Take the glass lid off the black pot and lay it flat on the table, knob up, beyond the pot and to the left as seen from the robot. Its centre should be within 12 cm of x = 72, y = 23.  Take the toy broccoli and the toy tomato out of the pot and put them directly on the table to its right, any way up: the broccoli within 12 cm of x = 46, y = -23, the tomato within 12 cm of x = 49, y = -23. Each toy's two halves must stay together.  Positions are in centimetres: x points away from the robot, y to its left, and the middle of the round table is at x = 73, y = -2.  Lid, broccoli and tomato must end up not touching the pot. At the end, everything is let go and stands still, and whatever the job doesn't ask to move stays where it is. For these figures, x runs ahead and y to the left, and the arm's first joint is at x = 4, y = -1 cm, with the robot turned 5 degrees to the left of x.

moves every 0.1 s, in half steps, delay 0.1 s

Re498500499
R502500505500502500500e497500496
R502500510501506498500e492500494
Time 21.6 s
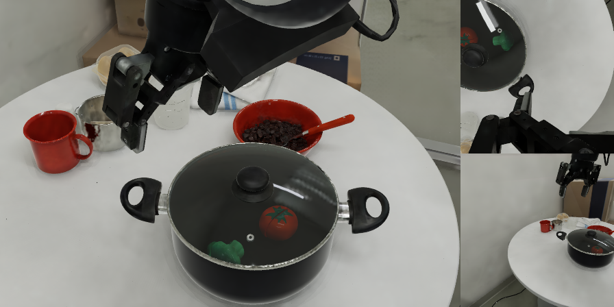C541 R488588357480598507431492428088e603493296

R505502518503510499500e487500489
R506504525503514499500e481500484
R507506532504516497500e476502481
R507508537504520497500e468502480
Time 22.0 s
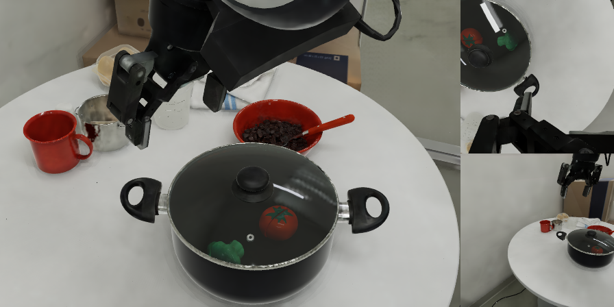C541 R490589359482598509428493431088e601493295

R507510541504522497500e463502480
R505512545501526498500e458502482
R505516549501528498500e452504485
R508522553499528497500e447504490
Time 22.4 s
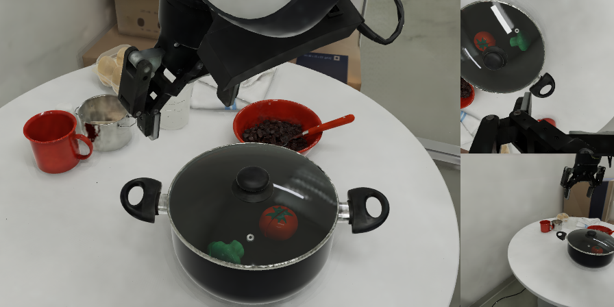C541 R492591365486598513421496438088e597493292

R509526555500530496500e443506494
R511532554500532496500e440506500
R513536555497532496500e440508504
R514540554495532496500e440508509
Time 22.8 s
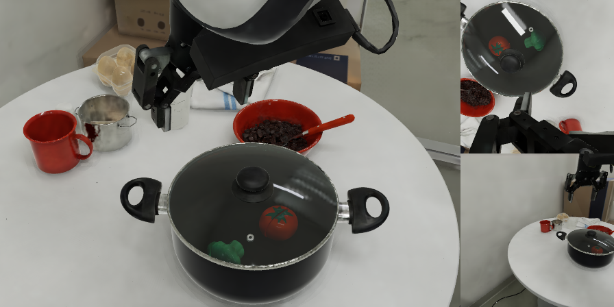C541 R496596373491598515413500450088e589494291

R518544555495534497500e441510516
R518546553495534497500e443510521
R519546552494534499500e446510525
R518548549492534498500e448512528
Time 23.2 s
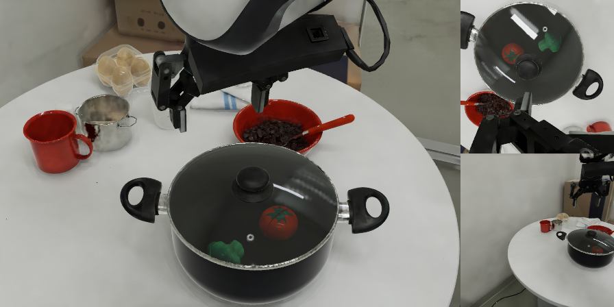C541 R500604381497599514406502465088e581495293

R518546545492532498500e451512532
R517546542491532500500e457512534
R516544539491532500500e462512537
R515540538493530501500e466510537
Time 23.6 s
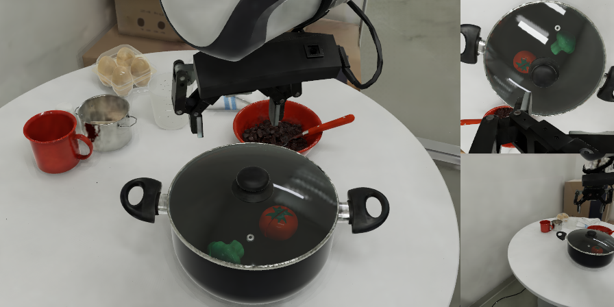C541 R505613387501600509402503480088e574497297

R512536535492528503500e471510537
R509532531492528503500e474510534
R506528529494526504500e477510533
R503524526494522504500e481508531
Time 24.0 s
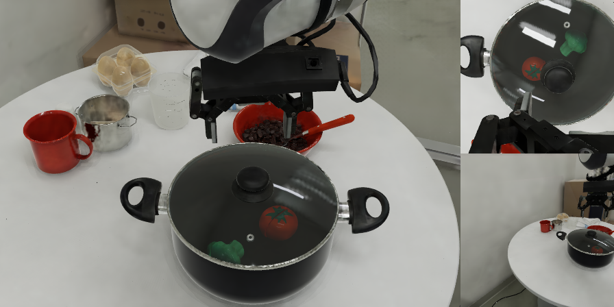C541 R510620391502600504400502493088e571498303

R500518522496520505500e483508525
R497514521496516505500e487508522
R493508519498514504500e488506516
R490502515499510502500e490506511
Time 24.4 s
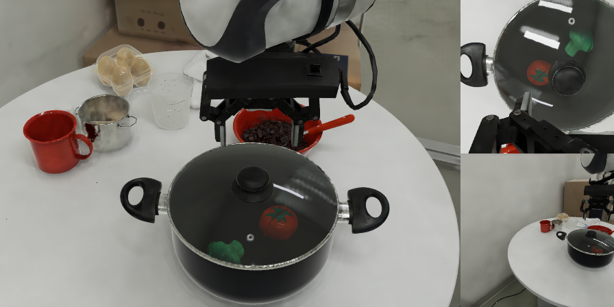C541 R512624393502600500400502502088e569499307

R487496514501508503500e492504507
R484494510501506503500
R484492510
R486492511
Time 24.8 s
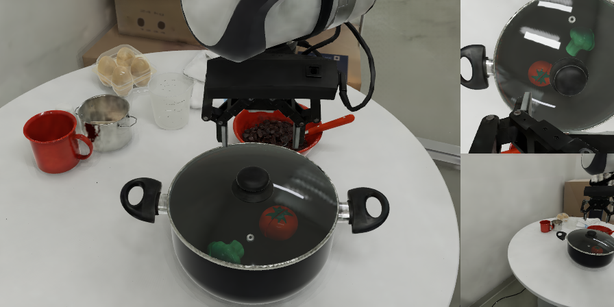C541 R513625393502600499400502504088e569499308

R486492511
R488494510
R495496506
R498500504
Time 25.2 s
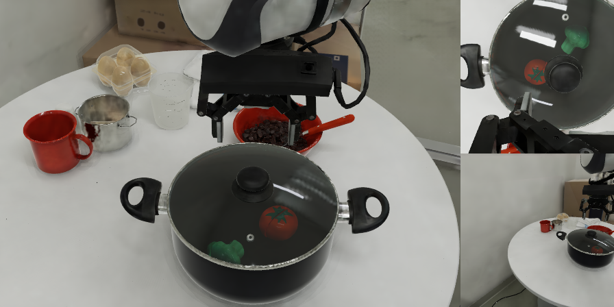C541 R511624394500600499400500506088e569499309

hold
hold
hold
hold
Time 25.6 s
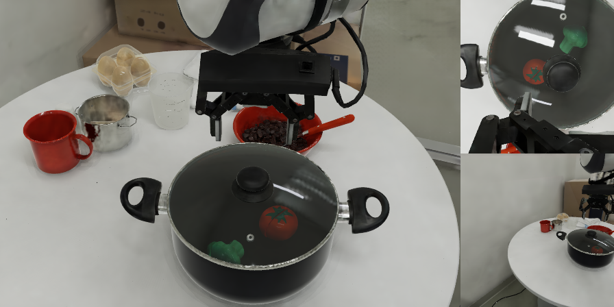C541 R510624394500600499400500506088e568499309

R504518502
R502536501
R503552504
R504558506
R505554509504496497500
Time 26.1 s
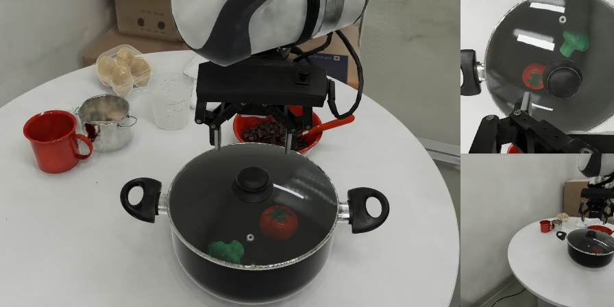C541 R510628394500600498400500508088e565501309

R505546509504494500500
R503536508504494500500
R501526507504494502500
R501520507504494502500
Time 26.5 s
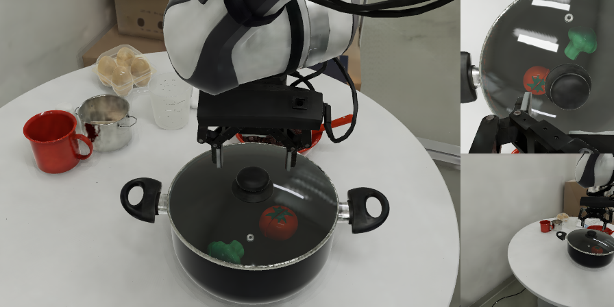C541 R511636394502600498400502508088e558504309

R499516506503494504500
R499516506503494504500
R497516505503496504500
R496510507503496504500
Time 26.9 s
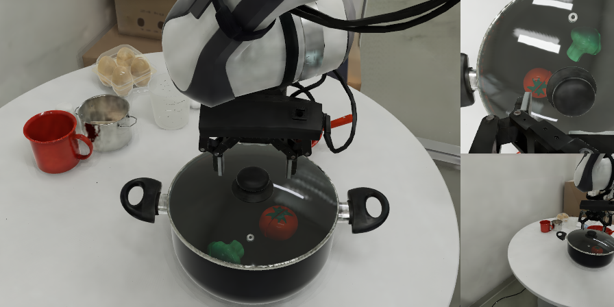C541 R511639394502600498400502508088e556506309

R496504507503494504500
R496498507503494504500
R494494508505494504500
R494492508505494504500
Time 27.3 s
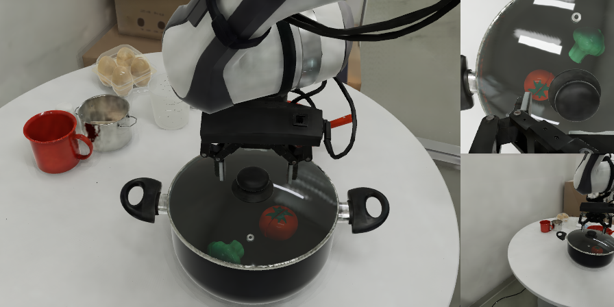C541 R512641394502600498400502508088e555506309

R493492505505494504500
R495494502
R496496498
R497496496
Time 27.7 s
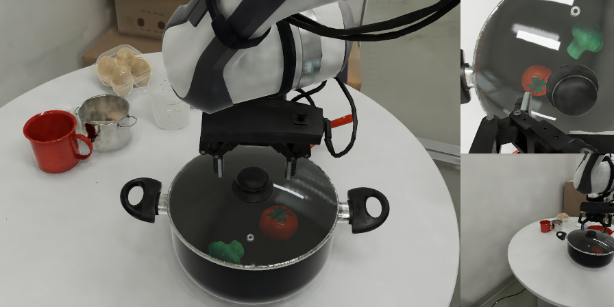C541 R511641395501600500400501506088e555506309

R498496495
R499498493
R501498494
R501498494
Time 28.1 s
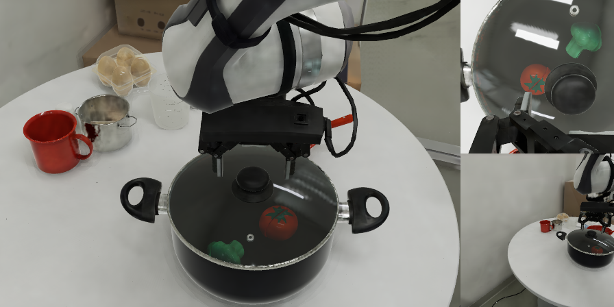C541 R511640395501600500400501505088e555506309

R502498496
hold
hold
hold
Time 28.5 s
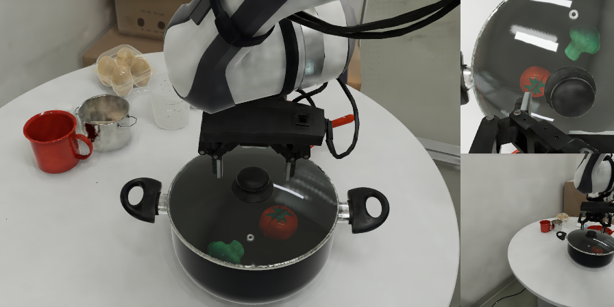C541 R511640394500600500400500505088e556506310

hold
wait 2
R501500503501500498460
R502500501501500498460
R502500501499500497460
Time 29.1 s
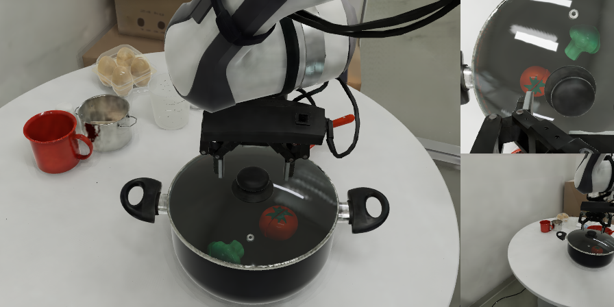C541 R511640394500600500400500505080e556506310

R502502501499500497460
R502502501499500497460
R502502501499500497460
R502502501499500497460
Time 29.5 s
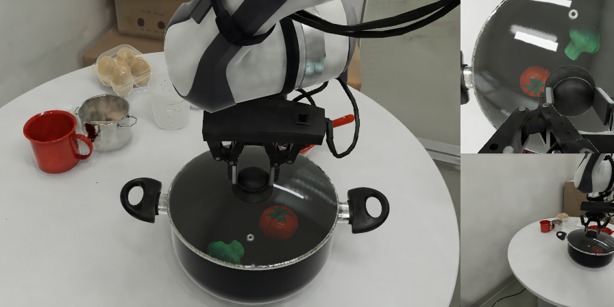C541 R511640394500600500400500505047e556506309

R502502501499500497460
R502502501499500497460
hold
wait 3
R502480501
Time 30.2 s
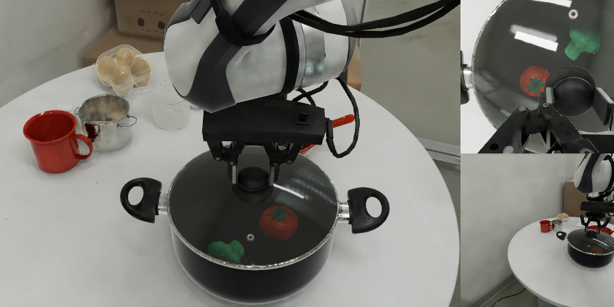C541 R511640394500600500400500505047e556506309

R502458501
R489424499
R469394496
R431404486499504511490
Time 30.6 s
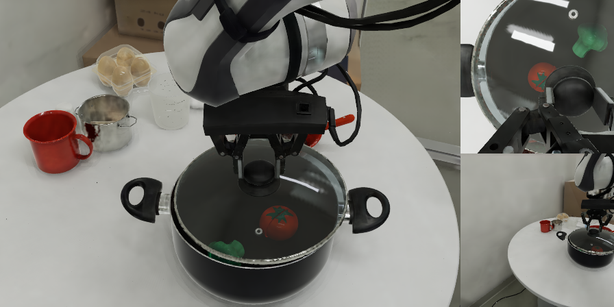C541 R513636395506600501400506504047e557505308

R405428476497504514490
R396454472497502512490
R418474480498502508490
R415482483498502508490
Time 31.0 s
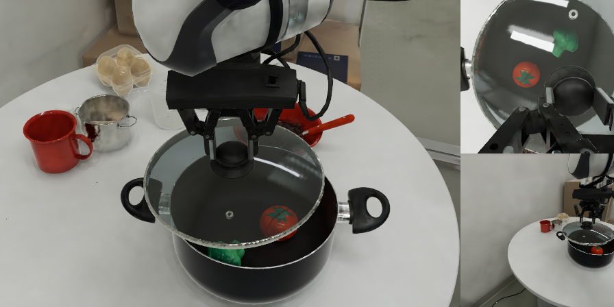C541 R502627392504600500400504504047e559503306

R408488488499504506490
R394488489498504508490
R411488496499504506490
R406486496499504506490
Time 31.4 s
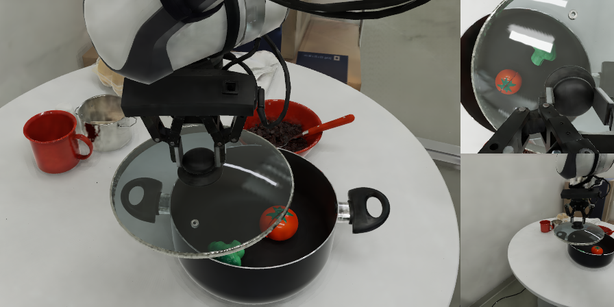C541 R491627388504600500400504504047e555506304

R402486497498504508490
R389482495498504508490
R405480498499504511490
R401478498499504511490
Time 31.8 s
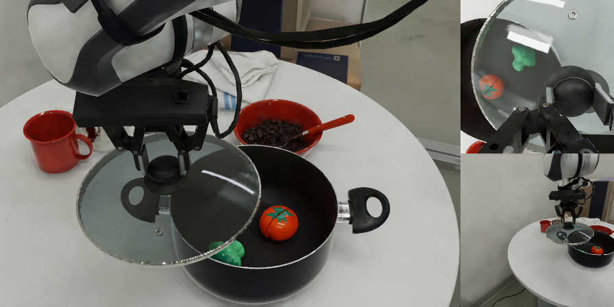C541 R480628386505600500400505504047e548511303

R397478497499504511490
R386476496497504510490
R402474499497504510490
R398472499499504511490
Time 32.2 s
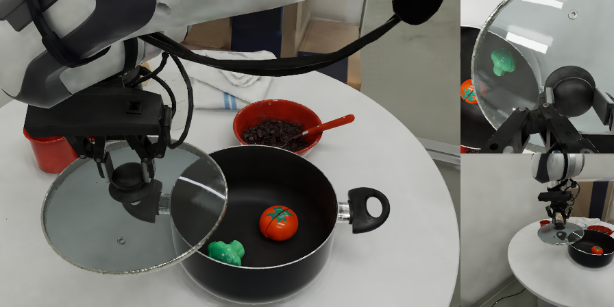C541 R469628383505600500400505504047e542516302

R392470498499504511490
R382468496498504513490
R396466498498504513490
R394466499498504513490
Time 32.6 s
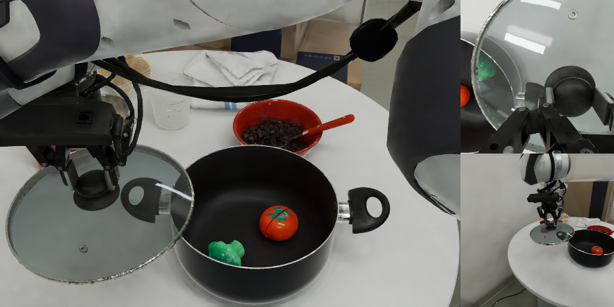C541 R458629381506600501400506504047e537522303

R390466498498504513490
R379464497498504513490
R395462500498502513490
R393474501498502513490
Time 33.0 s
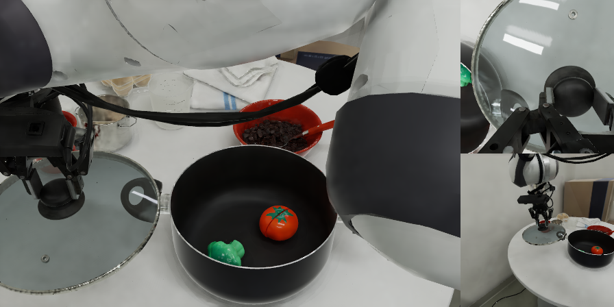C541 R447631378506600501400506505047e532529304

R393486501497502514490
R385494499497504514490
R404484505497504514490
R425500508498504513490
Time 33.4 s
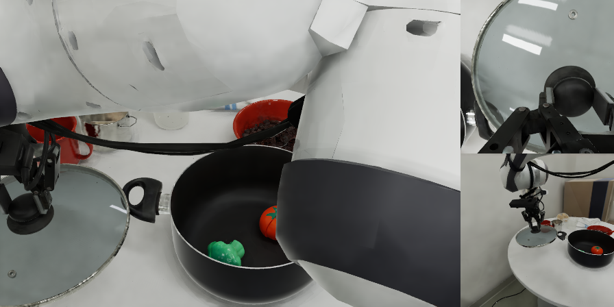C541 R437636376507600500400507504047e527538307

R443512512497502514490
R454526513497502514490
R455510514498502517490
R452514517500502518490
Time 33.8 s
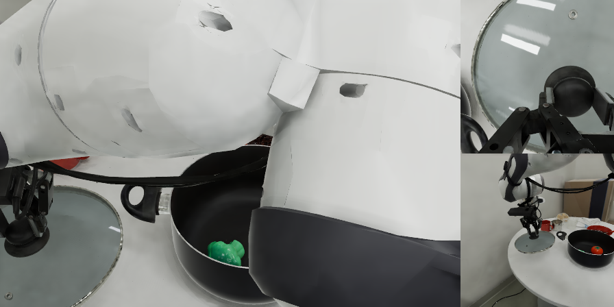C541 R435647375509600499401509505047e523546309

R447516517501502521490
R446516516501502521490
R445506518501502521490
R445498518501500521490
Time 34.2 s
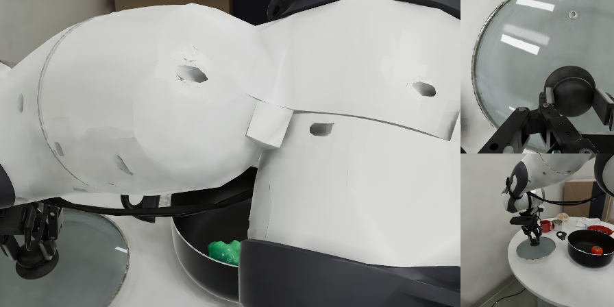C541 R436658375510599499401510505047e522551310

R444488519503500521490
R444480519500500522490
R448484515501500521490
R453488515500500518490
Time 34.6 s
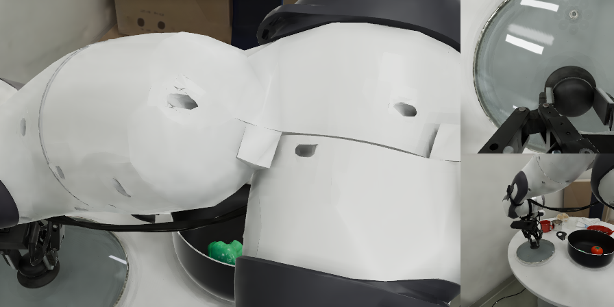C541 R434663375509600500401509505047e521554310

R455490514500500518490
R456494512500500518490
R458498513501500516490
R461502512499500515490
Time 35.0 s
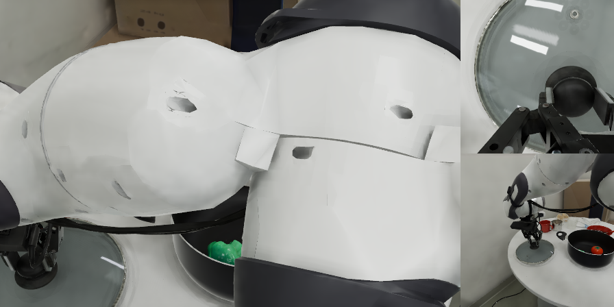C541 R434664376507600500400507506047e521555311

R461500512499500515490
R462498510499500515490
R463496511499500515490
R463496511499500515490
R463496511499500515490
R463496511499500515490
R463496511499500515490
R463496511499500515490
R463496511499500515490
R463496511499500515534
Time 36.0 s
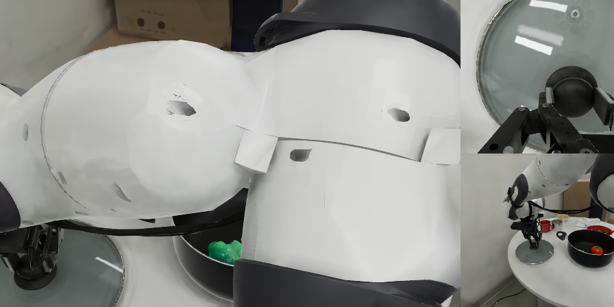C541 R433665376507600500400507506047e521556311

R463496511499500515534
R463496511499500515534
R458486513501500516526
R461450512502500514517
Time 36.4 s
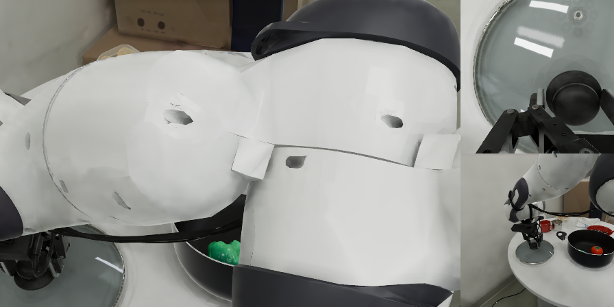C541 R433668376506600499400506506068e520557311

R470430507501500512508
R500402504499500506500
R527380504
R564390502497504501500
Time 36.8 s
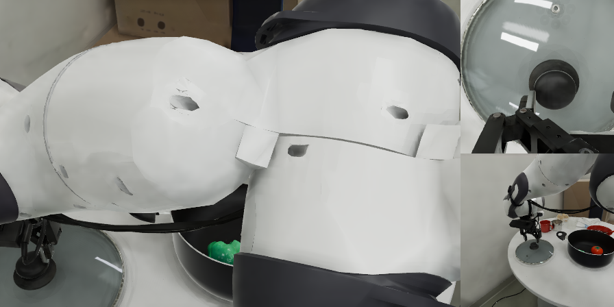C541 R428661378500600501400500506081e521555312

R596406495496510498500
R617428488495514497500
R598452481495510497500
R601464480494516499500
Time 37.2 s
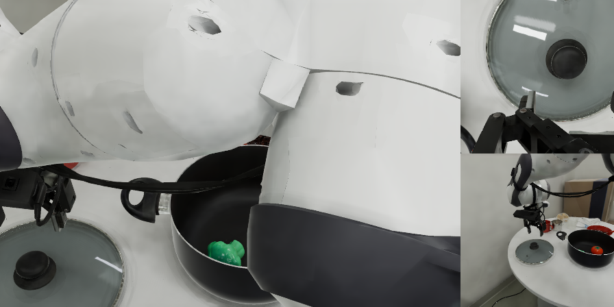C541 R436650382500600501400500510081e524544309

R606472483496522500500
R617474488496528500500
R595476484495524502500
R596476480495526502500
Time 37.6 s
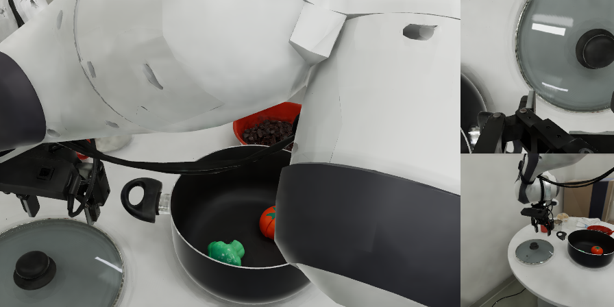C541 R448648383501600500402501518081e527536306

R601478480494530504500
R613482482494534504500
R594484477494526504500
R596488476492526503500
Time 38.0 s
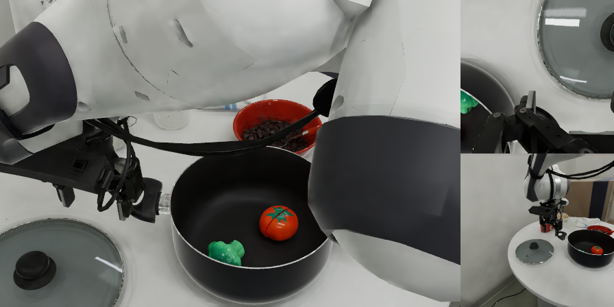C541 R459647385500600499405500530081e531530304

R602488474492530503500
R612492477492534503500
R593492474493526501500
R594494472493526501500
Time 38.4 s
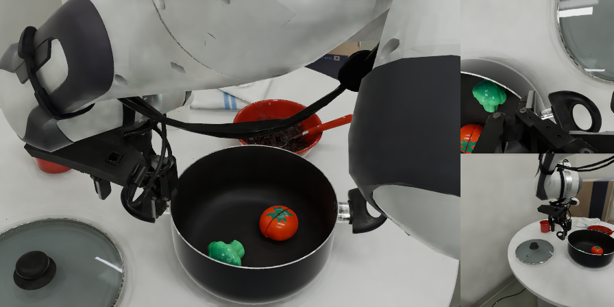C541 R471646387499600498409500541081e535524303

R598496472492530503500
R609500473494532504500
R592500471494526504500
R587504467492520503500
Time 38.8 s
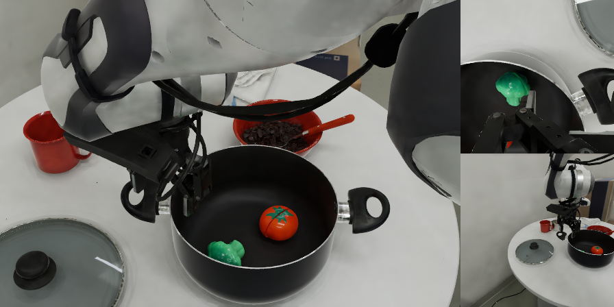C541 R482646388498600497415500552081e538520303

R579506465493516501500
R577508466493514501500
R571508468495512502500
R563508466495510502500
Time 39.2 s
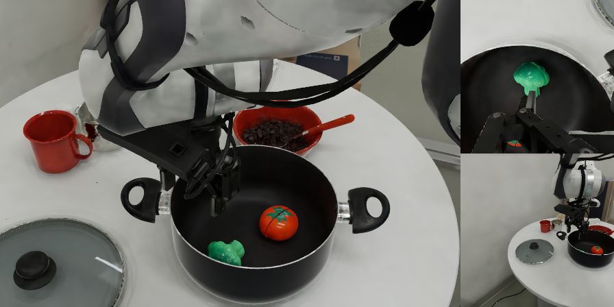C541 R491646389497600496419500558081e541517304

R551506465495506502500
R543510463495504502500
R538512463
R539516466
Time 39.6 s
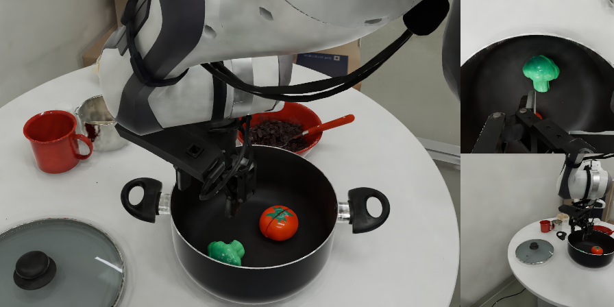C541 R495647389496600496421499561081e543515304

R539516466
R539518466
R536516467
R532514467
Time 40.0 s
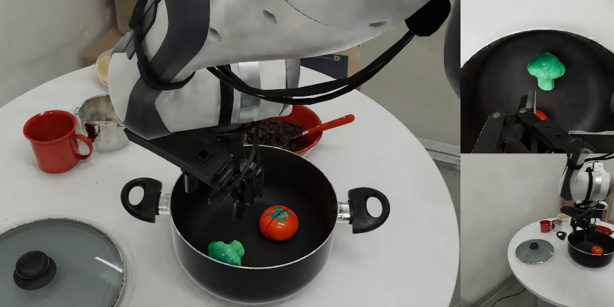C541 R498649389496600497421499561081e543515304

R527510467
R523508467493498501500
R523508467493498501500
R523508467493500501500
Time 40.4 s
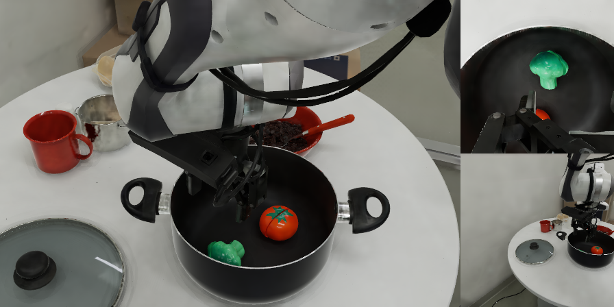C541 R498649389496600497421499561081e543515304

R523508467493500501500
R519506469
R511502477
R503500484
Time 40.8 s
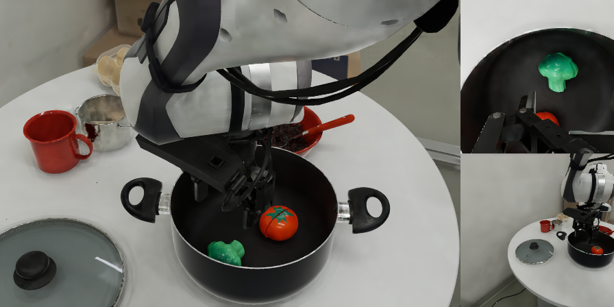C541 R501650386496600494421501561081e544514304

R499500493
hold
R500502504
R500502504
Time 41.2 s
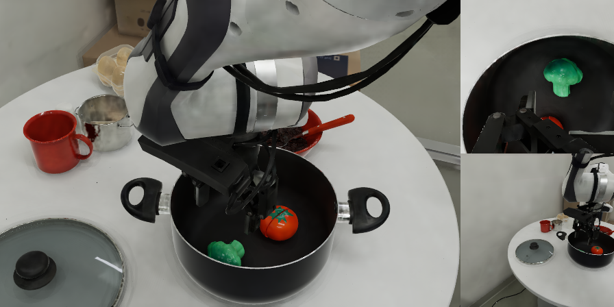C541 R501650384495600493421501561081e546513304

R500502504
R500502504
R500502504
R500502504
R500502504
R500502504
R500502504
R500502504
R500502504
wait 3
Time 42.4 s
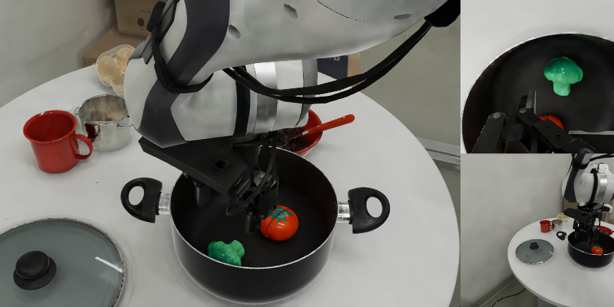C541 R501650385496600493421501561081e545513304

hold
hold
hold
hold
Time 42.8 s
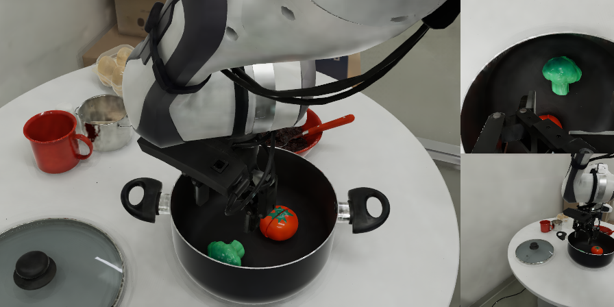C541 R501650385496600494420501561081e545514304

R501516498
R500534496
R499560493
R498576495
R498576499
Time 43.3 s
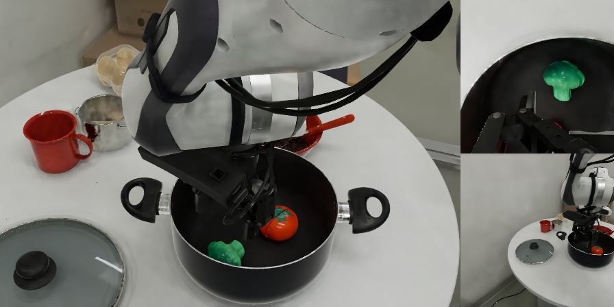C541 R501654384495600493421501562081e543516305

R497568501
R496554505
R494542504
R491532505
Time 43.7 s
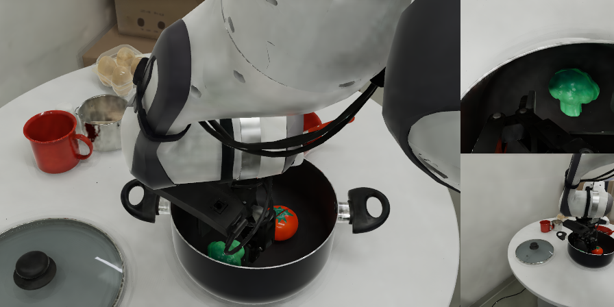C541 R502665383497600493421502562081e537521306

R491522505
R489516504
R490514502
R490516502
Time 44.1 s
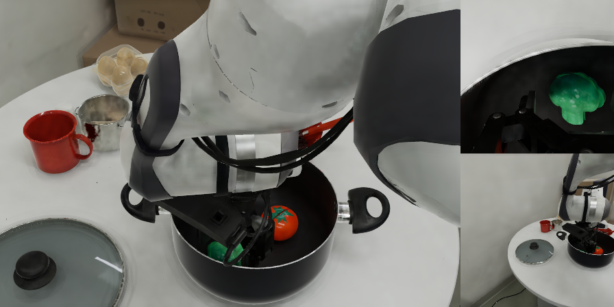C541 R501669383497600493421502562081e535524307

R492516503
R492514503
R492508503
R492504503
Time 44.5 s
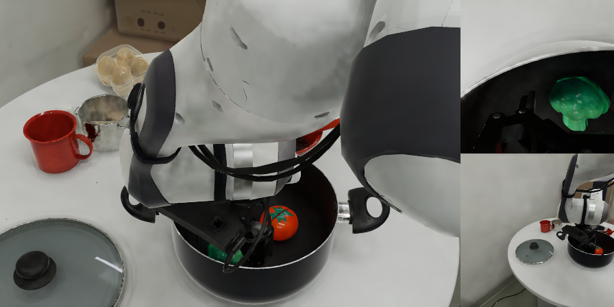C541 R501672382497600493421502562081e534526307

R491498505
R491496505
R492496503
R492496503
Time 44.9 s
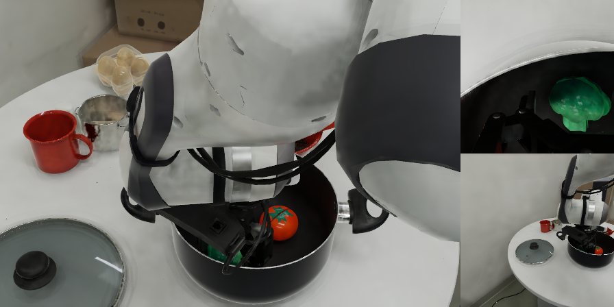C541 R501672383497600493421502562081e534527307

R493496501
R496496500
R496496498
R499496497
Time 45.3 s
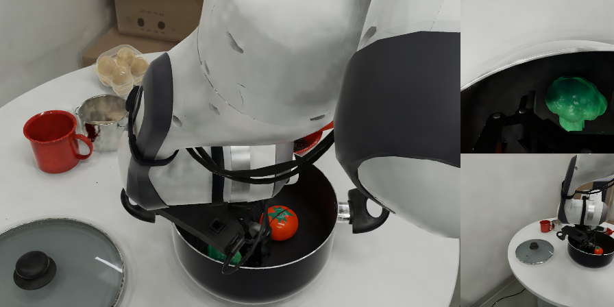C541 R501672383497600494421501561081e534527308

R499496497
R499496497
R499496497
R499496497
R502498496
R502498496
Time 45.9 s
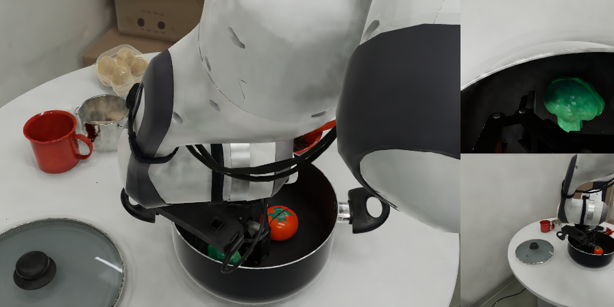C541 R500672383496600494421501561081e534526308

R504500497
R504500497
R505500498
R504500497
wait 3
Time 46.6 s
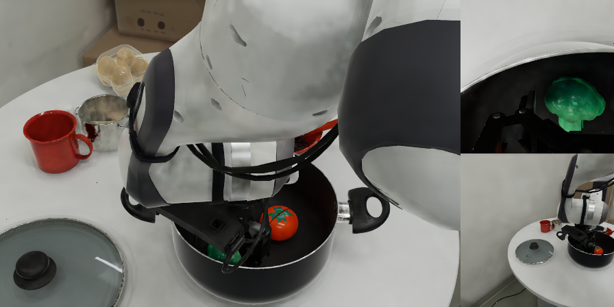C541 R500672383496600493421501561081e534526308

hold
R500500500501500498460
R500500500501500498460
R502500501501500498460
R502500501501500498460
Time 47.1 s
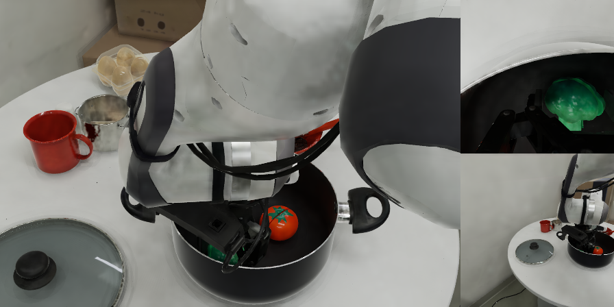C541 R500672383496600493421501561063e534526308

R503500499501500498460
R503500499501500498460
R502500501501500498460
R502500501
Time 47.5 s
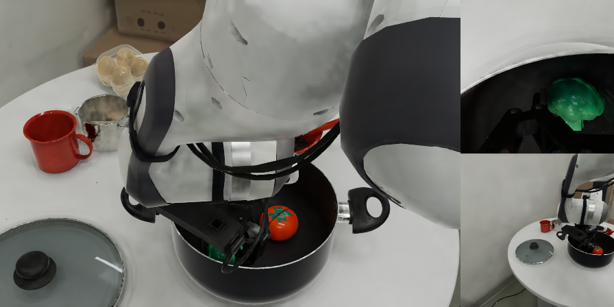C541 R500672383496600493421501561058e534526308

hold
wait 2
R504480502
R505458504
R510416507
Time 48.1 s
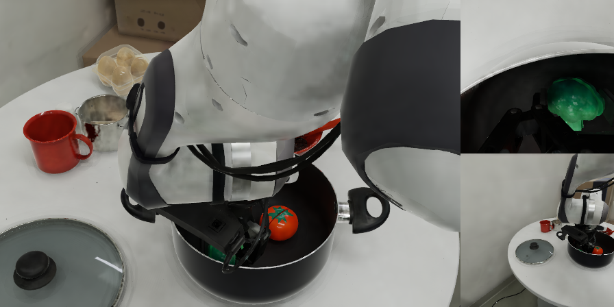C541 R501671383497600494420501560058e535525307

R515382505
R535362506494502504490
R554356504490502506490
R583372507490508506490
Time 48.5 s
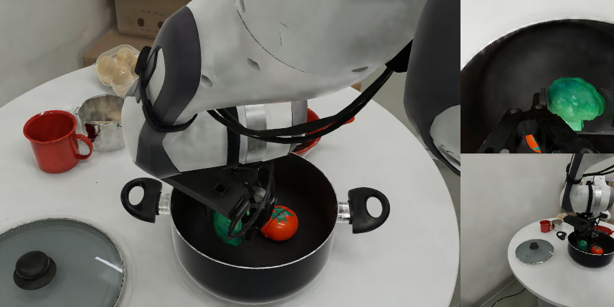C541 R504655388499600499420500560058e541517304

R607392510488512507490
R608428506488514507490
R601456503488514505490
R590472502489514504490
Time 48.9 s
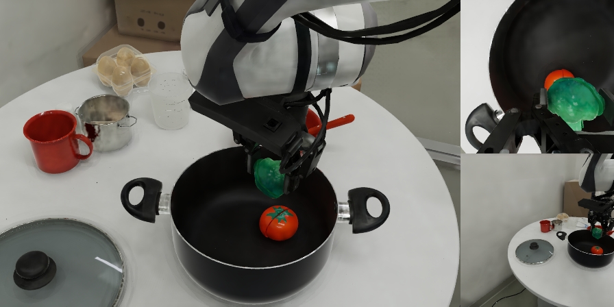C541 R519639394497600499423499564058e555506305

R562484497490510502490
R561492503493510501490
R567496508495510502490
R579496516496512500490
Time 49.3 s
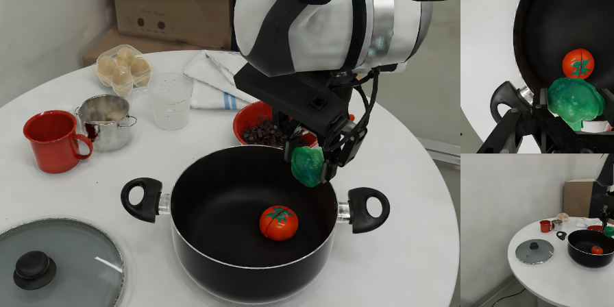C541 R531636396496600496427499569058e563501307

R565498514496510500490
R567498517496508503490
R573500520496506503490
R585502526497508501490
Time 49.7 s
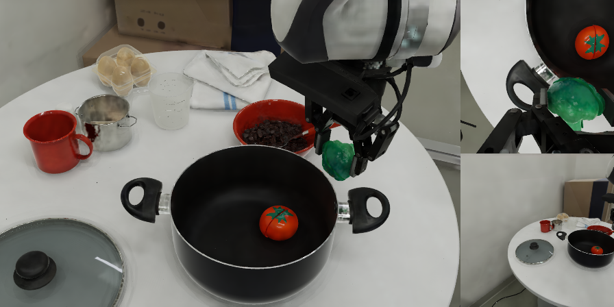C541 R541636399496600496433500574058e566500309

R569502523
R571510523499506502490
R574516525499506502490
R586522529499508502490
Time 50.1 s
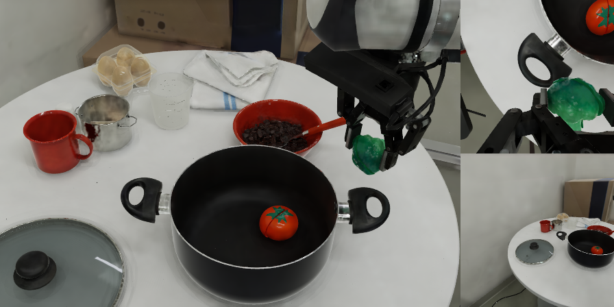C541 R553636402495600495437501577058e568499312

R568520524
R555540520
R542558518
R542576518
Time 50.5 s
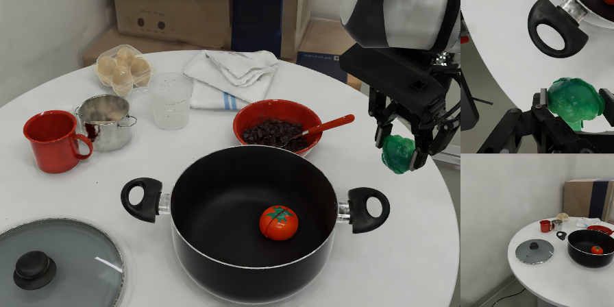C541 R563640405495600495440501580058e570500317

R535562515
R527572513
R514582513
R505592513
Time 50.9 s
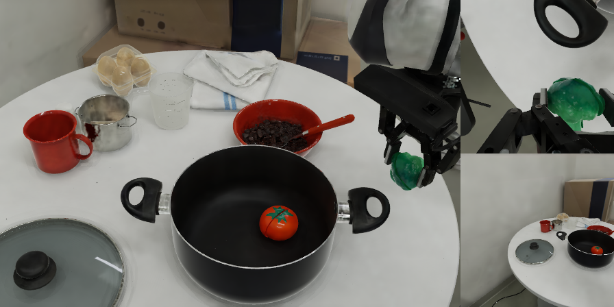C541 R568649405492600495440500580058e567503324

R506584516501498494490e399576538
R506578519501498494490e397580532
R506570523503496495490
R501564521
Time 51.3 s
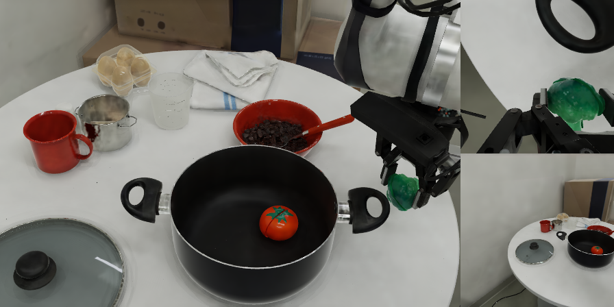C541 R568659405493600496441500580058e558510329

R500558518e425572521
R502550519e430568515
R500540518
R498536517
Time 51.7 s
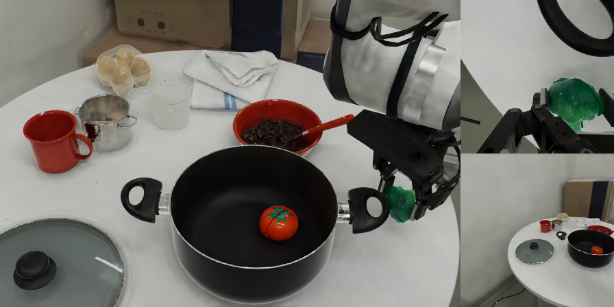C541 R569666405495600496440500580058e550516330

R495532515e445558502
R491532514e446558501
R491532514
R495528515
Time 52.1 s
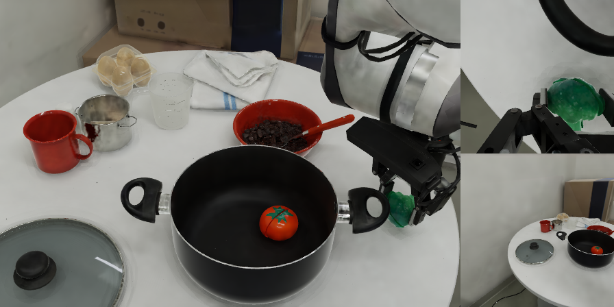C541 R569669406495600496440500580058e545521331

R496522513
R494516513e467538499
R492512512e473532500
R492510512
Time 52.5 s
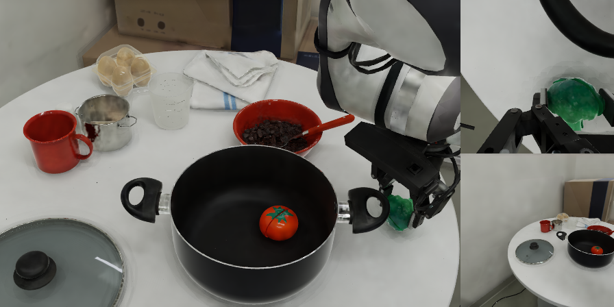C541 R569671406496600496440501580058e542524330

R494510513
R497508512
R498506508
R500504504
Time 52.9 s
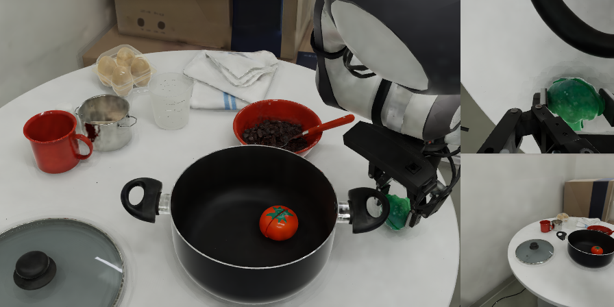C541 R568672407495600496439500579058e540526330

hold
hold
hold
R499498497
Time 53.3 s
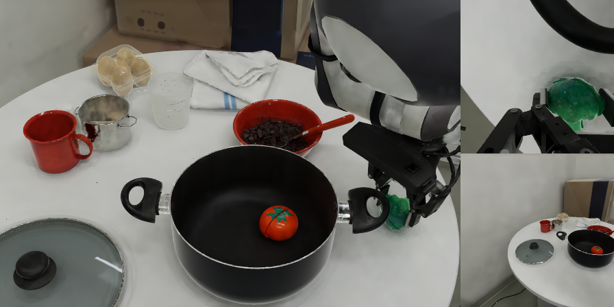C541 R568672408495600496439500579058e539528330

R499498497
R499498497
R499498497
R499498497
R499498497
R499498497
R499498497
R499498497
R499498497
R499498497
R499498497
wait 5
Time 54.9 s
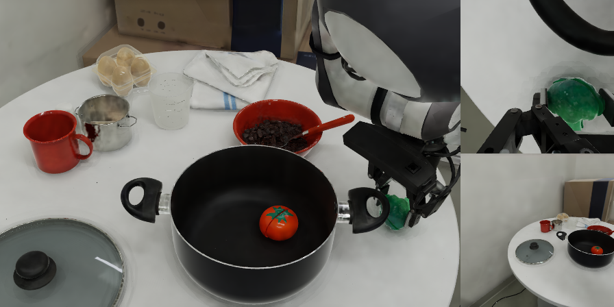C541 R568672407494600496439500579058e539527330

hold
R502500501500500500523
R502500501500500500523
R502498501500500500523
R502498501500500500515e484516488
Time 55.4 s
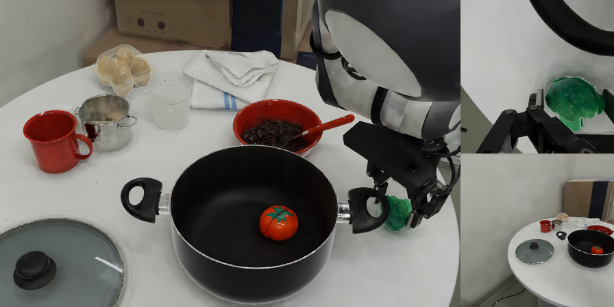C541 R568672407494600496439500579070e539527330

R500478500498500499507e486504478
R500462500
R501430498
R503404495
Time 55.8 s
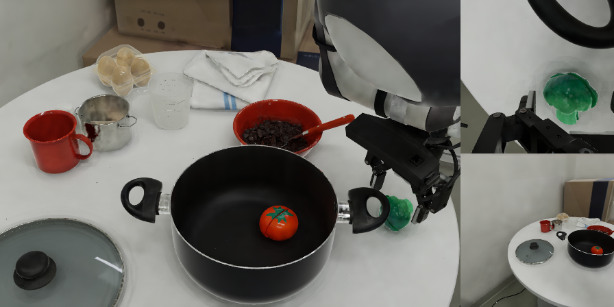C541 R568668408493600496439499579081e540526327

R483382489
R461370483
R436396476497504501500
R421426470
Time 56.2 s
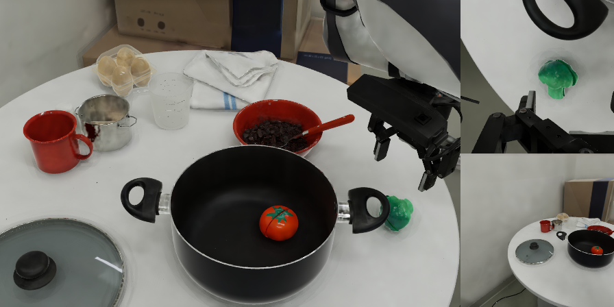C541 R566651409495600497438499578081e542519318

R417454469498504495500
R418476471500504491500
R418490476501504489500
R418496482501504489500
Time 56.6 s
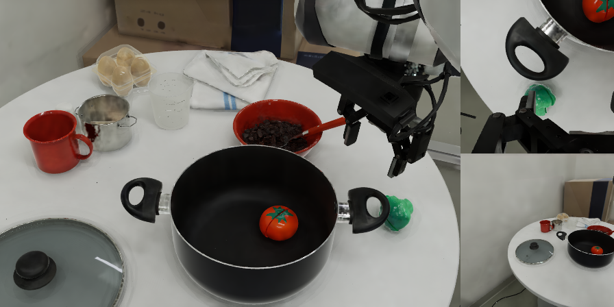C541 R552643405493600497438498578081e545514307

R418500489502504487500
R418506495503504486500
R418512495503502484500
R445512500503502486500
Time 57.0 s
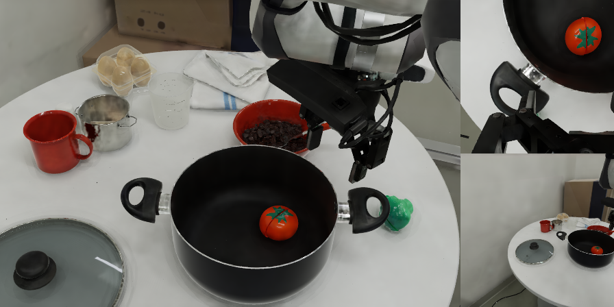C541 R538642402493600498438497579081e544514302

R453520500503502486500e464536487
R462526501502504487500
R462528504501504489500
R465528508501504489500
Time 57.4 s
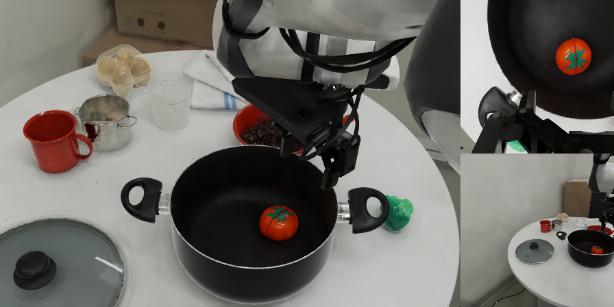C541 R529644400495600499438498578081e541517299

R470526512503504490500
R480520515503504490500
R488522516502504492500
R490526515502504492500
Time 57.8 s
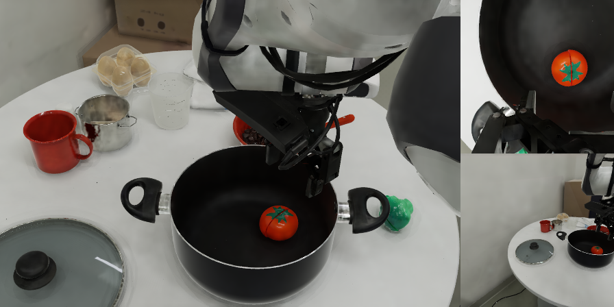C541 R524646399497600499437499578081e539519299

R492528516501506494500
R490530515503506495500
R490530515503506495500
R490530515503504495500
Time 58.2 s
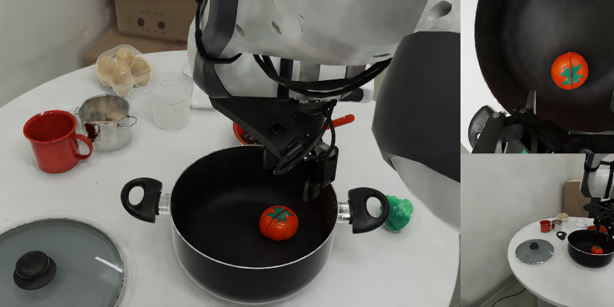C541 R524648399498600498438500578081e538520299

R492524516503504495500
R494518517504504495500
R494514517504504495500
R494512517504504495500
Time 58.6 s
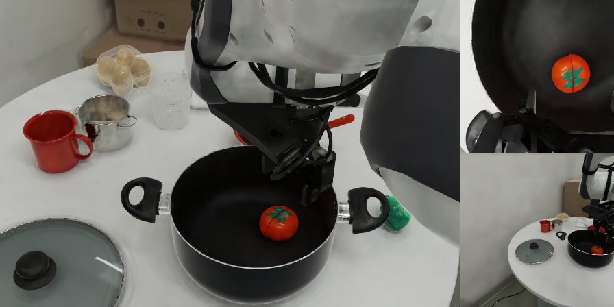C541 R523650399498600498438501578081e537522300

R494512517504504495500
R494512517504504495500
R497512516504504495500
R498510513
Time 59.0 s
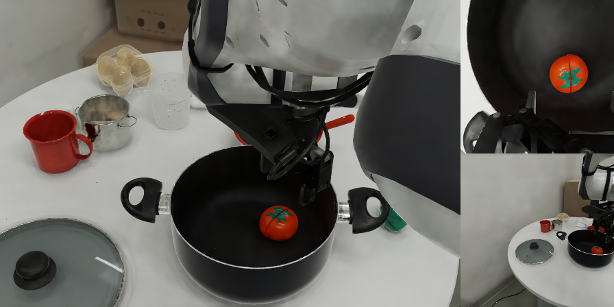C541 R523650400499600498438501579081e536523300

R500506509
R500502504
hold
R498496499
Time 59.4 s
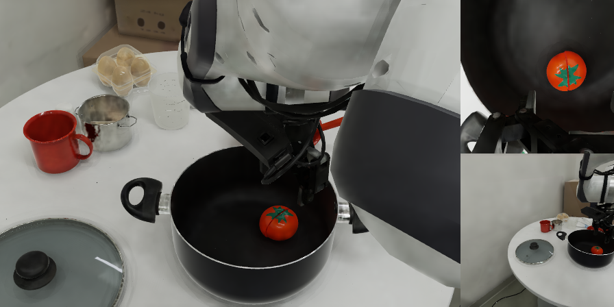C541 R523652401501600500439501579081e534525300

R498496499
R499496497
R499496497
R499496497
R499496497
R499496497
R499496497
R499496497
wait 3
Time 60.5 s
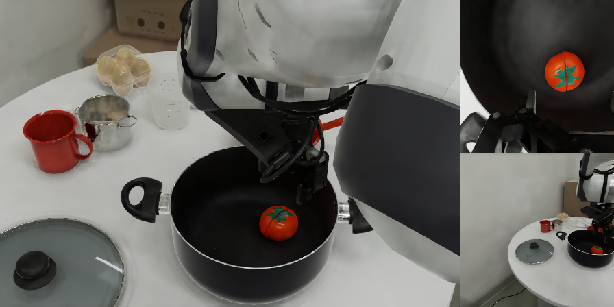C541 R522651401500600500439500580081e535524300

R504500497
R504502497
R504502497
R504502497
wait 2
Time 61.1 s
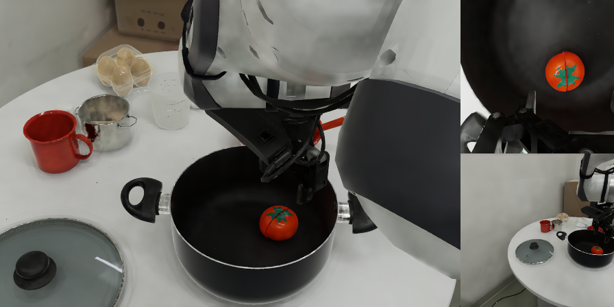C541 R523651401500600500440500580081e535524300

R498518499
R496534500
R493560501
R493576505
R495578511
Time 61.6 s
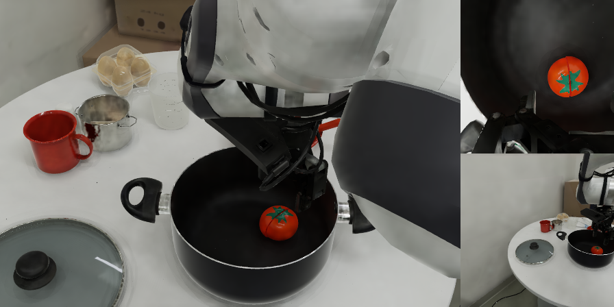C541 R522655400499600499440501580081e534525301

R497572516
R496564518
R493554519
R493546519
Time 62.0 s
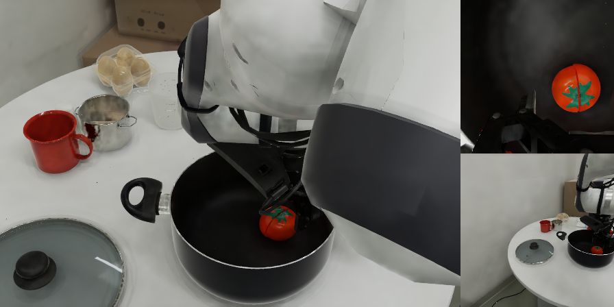C541 R522664399499600498440501580081e531529304

R493538519
R492534516
R492532516
R493532514
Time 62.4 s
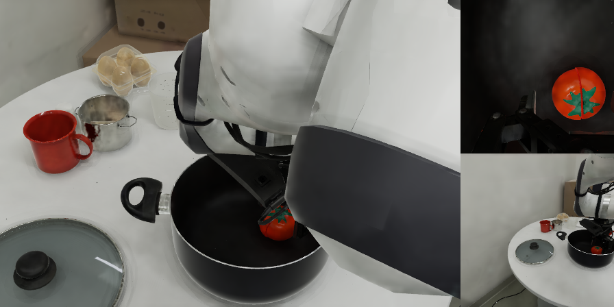C541 R522668399500600498440501580081e530532306

R493532514
R495530515
R494526517
R494520517
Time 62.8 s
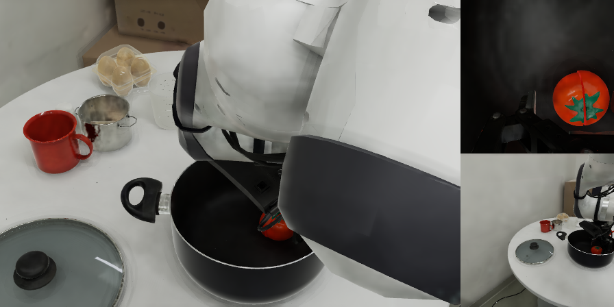C541 R522671399500600498440501580081e529534306

R492516516
R493514514
R491514514
R493514514
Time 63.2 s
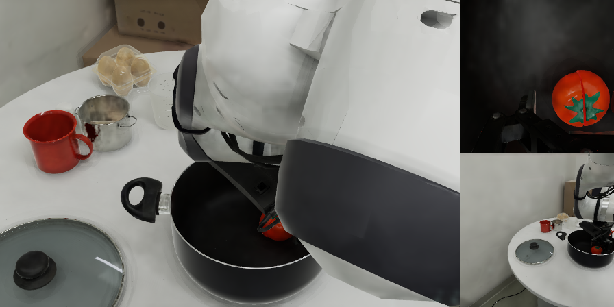C541 R522671400500600499440501580081e528535307

R494514513
R497510510
R499506506
hold
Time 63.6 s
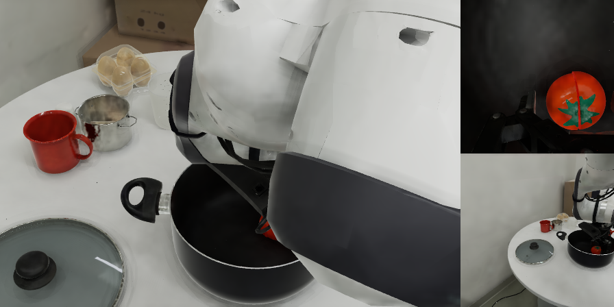C541 R522673401500600499439501580081e527537307

hold
R499496497
R499496497
R499496497
R499496497
R499496497
R499496497
R499496497
R500496496
R499496497
R500496496
R500496496
R502498496
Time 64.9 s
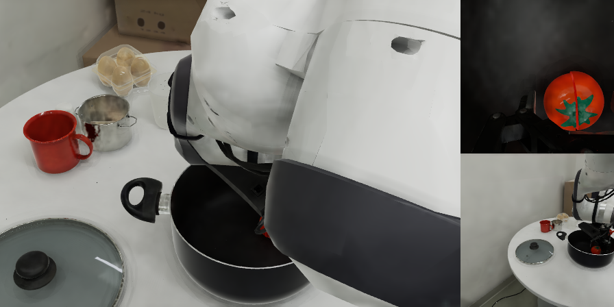C541 R521673402500600500439500579081e527537307

R504498497
R504500497
R504500497
hold
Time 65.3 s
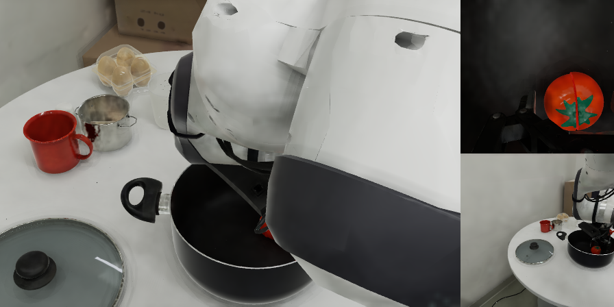C541 R521673401500600500439500580081e527537307

hold
hold
hold
R500500500500498500460
R500500500500498500460
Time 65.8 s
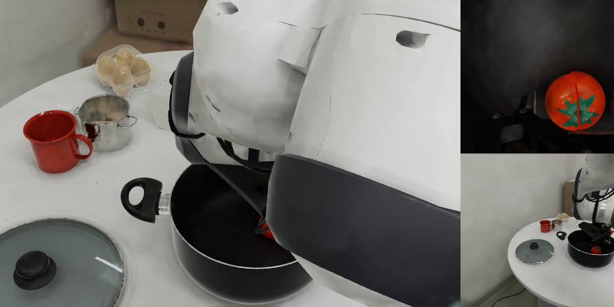C541 R521673401500600499439500580079e527537307

R500500500500498500460
R500500500500498500460
R500500500500500500460
R500500500500500500460
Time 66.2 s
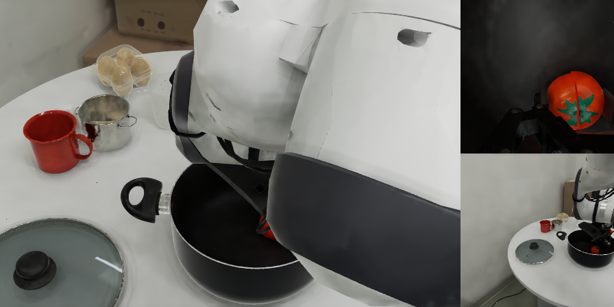C541 R521673401500600499439500579056e527537307

R500500500500500500460
R500500500500500500460
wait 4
R500480500
R500458500
R505418503
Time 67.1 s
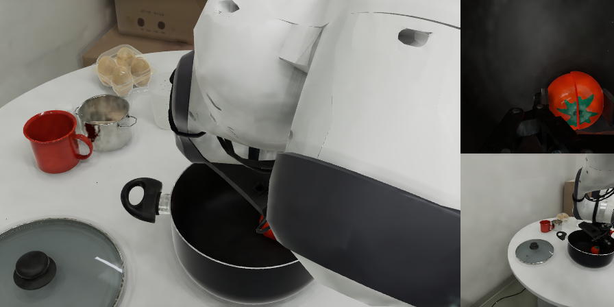C541 R521672402500600500439500579056e528536307

R509384500
R523364502
R533356505493504501490
R562372519491496500490
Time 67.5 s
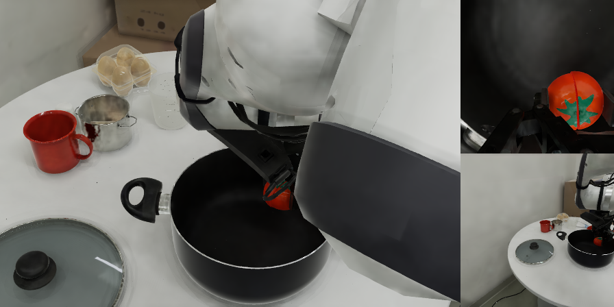C541 R523656405501600503437498578056e532529303

R584392532491488500490
R593432537491484500490
R593462538491482500490
R588484538491480500490e529476559
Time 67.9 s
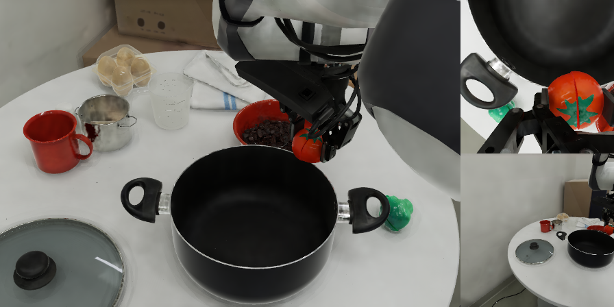C541 R534640412500600503433498574056e539519304

R562494528492486498490e519486547
R558506531492486498490
R557518534495484497490
R566528543495480497490
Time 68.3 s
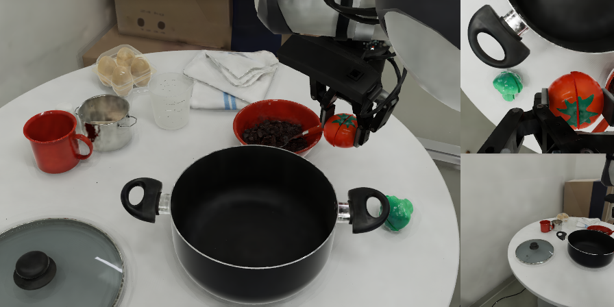C541 R546639417499600501428499569056e543517311

R551522541497484496490
R546536542499488497490
R539552543499490497490
R541568544499490497490
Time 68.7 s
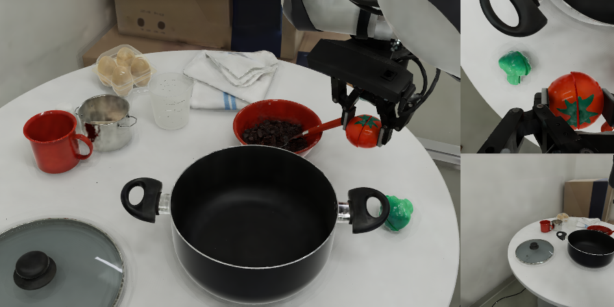C541 R555643421499600499423500563056e544518319

R530558539501492498490
R527568536
R520580532
R516590530
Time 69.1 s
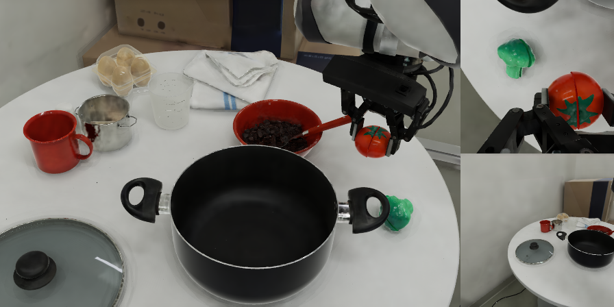C541 R559651424498600499421499561056e544521327

R515580528501500494490
R514574527501500494490e451582532
R509564527501500494490e451582523
R506560525501498494490
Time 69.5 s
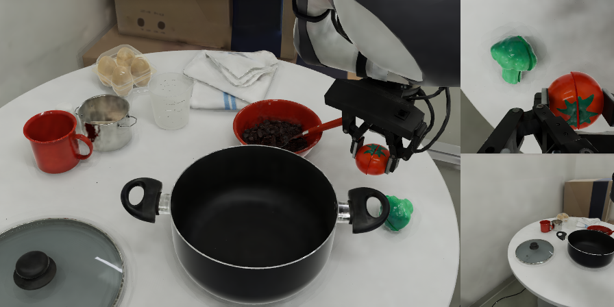C541 R561661425498600500421499561056e541527332

R502556519
R500550518
R500540518e467562508
R502534519e468562507
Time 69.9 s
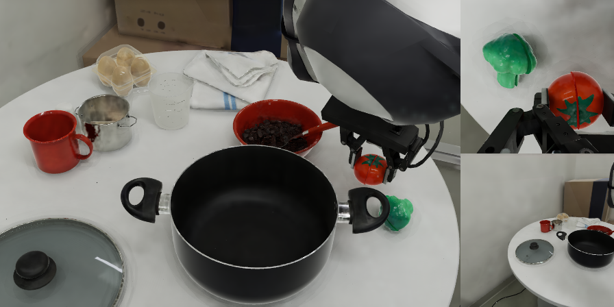C541 R561667426500600500420500560056e536533333

R501532516
R502530514
R500528513
R499524511e470556497
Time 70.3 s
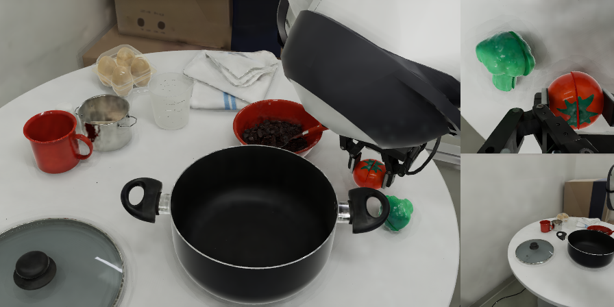C541 R562671426500600501420499561056e534537333

R497520510e475550497
R499516511
R501512512
R499508511
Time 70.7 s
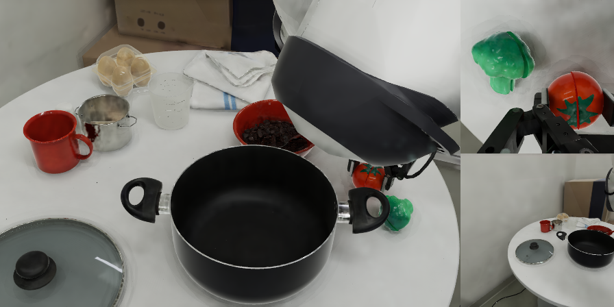C541 R561672427499600500420499561056e532540333

R500506509
R500506509
R502506505
R501504503
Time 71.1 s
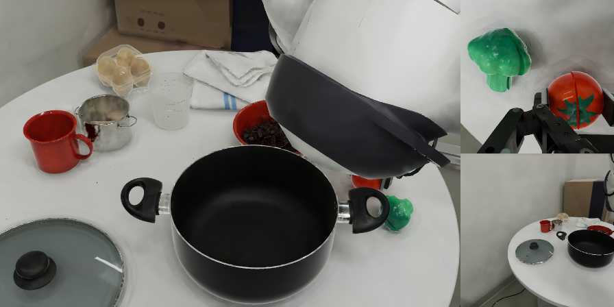C541 R561673428500600500420500560056e531543333

hold
hold
hold
hold
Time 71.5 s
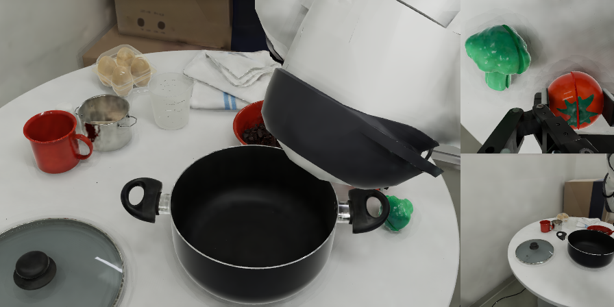C541 R562674428501600500420501560056e530545333

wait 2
R499498497499502502525
R499498497499502502525
R499498497499502502525
R499496497499502502517e491510491
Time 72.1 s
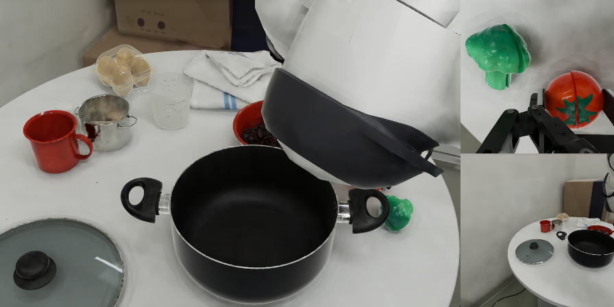C541 R562673428501600499420501560067e530544333

R499478497499502502509e493500483
R501458498
R504430497
R505408494
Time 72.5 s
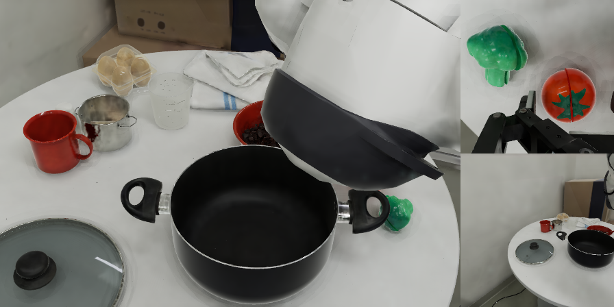C541 R561669429499600499420499561081e530543331

R503410488
R503418486
R504450482
R507476481
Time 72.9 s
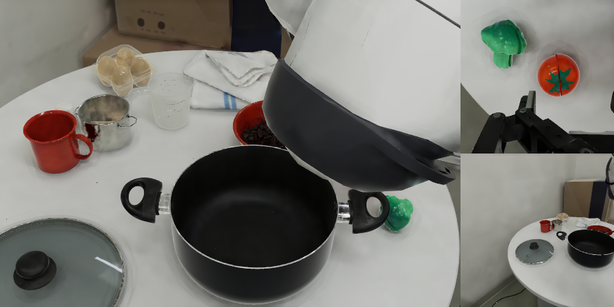C541 R560656430500600501420499560081e530539326

R509496482
R511502483
R509504486
R509504486
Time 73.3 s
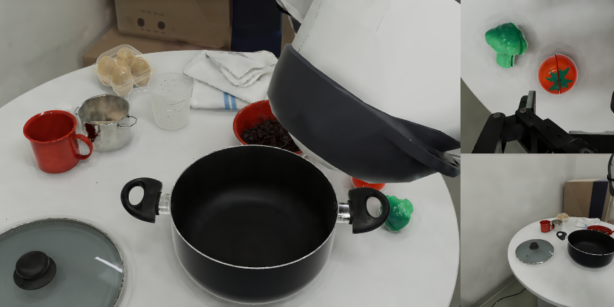C541 R561654429499600501421499561081e531537325

R505502489
R501502494
hold
hold
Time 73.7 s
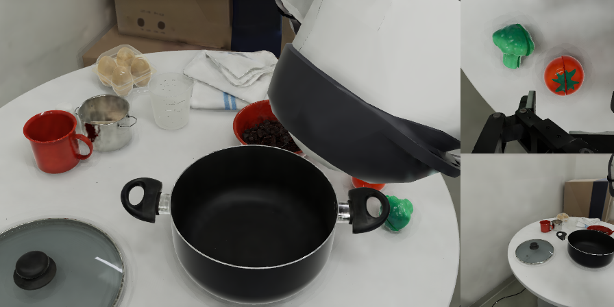C541 R562654428500600499420501560081e531536325

hold
hold
hold
hold
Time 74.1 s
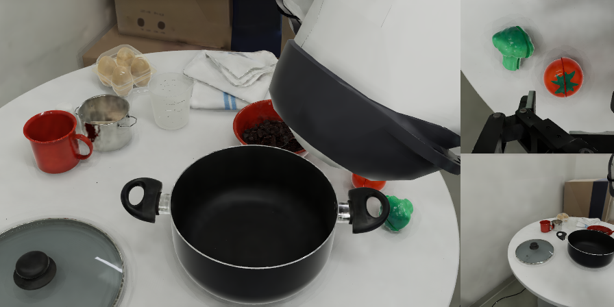C541 R561654428500600499420501561081e532536325

hold
R503500504
R503500504
R503500504
R503500504
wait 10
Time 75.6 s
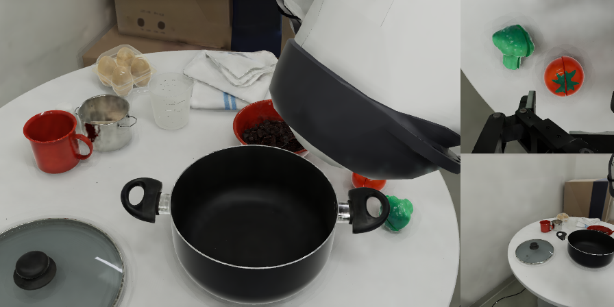C541 R562655428500600499420501561081e532536325

hold
hold
hold
hold
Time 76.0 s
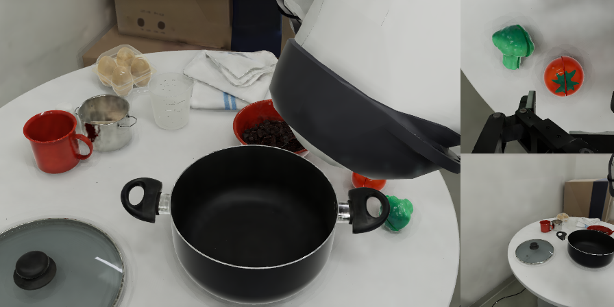C541 R562655428500600499420501561081e532536325

hold
hold
hold
hold
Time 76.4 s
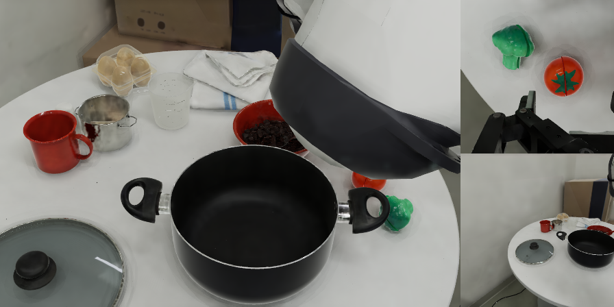C541 R561655428500600499420501561081e532536325

done
